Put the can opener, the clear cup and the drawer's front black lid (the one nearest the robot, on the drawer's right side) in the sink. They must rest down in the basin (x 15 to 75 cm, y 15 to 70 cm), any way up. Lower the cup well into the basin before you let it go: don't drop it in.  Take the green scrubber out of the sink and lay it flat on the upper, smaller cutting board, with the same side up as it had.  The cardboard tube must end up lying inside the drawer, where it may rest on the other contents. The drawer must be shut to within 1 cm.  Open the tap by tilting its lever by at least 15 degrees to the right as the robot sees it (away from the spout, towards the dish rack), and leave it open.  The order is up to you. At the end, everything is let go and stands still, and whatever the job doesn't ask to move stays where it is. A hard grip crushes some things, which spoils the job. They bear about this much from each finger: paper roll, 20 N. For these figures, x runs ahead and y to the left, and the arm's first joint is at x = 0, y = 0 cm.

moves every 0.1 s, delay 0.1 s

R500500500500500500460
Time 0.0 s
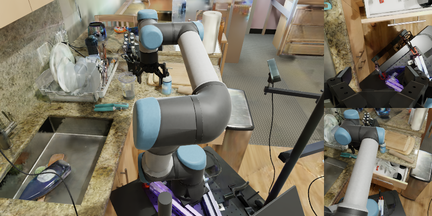C538 R487639467501600496598498479085

R500500500500500500460
R500500500500500500460
hold
R500500500500500500460
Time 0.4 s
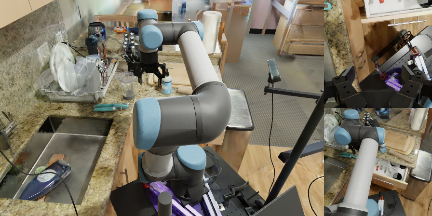C538 R487639467501600496598498479068

R500500500500500500463
R500500500500500500477
R500500500500500500479
R500500500500500500485
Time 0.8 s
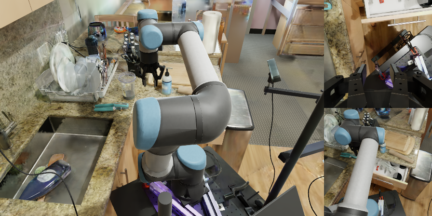C538 R487639467501600496598498479034

R500500500500500500495
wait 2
R501501502
R503504508500498500500
R507510518500496500500
R512518531500493500500
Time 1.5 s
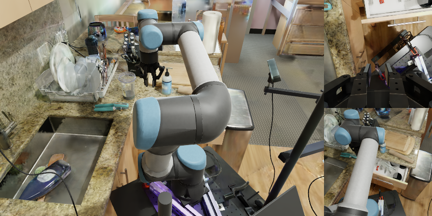C538 R487639467501600497598498480024

R519527543500490501500
R527536554500488501500
R535545562500485501500
R544553568500483501500
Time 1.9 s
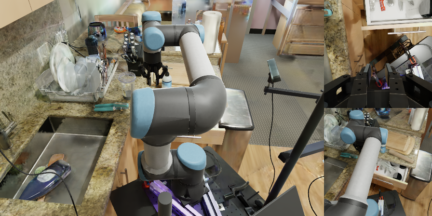C538 R491644477501600498599499487024

R553561571500481501500
R563568572500479501500
R572575570500477501500
R579580566500476501500
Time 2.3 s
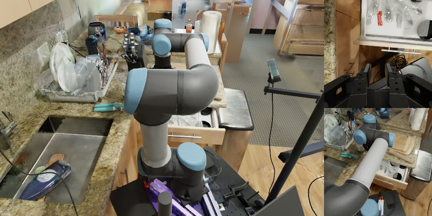C538 R503657494500600498600500503024

R563564548499481501500
R567566542500481501500
R572570536500481501500
R581577533500479501500
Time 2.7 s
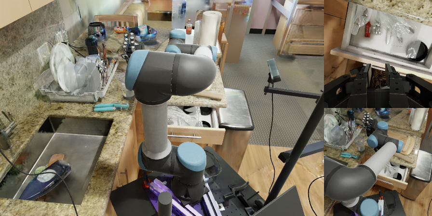C538 R521674508500600499598500521024

R588583528500477501500
R590585520500477501500
R589584512500477500500
R584580504500478500500
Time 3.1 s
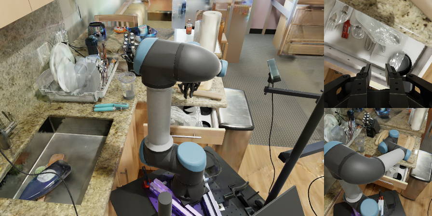C538 R541692516500600500592500538024

R578575498500480500500
R570569492500481500500
R561561489500483500500
R551552487500486500500
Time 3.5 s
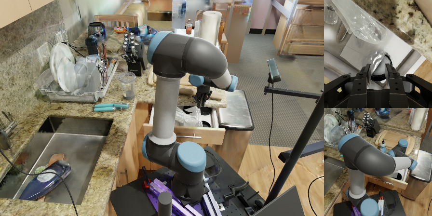C538 R561709517500600500584499554024

R540542488499489501500
R528532489499492501500
R517521492499495501500
R509514494499497501500
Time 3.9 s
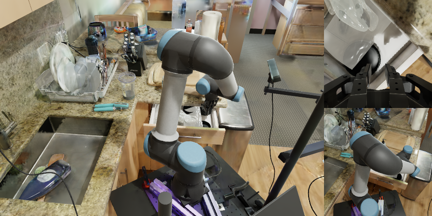C538 R571719514501600501578499562024

R504509495
R501506496
R499505497
R498504497
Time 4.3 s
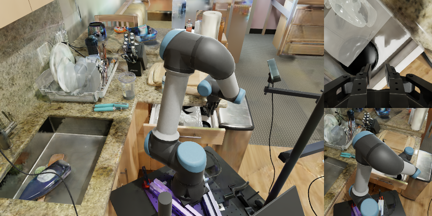C538 R573721514500600500577499564024

R498503497
R499502498
R499501499
hold
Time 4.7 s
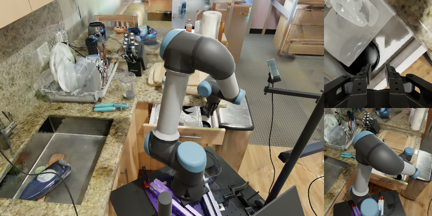C538 R573722513500600500577500564024

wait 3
R500515501
R500544502
R499559502
R499552501
R499537501
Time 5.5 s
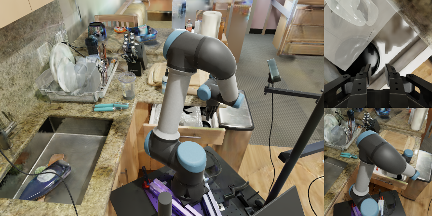C538 R573730513500600500577501564024

R499521500
R499510500
R499505500
R500502501
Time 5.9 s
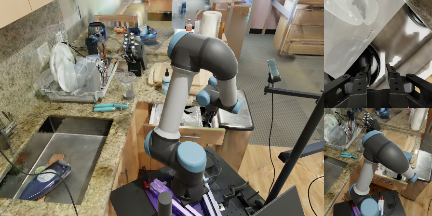C538 R573737513500600500577501563024

hold
hold
hold
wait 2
R500499500500500500476
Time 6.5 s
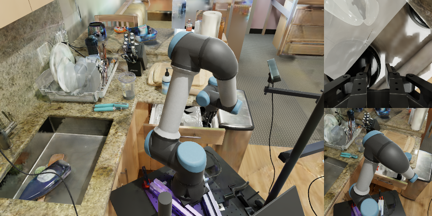C538 R573738513500600500577500564024

R500498500500500500476
R500499500500500500476
hold
R501498501500500499485
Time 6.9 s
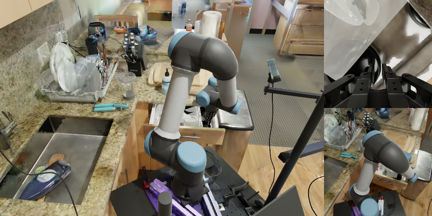C538 R573738513500600499577501564011

R501498501501500499492
R500487502501500499492
R499475503501500500492
R494456503
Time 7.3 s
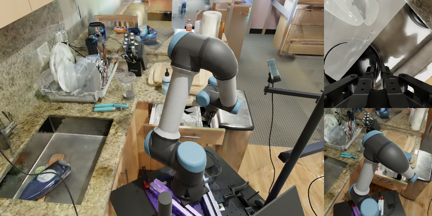C538 R573737513500600500577500564008

R489439503
R476430498500498500492
R465425493500496500492
R451429486500493500492
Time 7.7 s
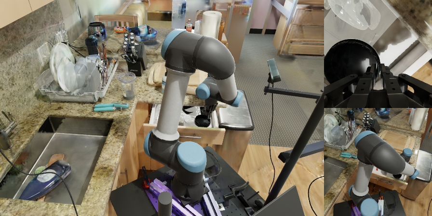C538 R570724514500600500577500564008

R441434480500492500492
R451452483500493500492
R447456479500493500492
R443458477500492500492
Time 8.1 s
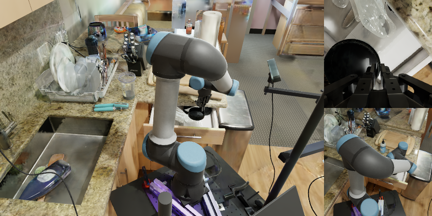C538 R558708511500600500573500568008

R436455474500491500492
R431452472499490500492
R433454473499491500492
R436457474499491500492
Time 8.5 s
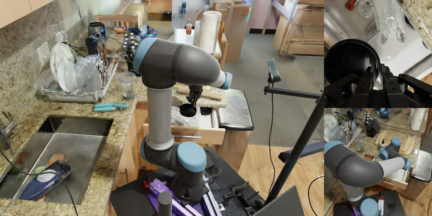C538 R543697506500600500568500573008

R453469480500494500492
R469479487500496500492
R483488492
R492494496
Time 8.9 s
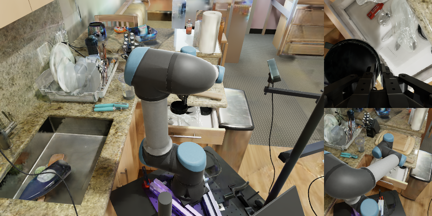C538 R531689501500600500564500577008

R497497498
hold
hold
hold
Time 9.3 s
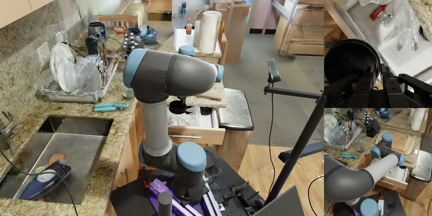C538 R529688500500600500563500578008

hold
R496501502
R485501504500498500492
R466501508500495500492
R443502511500492500492
R419504511500488500492
R395505508500485500492
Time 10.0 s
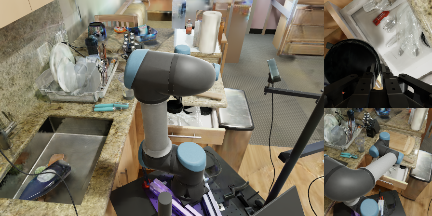C538 R522687502500600500560500580008

R374506501500483500492
R398506498500486500492
R385507489500485500492
R374508477499483500492
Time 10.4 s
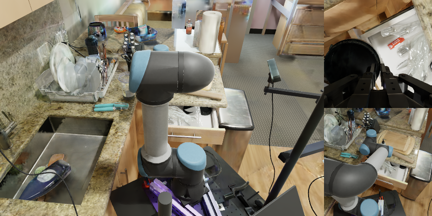C538 R496688503500600500550500587008

R398507479499487500492
R383509466499485500492
R374510451500483500492
R399509457500487500492
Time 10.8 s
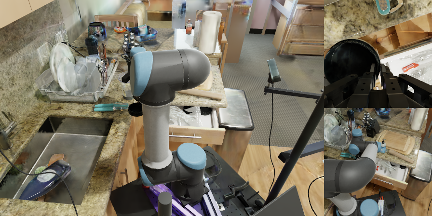C538 R469689498500600500539500592008

R390510443500485500492
R388511431500484500492
R412510443500488500492
R410511432500487500492
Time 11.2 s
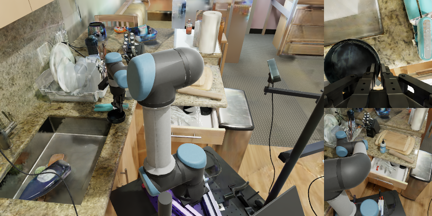C538 R442691486500600500527500596008

R415511427500487500492
R419511424500487500492
R430511428500489500492
R447509442500491500492
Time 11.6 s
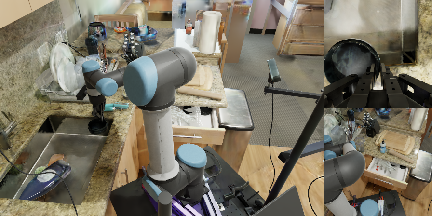C538 R421693469500600500516500599008

R466507461500494499492
R480505477499497499492
R490504488
R495503495
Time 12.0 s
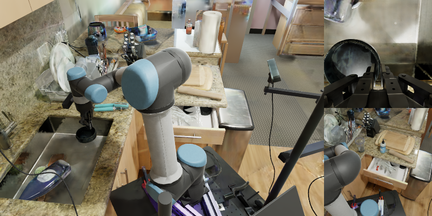C538 R411694458500600500510500599008

R498503498
R499503499
R500503499
R500503500
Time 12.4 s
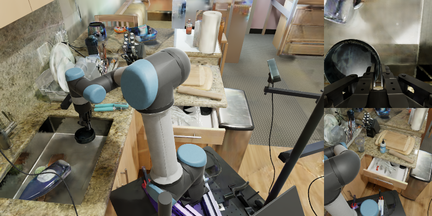C538 R410695457500600500510500600008

R500502500
hold
hold
R499506501
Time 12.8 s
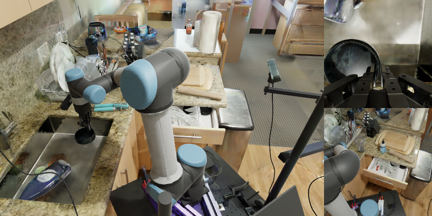C538 R410695457501600499510500600008

R497525504
R494551506
R493580506
R495603505
R499617501
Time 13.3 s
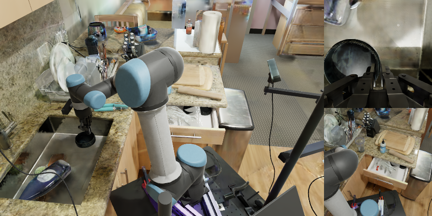C538 R408706459500600500510500600008

R505618496
R509607493
R510583492
R509555493
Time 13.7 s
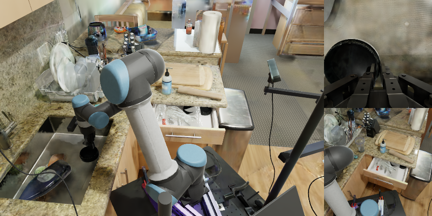C538 R408733459500600500510500600008

R507533495
R505517496
R503509498
R503504498
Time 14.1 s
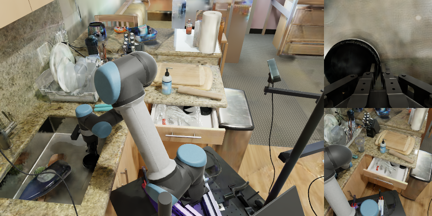C538 R409743458500600500510500600008

R502502499
R502501499
hold
hold
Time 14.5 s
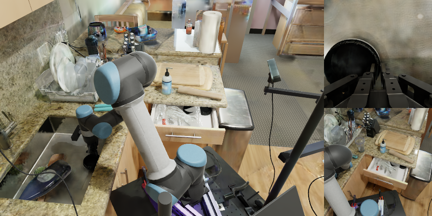C538 R410744457500600500510500600008

hold
hold
hold
R500499501501500501527
R500499500501500501527
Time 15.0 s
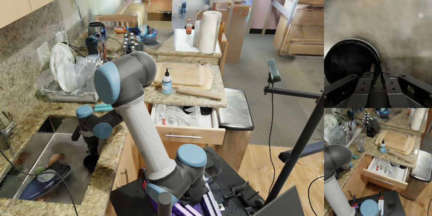C538 R410744457500600500510500600008

R499499500501500500527
R499499500500500500527
R499486500500500500521
R499473500500500500507
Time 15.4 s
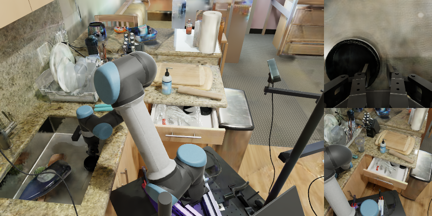C538 R410744457500600500510500599032

R500451502
R500433505
R505420513500503500500
R509413522500507500500
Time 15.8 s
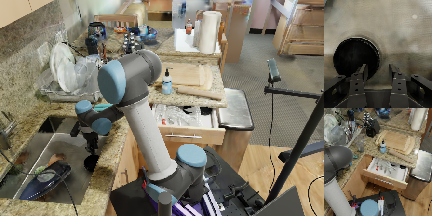C538 R410735457500600500510500599035

R509431520500507500500
R515433529500511501500
R519435537500514501500
R524431546501517501500
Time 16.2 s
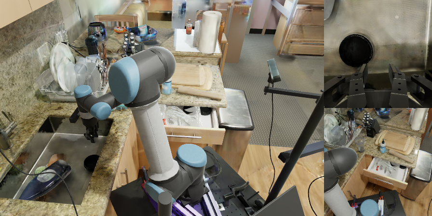C538 R413717462501600500516500599035

R527427553501519500500
R521443543501515500500
R523441545500515500500
R524440546500516500500
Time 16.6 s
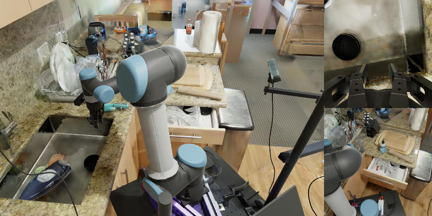C538 R419701473500600500530500596035

R527434551500518500500
R521446541500514500500
R523443543500515500500
R524440546500516501500
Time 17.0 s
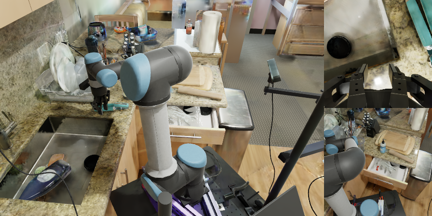C538 R425688484501600500542500591035

R527434551500518501500
R521446541501514501500
R521448539501514500500
R520450538501513500500
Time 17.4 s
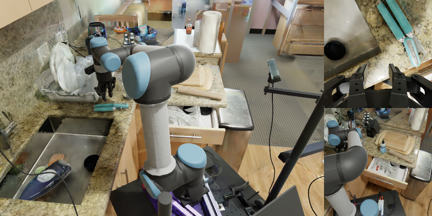C538 R431674495500600500553500585035

R515461529500510500500
R511472521500507500500
R506484512500504500500
R503492507
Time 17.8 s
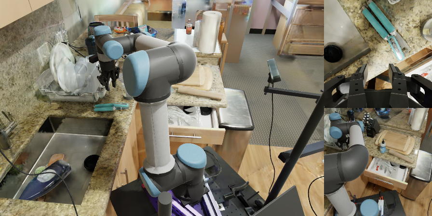C538 R435665502500600500560500580035

R501497504
R500498502
hold
hold
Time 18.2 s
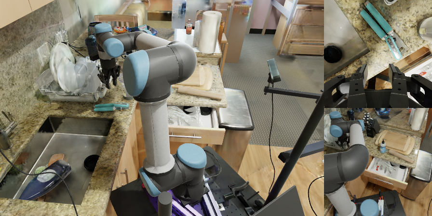C538 R435663503500600500561500579035

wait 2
R504501514500505500500
R518502550500517500500
R539505594500532500500
R563509631500546500500
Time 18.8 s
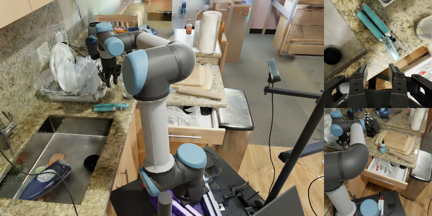C538 R436663507500600500566500576035

R557509613500539500500
R568512615500541500500
R561511593500534500500
R546509566500524500500
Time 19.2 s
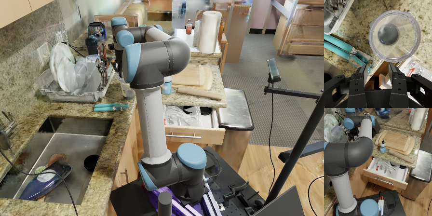C538 R450665535500600500587500549035

R531506542500516500500
R517503522500508500500
R509502510500504500500
R504501505
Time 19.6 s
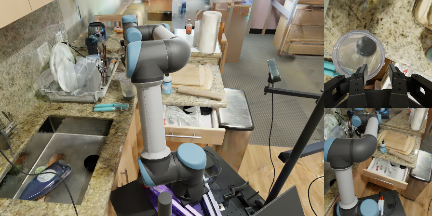C538 R459667548500600500594500534035

R502501502
hold
hold
hold
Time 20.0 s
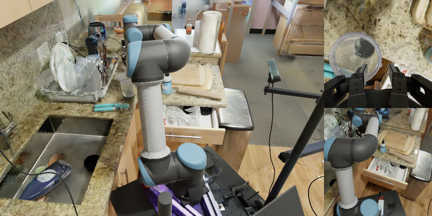C538 R460667549500600500594500533035

hold
R498510502
R497529506
R496539508
R497536506
R497526504
R498516501
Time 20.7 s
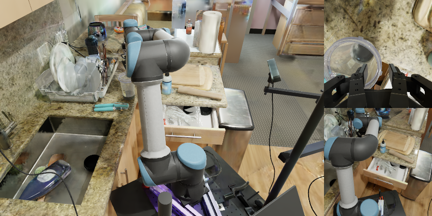C538 R460674551500600500594500533035

R498509500
R498506499
R499504498
R499503498
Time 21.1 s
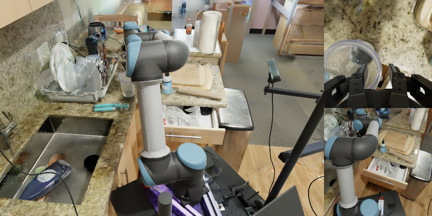C538 R460676552500600500594500533035

R499502498
hold
hold
hold
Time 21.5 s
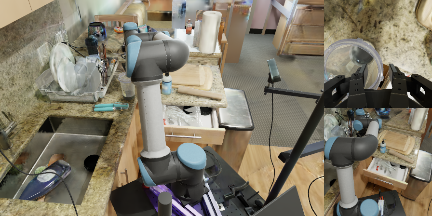C538 R459677551500600500594500533035

hold
hold
R501499501500500500465
R501498501500500500465
R501498501500500500465
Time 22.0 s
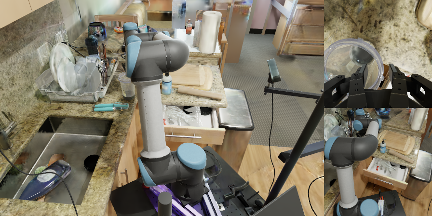C538 R459677551500600500594500533035

R500498501
R500498501500500500474
R500499501500500500488
R500487500500500500491
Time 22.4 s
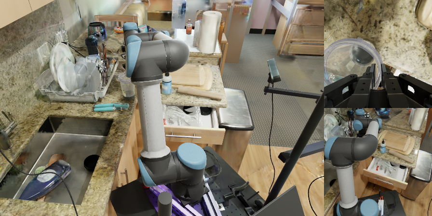C538 R459677551500600500594500533009

R499476499500500500491
R491462485500495500491
R482451472501490500491
R475449461501485500491
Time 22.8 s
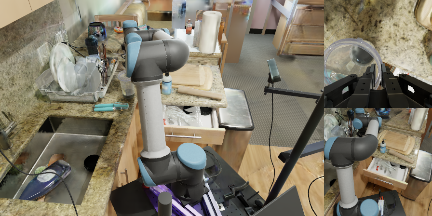C538 R459673550500600499594500534009

R470449454501483501491
R476461463501486501491
R483473474501490501491
R490483484501494500491
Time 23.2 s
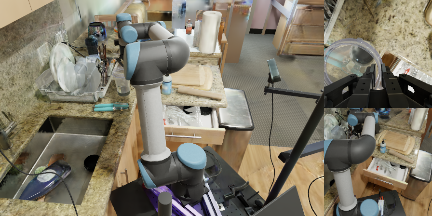C538 R453662541500600499589500545009

R495490491
R497494495
R499496497
R499497498
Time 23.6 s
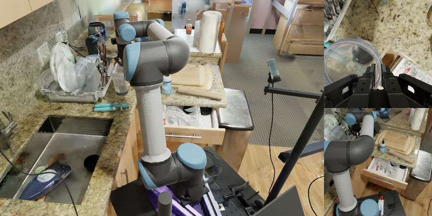C538 R451660539500600500587500549009

R500498498
hold
hold
hold
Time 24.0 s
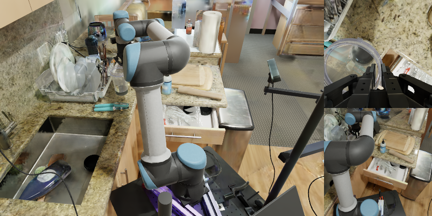C538 R451659538500600500587500549009

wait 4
R486501487500495500491
R453501450500480500491
R417501399500461500491
R424500405500463500491
R411502370500451500491
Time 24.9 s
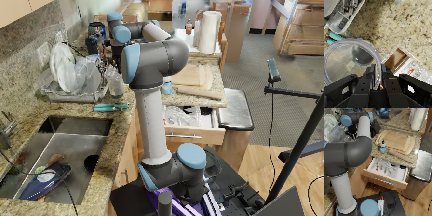C538 R441659528500600500580500561009

R436501399500462500491
R436503382500458500491
R449503394500463500491
R464502419500472500491
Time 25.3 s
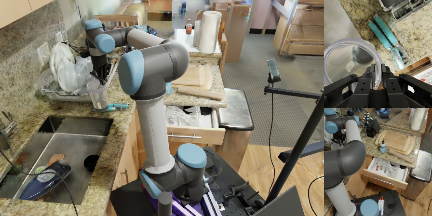C538 R423660501500600500554500584009

R478501446500481500491
R488500470500489500491
R494500485500494500491
R497500493
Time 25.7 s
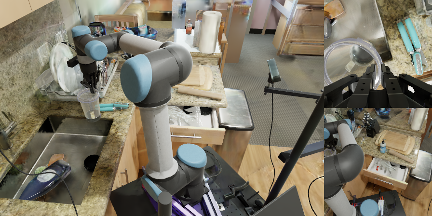C538 R416660486500600500537500593009

R499500497
hold
hold
R499507502
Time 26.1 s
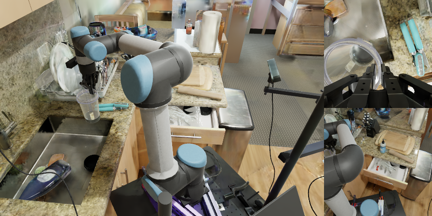C538 R415660484500600500535500594009

R496528506
R493558509
R492591511
R494618509
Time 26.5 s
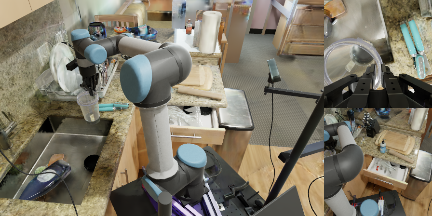C538 R414666485500600501534499594009

R498633503
R501606500
R505603495
R508590491
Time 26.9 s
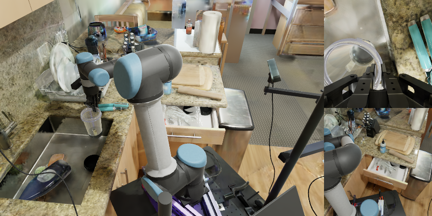C538 R413693487500600501534499594009

R508575491
R507554493
R505534495
R503520497
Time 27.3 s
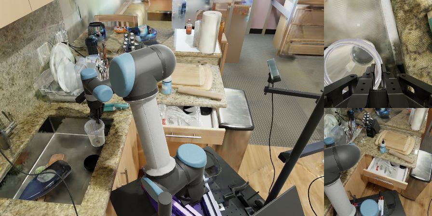C538 R415711485500600501534499594009

R502511499
R501506500
R501502500
R500500501
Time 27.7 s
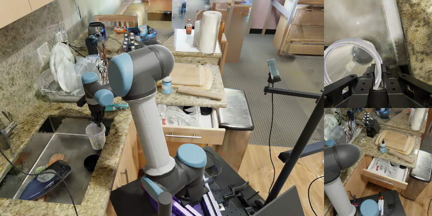C538 R415715484500600500534500594009

R500498501
R500497501
R500497501
R499497501
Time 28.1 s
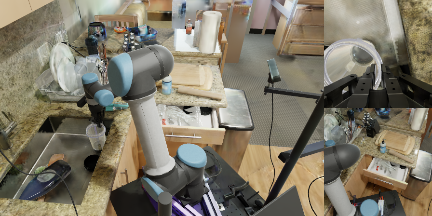C538 R415716484501600500535500594009

R499497502
R499497501
R499497501
R499498501
hold
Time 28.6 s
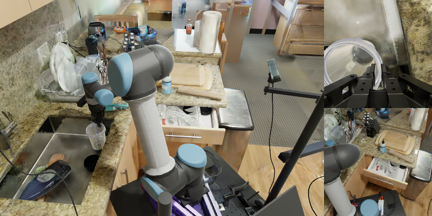C538 R415715484501600500535500594009

hold
hold
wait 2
R500500500500500500526
R500500500500500500526
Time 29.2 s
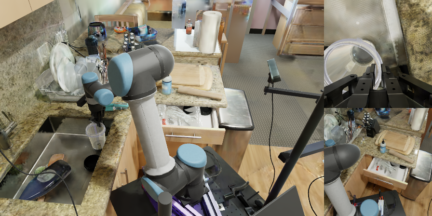C538 R415715484500600500535500594009

R500500500500500500526
R500500500500500500526
R500488500500500500520
R501476500500500500506
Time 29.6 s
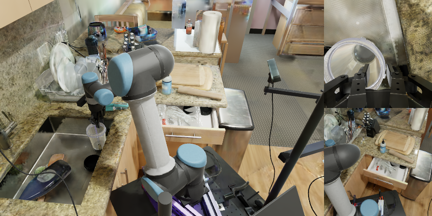C538 R415715484500600500535500594032

R504456509500497500540
R508441517500493500540
R511435524500490500540
R513434529500488500540
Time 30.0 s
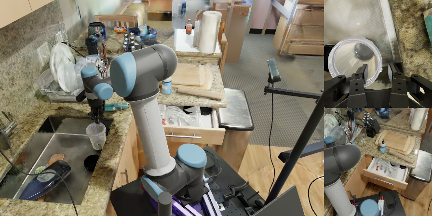C538 R416706486500600500533500595039

R511451523499490500531
R508467516499493500517
R505482509499496500500
R502491504
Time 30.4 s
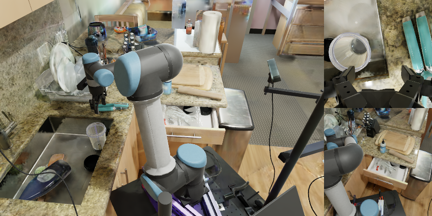C538 R418693492500600500525500597074

R501496502
hold
hold
hold
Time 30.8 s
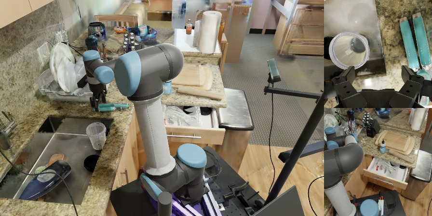C538 R419691493500600500523500597075

R500502499
R500502499
R500502499
R500502499
R500502499
R500502499
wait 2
R502502505500498500500
R507504521500492500500
R514508540500484500500
R521511557500477500500
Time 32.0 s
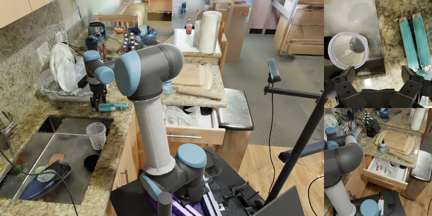C538 R419692494500600500521500598075

R525512565500475500500
R524510559500477500500
R518507543500484500500
R512504528500490500500
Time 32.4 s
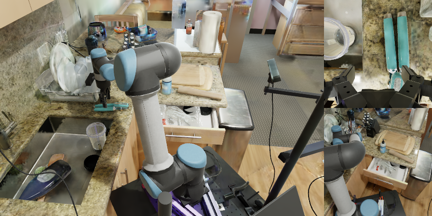C538 R425694507500600500502500600075

R506502516501495500500
R503500509
R501500506
R501499505
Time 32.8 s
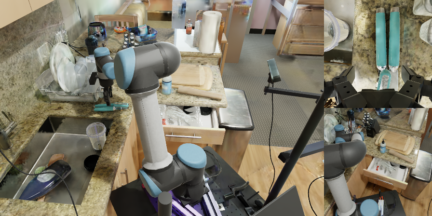C538 R427695512500600500496500600075

R501500504
R500499502
R500500501
hold
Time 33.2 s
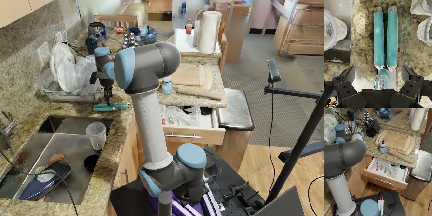C538 R427695513500600500496500600075

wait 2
R499516505499499500500
R499546514499497500500
R499561518499496500500
R500554515500496500500
R500540510
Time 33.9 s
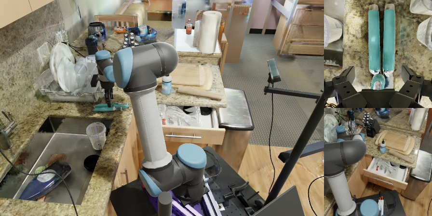C538 R427703516500600500494500600075

R501524504
R501513501
R501507499
R501504498
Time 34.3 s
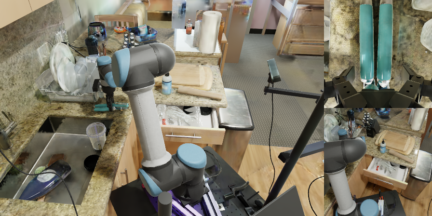C538 R427710518500600501492499600075

R501503498
R501502498
hold
hold
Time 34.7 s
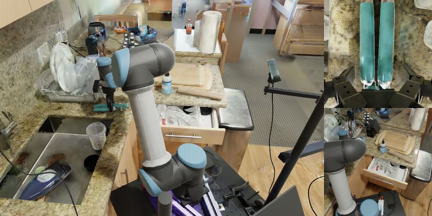C538 R427711518500600500492500600075

hold
hold
hold
R500498501500500500460
R500498501500500500460
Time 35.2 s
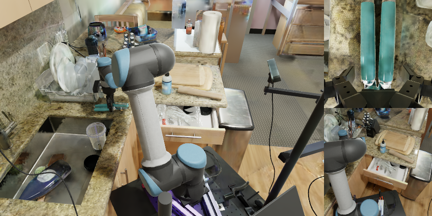C538 R427711518500600500492500600075

R500498501500500500460
R500498501
R499498501500500500460
R499498501500500500460
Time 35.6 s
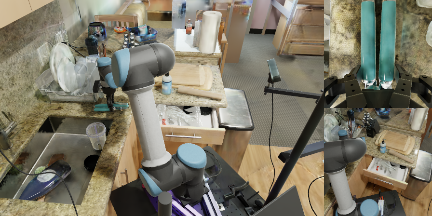C538 R427711517500600500492500600048

R499498501500500500460
R499499501500500500460
R499488496500500500460
R498476491
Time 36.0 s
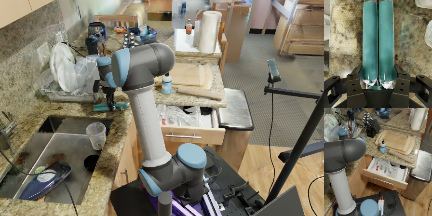C538 R427710518500600500492500600046

R488460482500501500490
R477447473501502501490
R461441466501504501490
R448439461501505501490
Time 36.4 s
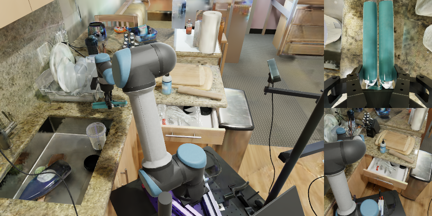C538 R425703514501600499493501600046

R456453468501504501490
R450454467500504500490
R447453465500505500490
R440449461500505500490
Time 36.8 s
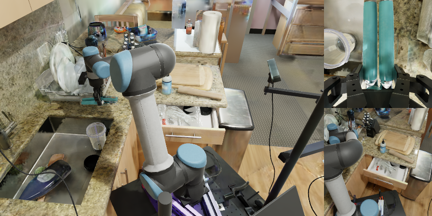C538 R413691506500600500497500600046

R452459469500504500490
R449458467500505500490
R446458465500505500490
R440454461500506500490
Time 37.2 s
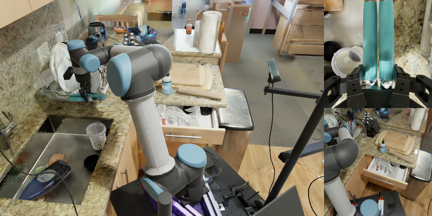C538 R401680499500600500501500600046

R434450458500506500490
R448461467500505500490
R447460466500505500490
R450462467500504500490
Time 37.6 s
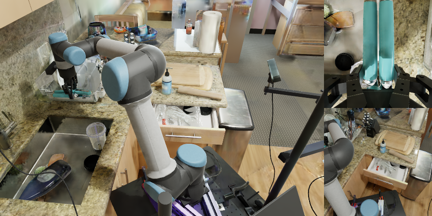C538 R386668490500600500506500600046

R449462467500504500490
R461471474500503500490
R473481482
R484490489
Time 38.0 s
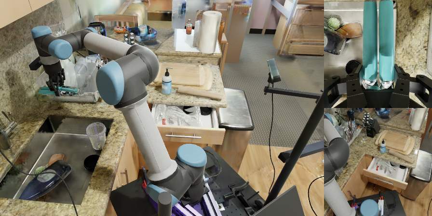C538 R375659483500600500509500600046

R492496494
R496500497
R498501498
R499502499
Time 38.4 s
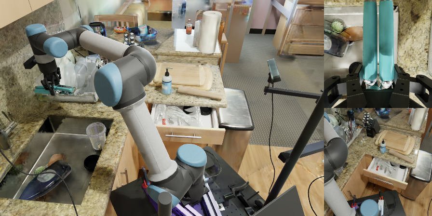C538 R372657481500600500510500600046

hold
hold
hold
hold
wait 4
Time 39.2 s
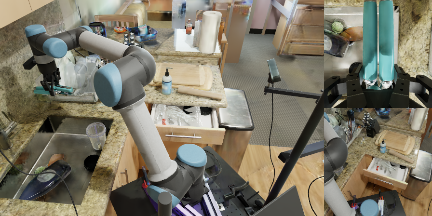C538 R372658481500600500510500600046

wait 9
R498506501
R492526504
R484556507
R477593510
R473628509
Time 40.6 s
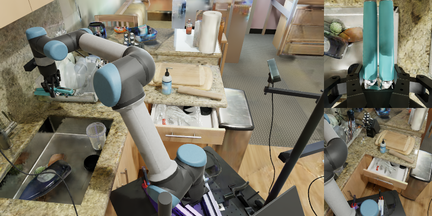C538 R370663482500600500510500600046

R479610506
R481628502
R487642496
R491616495
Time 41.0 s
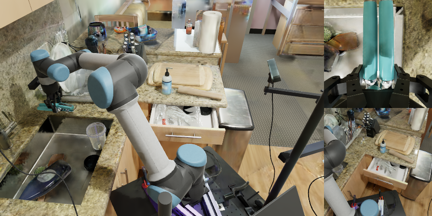C538 R365690484500600501510500600046

R496628489
R502631484
R504605485
R508604482
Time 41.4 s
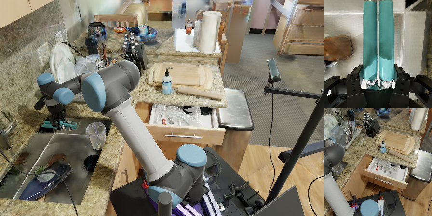C538 R363719483499600501510499600046

R511593481
R510577483
R508556486
R506536490
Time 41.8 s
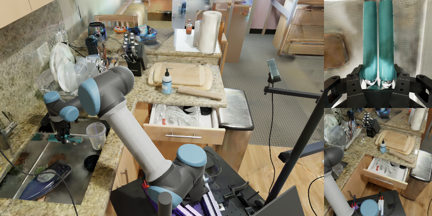C538 R365740479499600501510499600046

R504522493
R503514495
R502510496
R501508497
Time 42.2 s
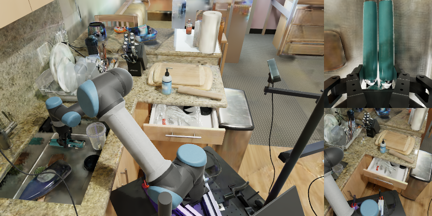C538 R366746478499600501510500600046

R501506497
R501504498
R500502499
hold
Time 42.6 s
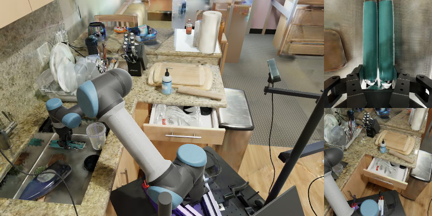C538 R366748477500600500510500600046

hold
hold
R500498501
R500498501
R500498501
R500498501
R500498501
R499498501
R499498501
R499498501
R499498501
R499498501
R499498501
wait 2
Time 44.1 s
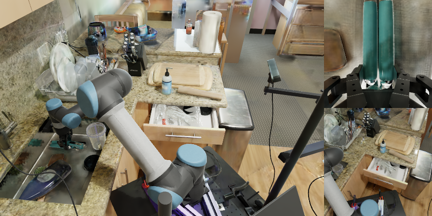C538 R366748477500600500510500600046

hold
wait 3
R501500500500500500516
R501500500500500500516
R501488500500500500516
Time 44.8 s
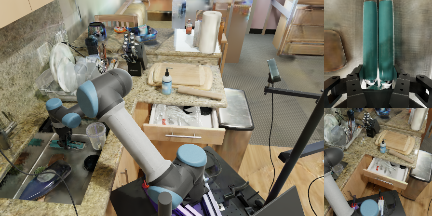C538 R366748477500600500510500600046

R501477500500500500516
R500457499500500500516
R500440499
R494426497500500502474
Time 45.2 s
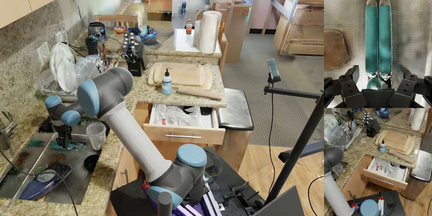C538 R366742478500600500510500600061

R488417495500500504474
R477415491500500509474
R467415487501500514490
R472436488501500513483
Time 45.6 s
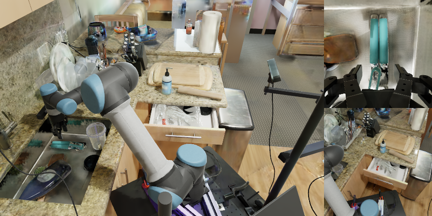C538 R363723477496600500510500600045

R466438486501500516500
R461438484501500517500
R454433482502500520500
R449427480502500522500
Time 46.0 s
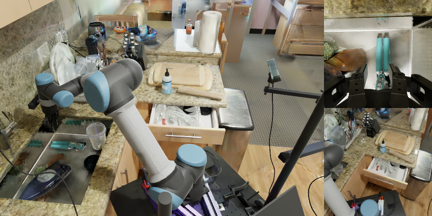C538 R355707474484599502510500600035

R460443484502500517500
R459441484501500518500
R457439483501500518500
R453433482501500520500
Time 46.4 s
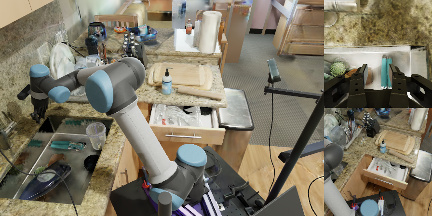C538 R345692471468595503510500599035

R449427480502499522500
R460443484502499517500
R462447485502499516500
R464450486501500515500
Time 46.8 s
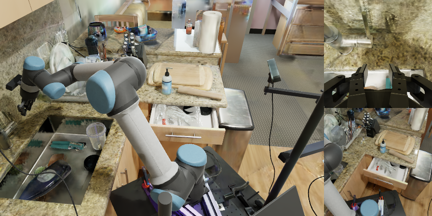C538 R334676467453588505510500600035

R473462489501500512500
R481474491500500508500
R489485494500500505500
R494493496
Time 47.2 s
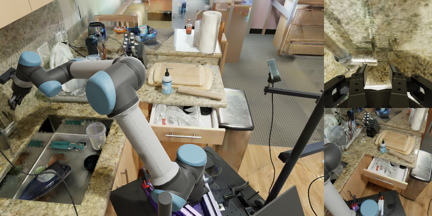C538 R327666465444583506510500599035

R496497497
R497499498
R498500498
R499501498
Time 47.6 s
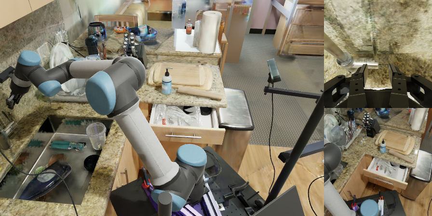C538 R326665464443582506510500599035

R500502499
R500502500
R500502500
R501503500
R501503500
R501502501
R501502501
R501502501
R500502500
R500502500
R500502501
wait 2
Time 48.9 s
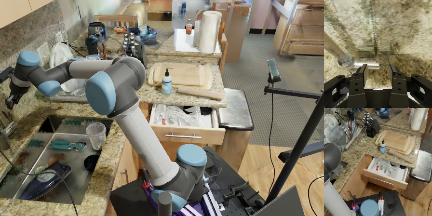C538 R326665464443582506510500600035

hold
hold
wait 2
R484514503
R454542505
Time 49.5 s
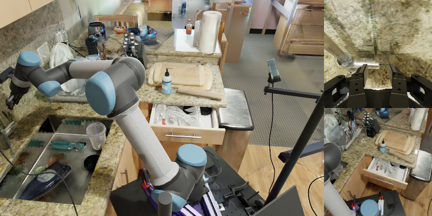C538 R326665464443582505510500600035

R439558506
R446551504
R461537502
R478521500
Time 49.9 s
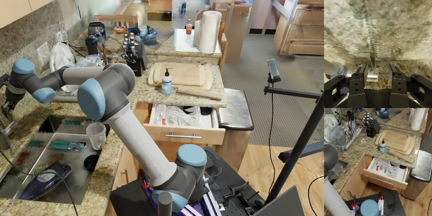C538 R315676466443582505510500599035

R488509499
R494503498
R497500498
R499498498
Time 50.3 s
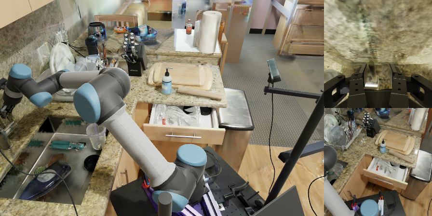C538 R311680466443582506510500599035

R501497499
R501497500
R502498500
R502498500
R502498500
R502498500
R501498500
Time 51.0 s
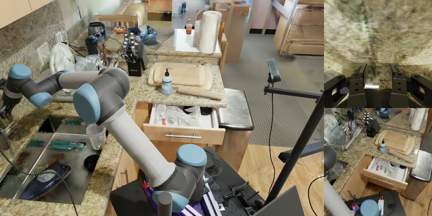C538 R310680466443582506510500600035

hold
hold
hold
hold
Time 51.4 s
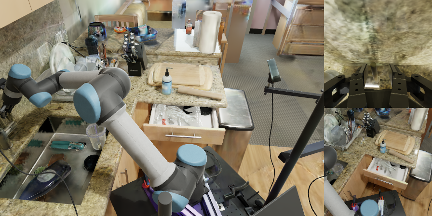C538 R310680466443582506510500600035

R500501504
R501501506
R501501508
R500500509
R500500509
R499500507
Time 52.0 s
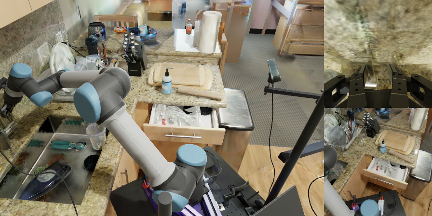C538 R311680467443582506510500600035

R499501507
R499502507
R499503507
R499504507
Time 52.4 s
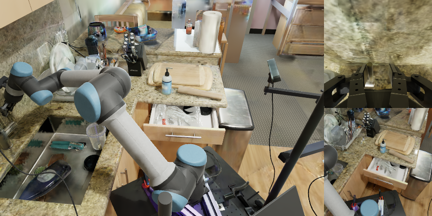C538 R311679468443582506510500600035

R499504507
R499504506
R499504506
R499504506
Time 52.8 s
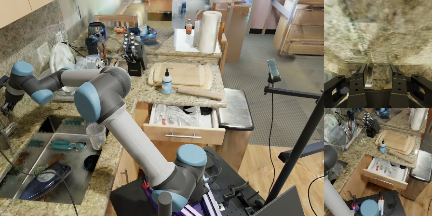C538 R311679470443582506510500600035

R499504506
R499504506
R499504506
R499504505
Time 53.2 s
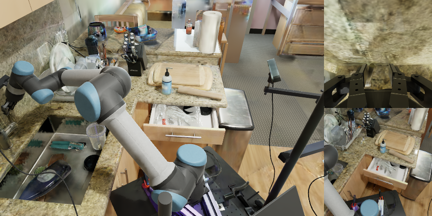C538 R311679471443582506510500600035

R499504505
R499504505
R498505505
R498505504
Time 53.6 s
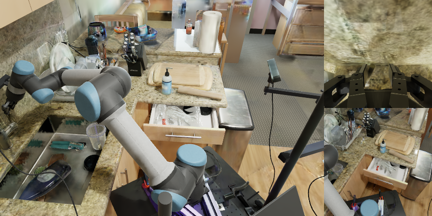C538 R312679472443582506510500600035

R498505504
R498504503
R499504502
R499504502
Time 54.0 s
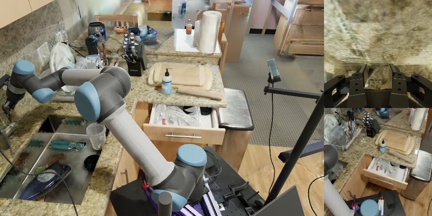C538 R311679472443582506510500600035

R499504501
R499504501
R499504501
R499503501
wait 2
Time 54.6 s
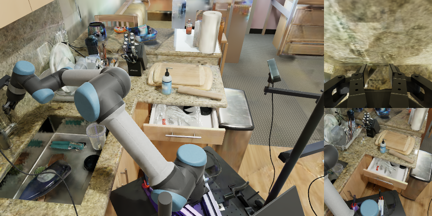C538 R311680473443582506510500600035

hold
hold
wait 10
R507493498500500500540
R513488497500500500540
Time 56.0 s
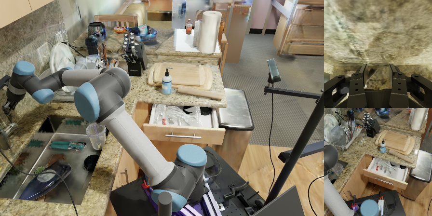C538 R311680473443582506510500600035

R524479495500500500540
R533472494500500500540
R538468494500500500540
R540466493500500500526
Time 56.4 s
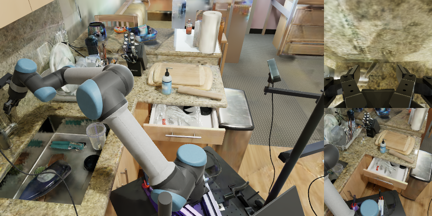C538 R316676472443582506510500600066

R531474495500500500512
R522482496500500500510
R513490497
R507495498
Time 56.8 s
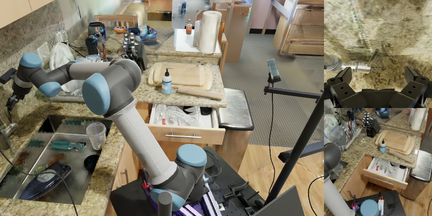C538 R323670471443582506510500600084

R504498499
R502499499
hold
hold
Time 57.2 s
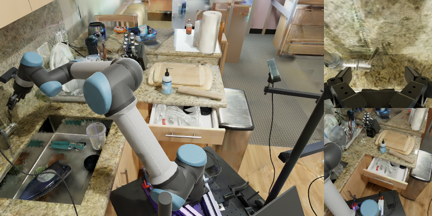C538 R325669470443582506510500600084

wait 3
R503520489498502497500
R513570460493507489500
R533630422489513478500
R531621427490512479500
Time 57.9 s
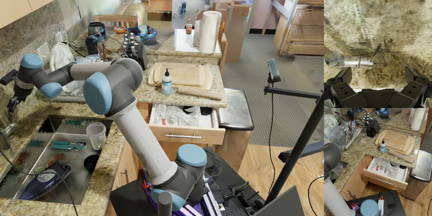C538 R326674467446584505512502599084

R526597441492510483500
R545617425493512479500
R537590442495510484500
R556612425495512479500
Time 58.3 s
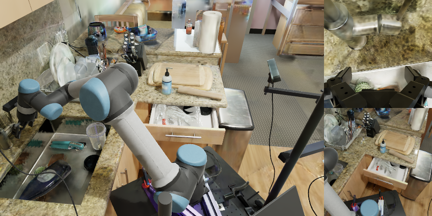C538 R333701450460592502523507597084

R546586442497509483500
R546579446498509484500
R533555463499506489500
R522537476499504493500
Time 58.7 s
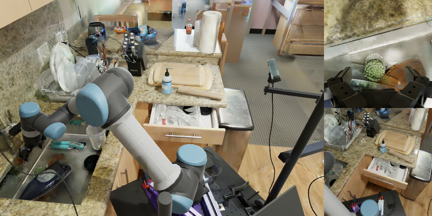C538 R344722435474597502532506595084

R513523486499502496500
R507514493
R503509496
R501507498
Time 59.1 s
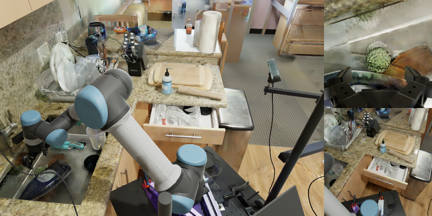C538 R348728431478598502534506594084

R501505498
R500503499
hold
hold
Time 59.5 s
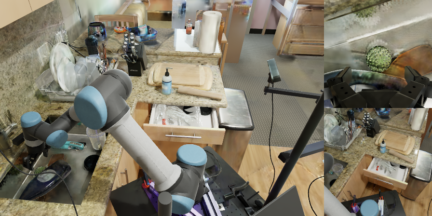C538 R349730430479598502535506594084

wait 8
R495517501
R487553502
R485572502
R487565501
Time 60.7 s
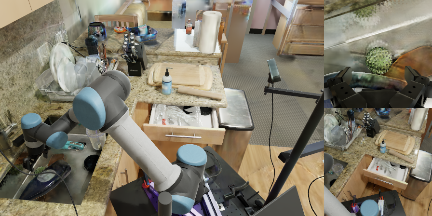C538 R348734431479598502534506594084

R492548500
R496529499
R498515499
R499508499
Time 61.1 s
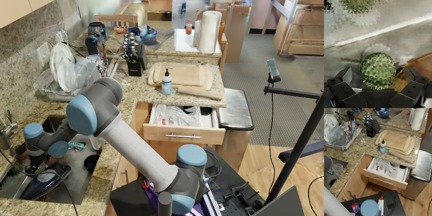C538 R345746431479598502534506594084

R499505499
R500503499
hold
hold
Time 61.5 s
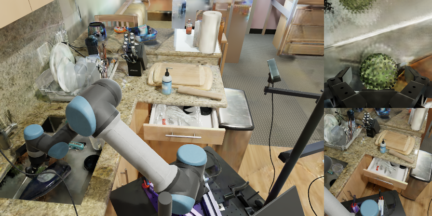C538 R345748431479598502534506594084

hold
hold
R500499500500500500460
R500499500500500500460
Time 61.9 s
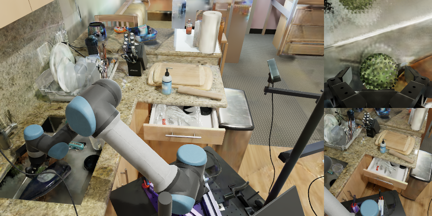C538 R345748431479598502535506594084

R500499500500500500460
hold
R500499500500500500460
R500499500500500500460
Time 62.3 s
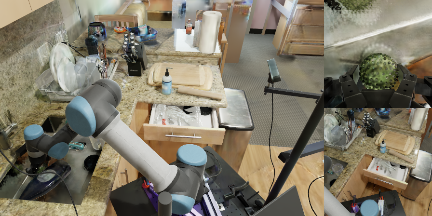C538 R345748431479598502535506594057

R501499500500500500460
R501500500500500500460
R499487501500500500460
R497475502
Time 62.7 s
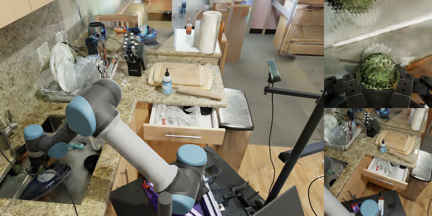C538 R345748431479598502535506594054

R495453504
R493434506
R499420514501502500490
R507412520501505500490
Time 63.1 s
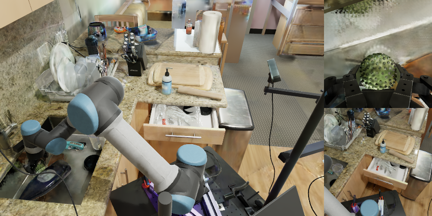C538 R344739431479598501535506594053

R508429519501505500490
R521434526500509500490
R532438533500513501490
R545439541500517501490
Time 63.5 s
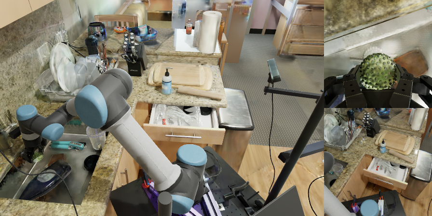C538 R346722436480598503539505592053

R554439546500520501490
R545454537500516500490
R548455539500516500490
R551455540500517500490
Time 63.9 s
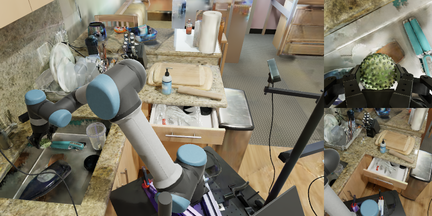C538 R357708445480598506551506586053

R557451545500518500490
R546460536500515500490
R549458538500516500490
R551456539500517500490
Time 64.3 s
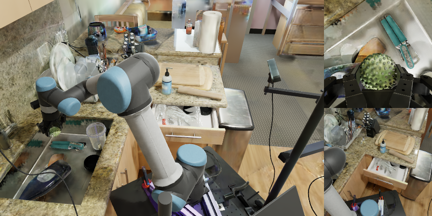C538 R369698455481598508562506578053

R557452544500518500490
R562448547500520500490
R549459537500516500490
R551458538500516500490
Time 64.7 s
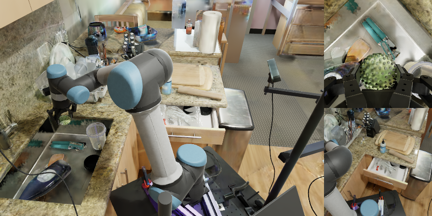C538 R382687465483598511573506568053

R552456540500517500490
R558452544500518500490
R562448547500520500490
R550459537500516500490
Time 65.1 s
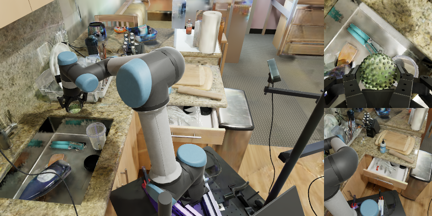C538 R394677474484598513582506557053

R551457538500516500490
R552455540501517500490
R557450544501518500490
R545459536501515500490
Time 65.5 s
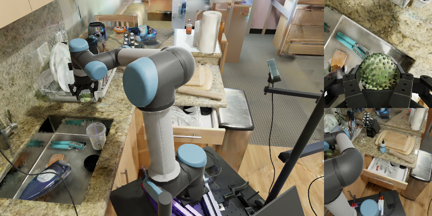C538 R407667483487598515589505545053

R544460534501514501490
R542461533501514501490
R532470525500511501490
R523478518500508500490
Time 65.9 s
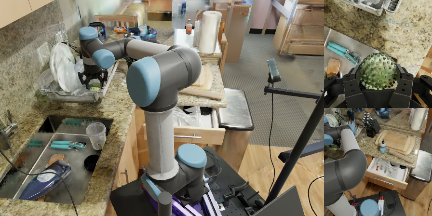C538 R418657492489598517594505534053

R513486511500504500490
R507491506
R504494503
R502495502
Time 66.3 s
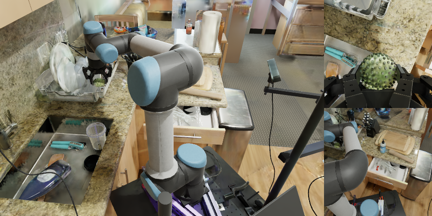C538 R422654495490598517596505529053

R501496501
R501497501
hold
hold
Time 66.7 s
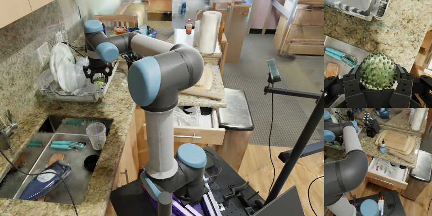C538 R423653495489598517596505529053

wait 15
R503501509500503500490
R515499535500511500490
R534497575500522500490
R563494619500536500490
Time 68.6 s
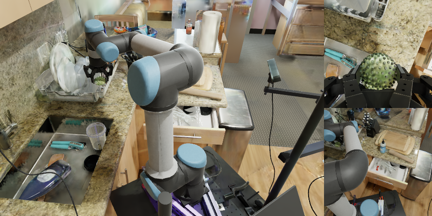C538 R424653498490598518596505526053

R558494606500532500490
R587495634499542500490
R571496602500532500490
R606498627500542500490
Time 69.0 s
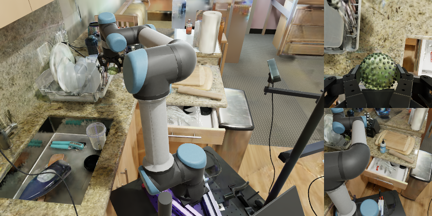C538 R438652524495598520600505498053

R586499597500533500490
R627502620500543500490
R603502591500534500490
R579502567500525500490
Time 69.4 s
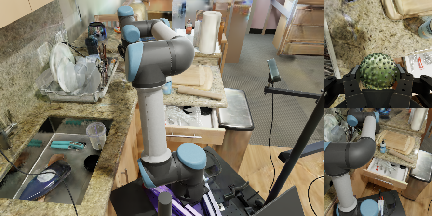C538 R461652551501598520594506468053

R615505581500534499490
R592504561500526499490
R640508579500538499490
R613506560500530500490
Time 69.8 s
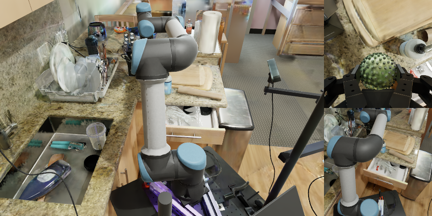C538 R485653569506598519583505445053

R647510565500538500490
R615508547500529500490
R635511546501533499490
R602508532500524499490
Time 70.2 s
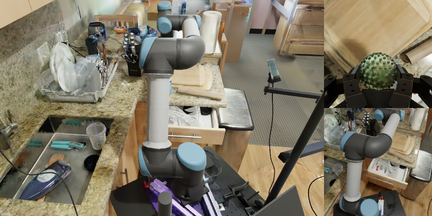C538 R515655583511598516565505424053

R607509528501525499490
R590508521500521500490
R567506514500515500490
R544504509500510500490
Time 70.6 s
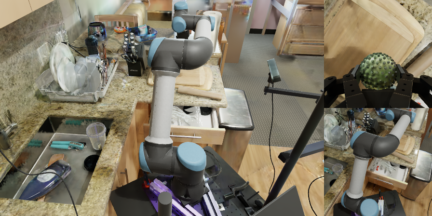C538 R540657590515598514548505412053

R525502505500506500490
R514501502
R508500501
R505500501
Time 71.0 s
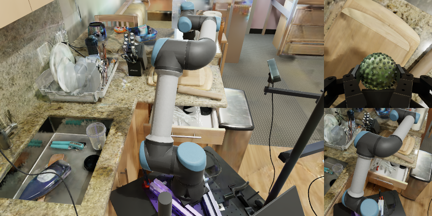C538 R548658592516598513542505409053

R503500501
hold
hold
hold
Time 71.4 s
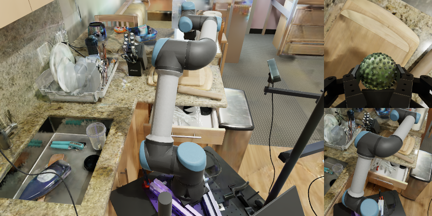C538 R549658592516598513541505409053

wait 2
R500512502
R501544506
R502584508
R501619505
R501603503
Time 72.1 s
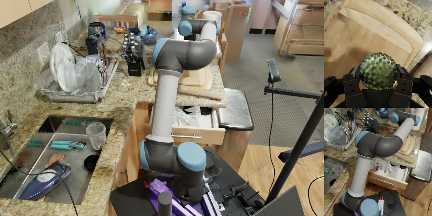C538 R549666593516598513541506409053

R499607497
R499588493
R499565493
R499543494
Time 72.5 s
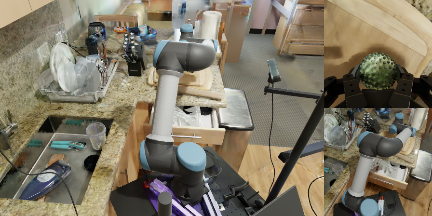C538 R549691594516598513541506409053

R499524496
R499513497
R500507498
R500504498
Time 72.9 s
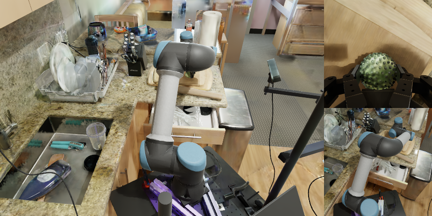C538 R549699593516598513541506409053

R500502499
hold
hold
hold
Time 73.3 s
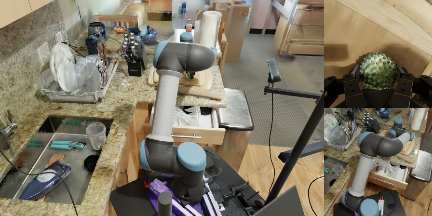C538 R549700592516598513541505409053

hold
hold
R500498501
R500498501
R500498501
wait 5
R500500500500500500522
R500499500500500500522
R500499500500500500522
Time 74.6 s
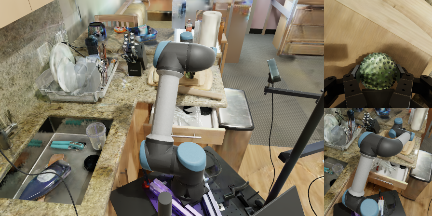C538 R549700592516598513541505409053

R500499500500500500522
R500489500500500500521
R500479500500500500506
R504465493500503501491
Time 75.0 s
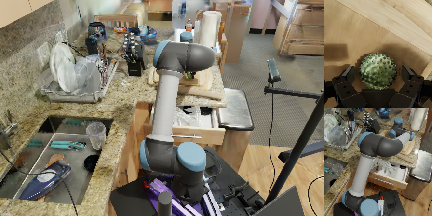C538 R549699592516598513541505409075

R507452486500506501491
R513450475500512503491
R518452467499516504490
R515464472499513503500
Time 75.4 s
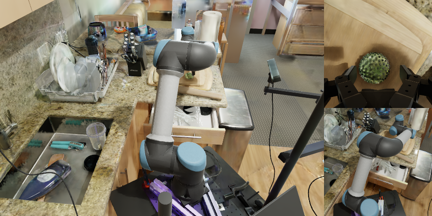C538 R551690590515598512537505407068

R511476479499510502500
R506486487500506501500
R503493492500503501500
R501496495
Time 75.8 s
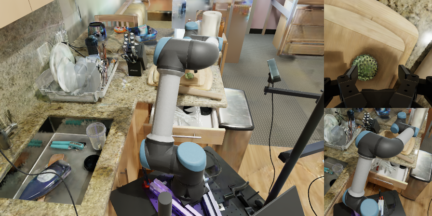C538 R554684584514599510528505404065

R500497497
R500498498
hold
hold
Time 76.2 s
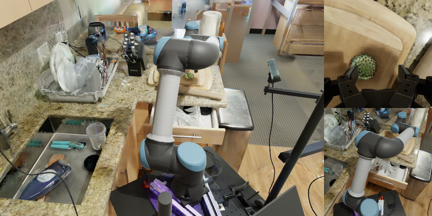C538 R554683583514599510527506404065

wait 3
R508502491500505501500
R526506466499518505500
R546512432497534509500
R558517402496548513500
R559520388495555515500
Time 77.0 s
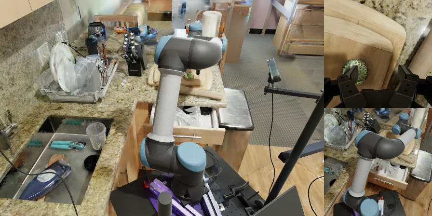C538 R559684576511599507514505401065

R544516410496544512500
R531513427497535509500
R518508454498522505500
R510505472499513503500
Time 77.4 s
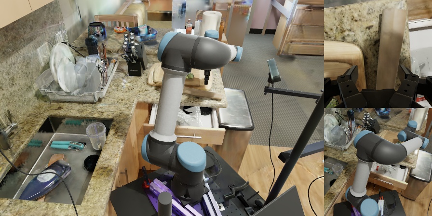C538 R571688553502600501476501403065

R505503485499507502500
R502501493500504501500
R501500497
hold
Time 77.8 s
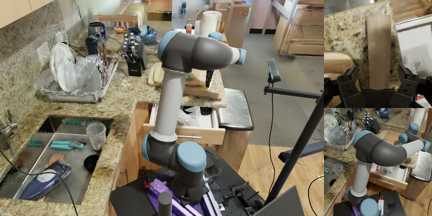C538 R572689548500600500468500405065

hold
hold
hold
hold
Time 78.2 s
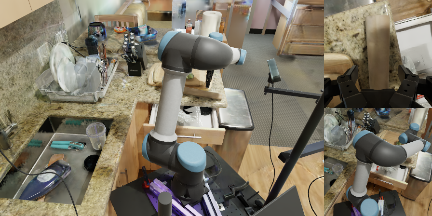C538 R573689547500600500467500406065

R493521504
R478560508
R470580508
R473572507
R479553504
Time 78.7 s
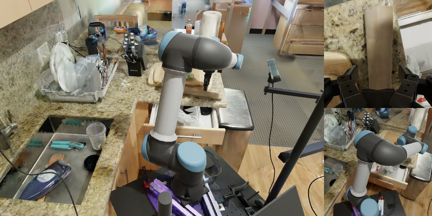C538 R569698549500600501467501406065

R487532501
R493518500
R496510500
R498506500
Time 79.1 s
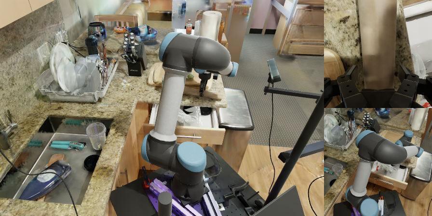C538 R566708550500600501467501406065

R499503500
hold
hold
R501497500
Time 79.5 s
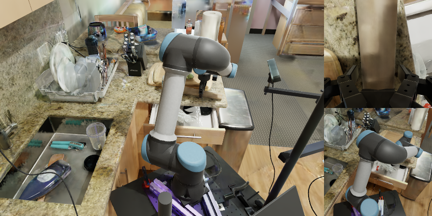C538 R565710550500600500467500406065

R501497500
R501497500
R501497500
R501497501
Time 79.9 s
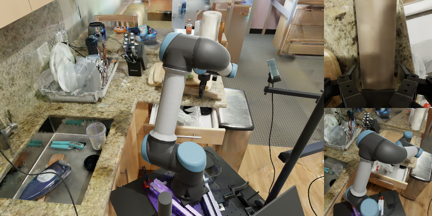C538 R565710550500600500467500406065

R501497501
R501497501
R501497501
R501498500
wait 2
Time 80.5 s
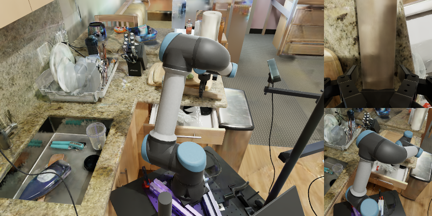C538 R565709550500600500467500406065

hold
hold
hold
R500501500500500500477
R500501500500500500477
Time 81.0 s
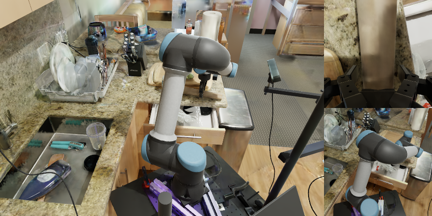C538 R565709550500600500467500406065

R500501500500500500477
hold
R500501500499500500486
hold
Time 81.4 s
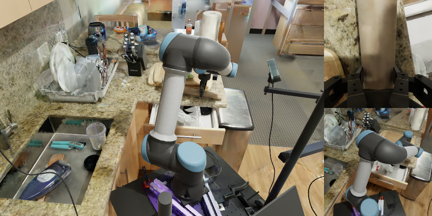C538 R565709550500600501467501406042

hold
hold
R498490494
R497479488
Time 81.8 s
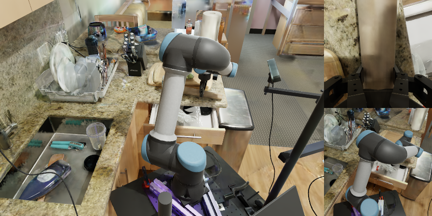C538 R565709550500600500467500406042

R488466473500496500500
R480455459501493500500
R471449447501489500500
R464446438501487500500
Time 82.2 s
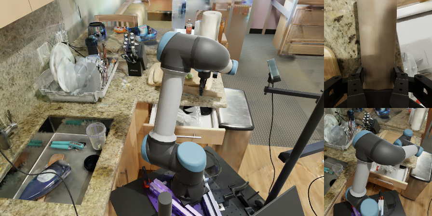C538 R563702545500600500469500405042

R470458450500490500500
R467458447500489500500
R466456445500488500500
R465456443500488500500
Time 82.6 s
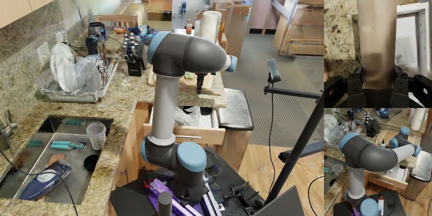C538 R555691532500600500478500402042

R465455443500487500500
R473467456500490500500
R481478470500493500500
R488488482500496500500
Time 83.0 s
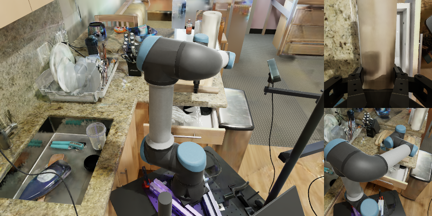C538 R548680519500600500488500401042

R493494490
R496497495
R498499497
hold
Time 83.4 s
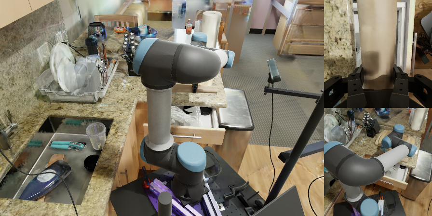C538 R546678516500600500491500400042

hold
hold
R501501502
R501501502
R501501502
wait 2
R501505502
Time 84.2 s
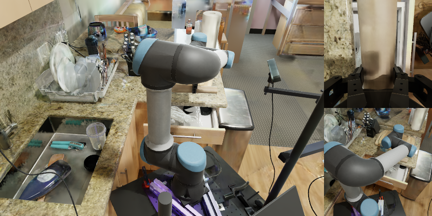C538 R545678516500600500491500400042

R502519504
R503540507
R502564508
R501587507
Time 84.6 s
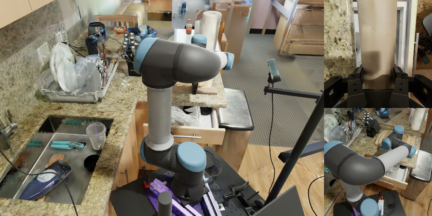C538 R546682517500600500491500400042

R499604502
R496614495
R492616487
R489611480
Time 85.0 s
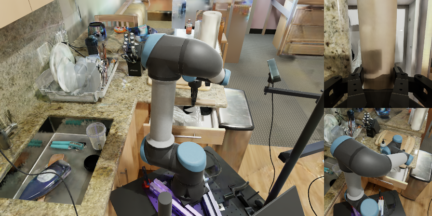C538 R546705519500600500490500400042

R487599475
R487582474
R489560477
R492539483
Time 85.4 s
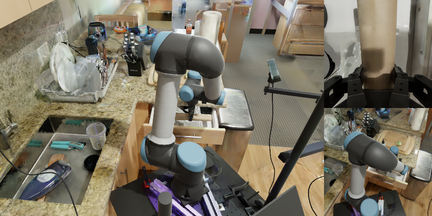C538 R544730514500600500490500400042

R494522489
R496512493
R497506496
R498503497
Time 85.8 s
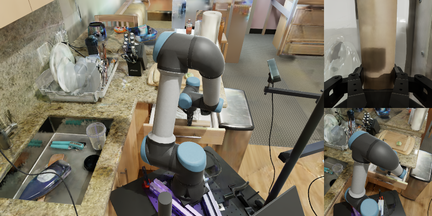C538 R543737511500600500490500400042

R498502498
R499501498
hold
hold
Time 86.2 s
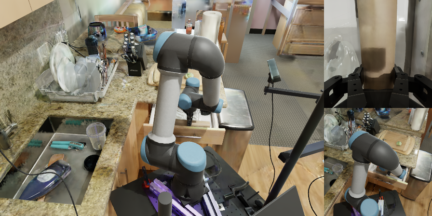C538 R542737511500600500490500400042

hold
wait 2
R500499500500500500512
R500499500500500500512
R500487500500500500512
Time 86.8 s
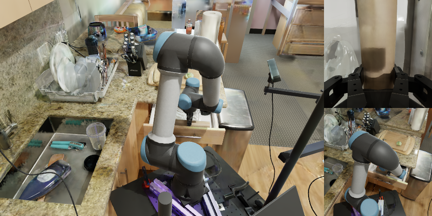C538 R542738510500600500491500400042

R500474501501500500512
R500453497501500500505
R499435495
R498435489501493500460
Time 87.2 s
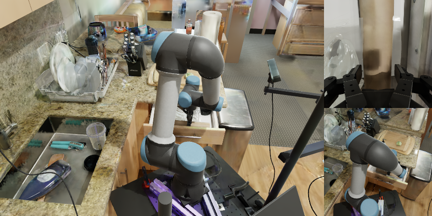C538 R542733510500600499491499400053

R497439484501485500460
R496449477501477500460
R495457472501472500490
R494464467500469500460
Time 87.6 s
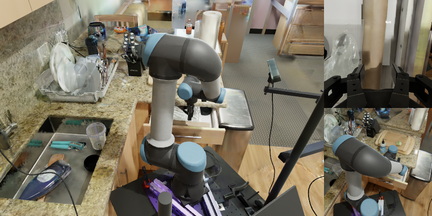C538 R541718506500600500501500400037

R493468464500468500470
R492470462500467500484
R492471460500467500487
R492472460500466500492
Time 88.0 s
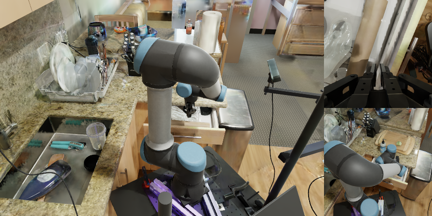C538 R539710498500600500528500404005

R492472459500466500500
R492472459501466500500
R491472459501466500500
R491472459501467499499
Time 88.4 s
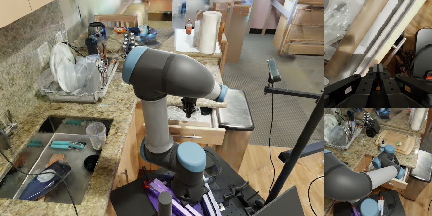C538 R537703488499600500554500416001

R491472460500467499499
R491472460500467499499
R492472460500466500499
R494479469500474500499
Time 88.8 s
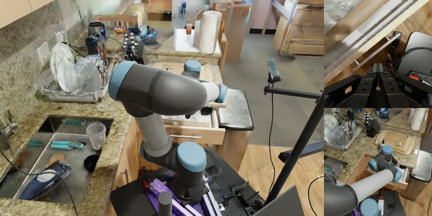C538 R534696479500600500575500434001

R496486478500483500499
R498493487500490500499
R499497494500495500499
R500499497
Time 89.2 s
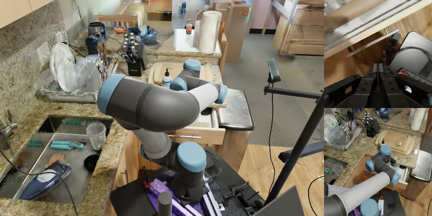C538 R533692473500600500585500448001

hold
hold
hold
hold
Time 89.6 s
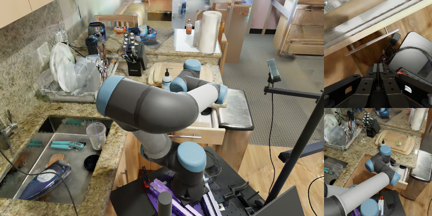C538 R533692472500600500586500450001

hold
R501503502
R503513505500498500499
R505527510500494500499
R507545514500489500499
R508561515500485500499
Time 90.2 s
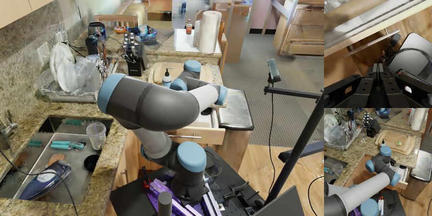C538 R534695473500600500587500451001

R507574514500482500499
R505583509500479500499
R501586503500478500499
R497584496500477500499
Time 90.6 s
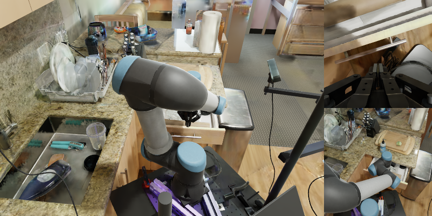C538 R536711476500600500593500464001

R494577489500478500499
R492567485500480500499
R491554484500483500499
R492539487500488500499
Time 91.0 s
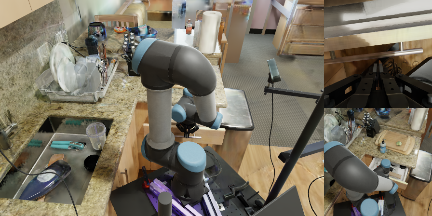C538 R535730475500600500598500481001

R495525491500492500499
R497514495500495500499
R498507497
R499504499
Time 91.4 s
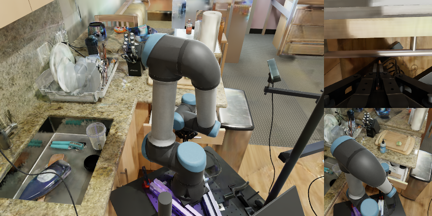C538 R533737472500600500599500489001

R499502499
hold
hold
R500500506501500500499
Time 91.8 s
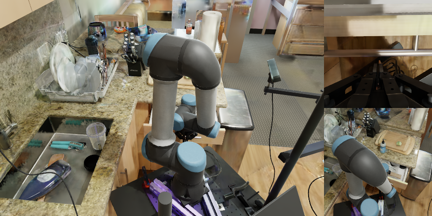C538 R533738472500600500600500490001

R501500513502500500499
R502500519504500500499
R502499523505500499499
R502499520504500499499
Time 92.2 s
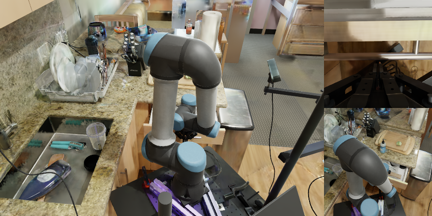C538 R533738474500600501600500491001

R502499521505500499499
R502499522505500500499
R503499525506501500499
R503498527506501500499
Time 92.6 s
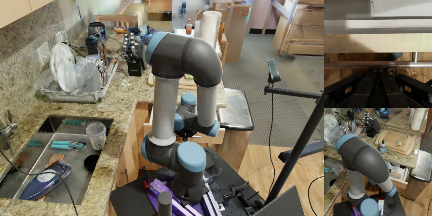C538 R533739478501600505600500491001

R503498528506501499499
R503498528506500499499
R503498529506500499499
R503498525506500499499
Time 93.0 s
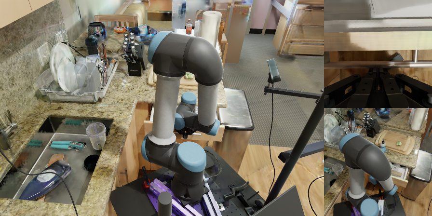C538 R534739484501600509600500490001

R503498525506500499499
R503498525506500499499
R503498527506500499499
R503498528506500500499
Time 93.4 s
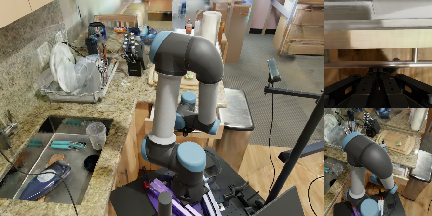C538 R535739489501599514600500490001

R503498529506500500499
R503497529507500500499
R503497529507500499499
R503497528507500499499
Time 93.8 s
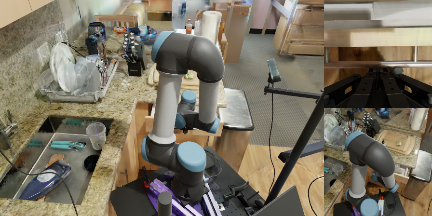C538 R535739495501598518600500490001

R503497529506500499499
R503497529506500499499
R503497529506500499499
R503497529507500499499
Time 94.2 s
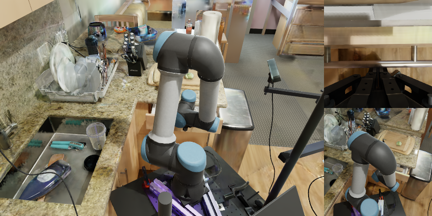C538 R536739501502597522600500491001

R503498529507500499499
R503498530507500500499
R503497530507500500499
R503497529506500500499
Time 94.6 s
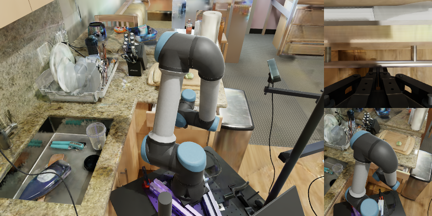C538 R536739507503596527600500491001

R503497528506500499499
R503497528506500499499
R503497529507501499499
R503497529507501499499
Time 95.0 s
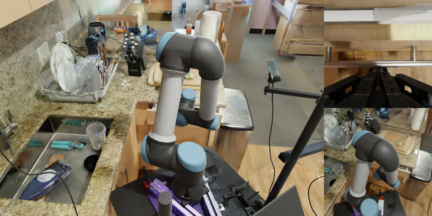C538 R537739513503595531600500491001

R503497529507501499499
R503497529507500500499
R503497527506500500499
R503497526506500500499
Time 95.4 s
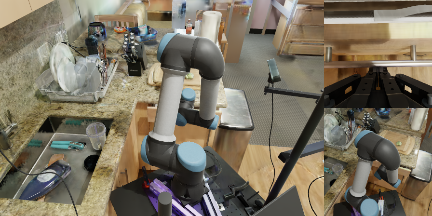C538 R537739519504593536600500490001

R503497523505500499499
R502497521505500499499
R502497520504500499499
R502497518504500499499
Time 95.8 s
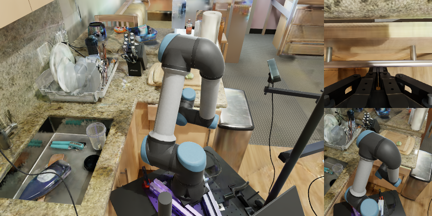C538 R538739524504592539600500490001

R502497517504500500499
R502497516504500500499
R502497514504500500499
R502496513503500500499
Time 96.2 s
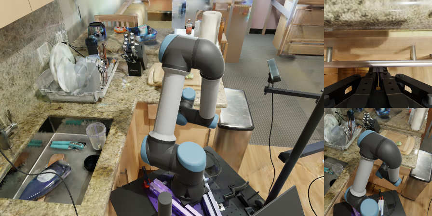C538 R538739527504591542600500490001

R502496512
R501496512503500499499
R501497511
R501497511
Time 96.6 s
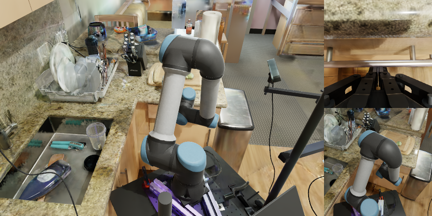C538 R539739529504590543600500491001

R501497510
R501497509
R501497508
R501497508502500500499
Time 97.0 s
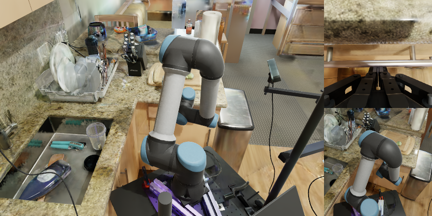C538 R539739530504590544600500491001

R501497508
R501497508
R501497508
R501497508502500500499
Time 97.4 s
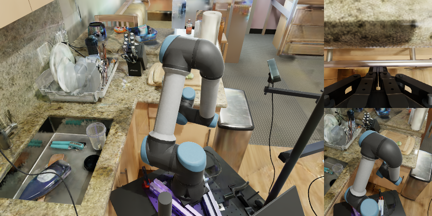C538 R539739531504589545600500491001

R501497508
R501497508
R501497508
R501497507
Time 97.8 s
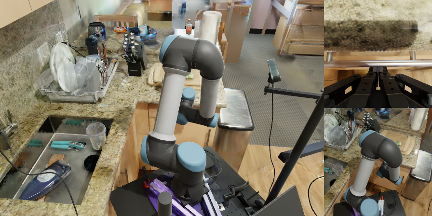C538 R539739532504589545600500491001

R501497506
R501497505
R501497504
R501497504
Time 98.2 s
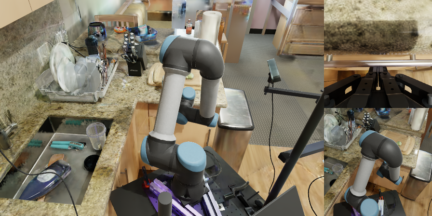C538 R539739533504589545600500491001

R500498503
R500498502
hold
hold
R499490493501500500540
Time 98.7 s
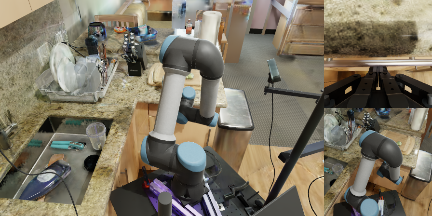C538 R539738534504589546600500491001

R499482485501500500540
R497468471501500500540
R497457458501500500540
R496448446500500500540
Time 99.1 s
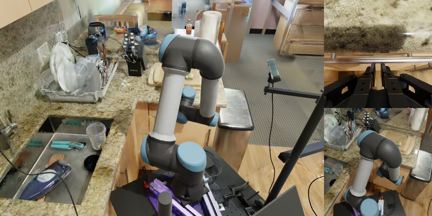C538 R539734531504588547600500491018

R495442439500500500540
R494444439500500500540
R494447441500500500540
R495463455499500500538
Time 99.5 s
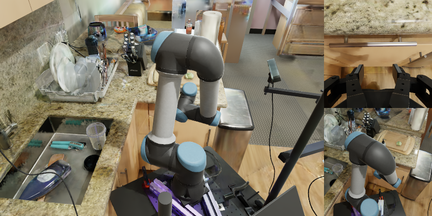C538 R538721519504588547600500491053

R496477469499500500527
R498488480499500500512
R498496488499500500505
R499499492
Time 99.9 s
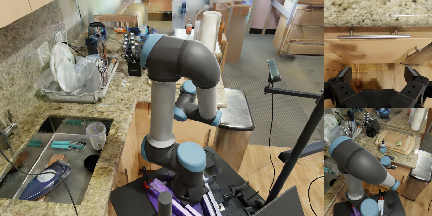C538 R537713511505588547600500491084

R499501494
R499502496
R500502497
R500502499
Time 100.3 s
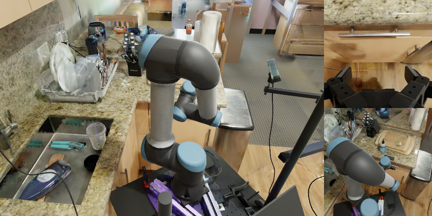C538 R537713509504588547600500491085

hold
hold
hold
hold
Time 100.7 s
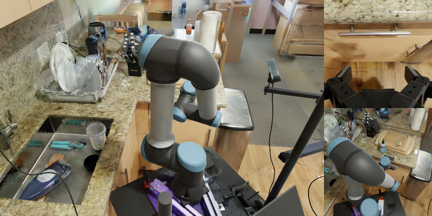C538 R537713509504588547600500491085

hold
hold
hold
hold
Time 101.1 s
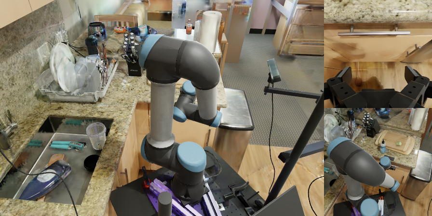C538 R537713509504588546600500491085

hold
hold
hold
hold
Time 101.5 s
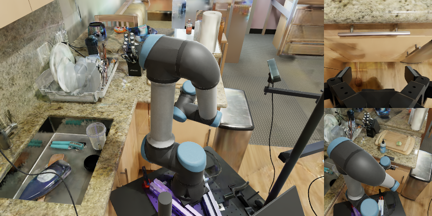C538 R537713509505588547600500491085

done
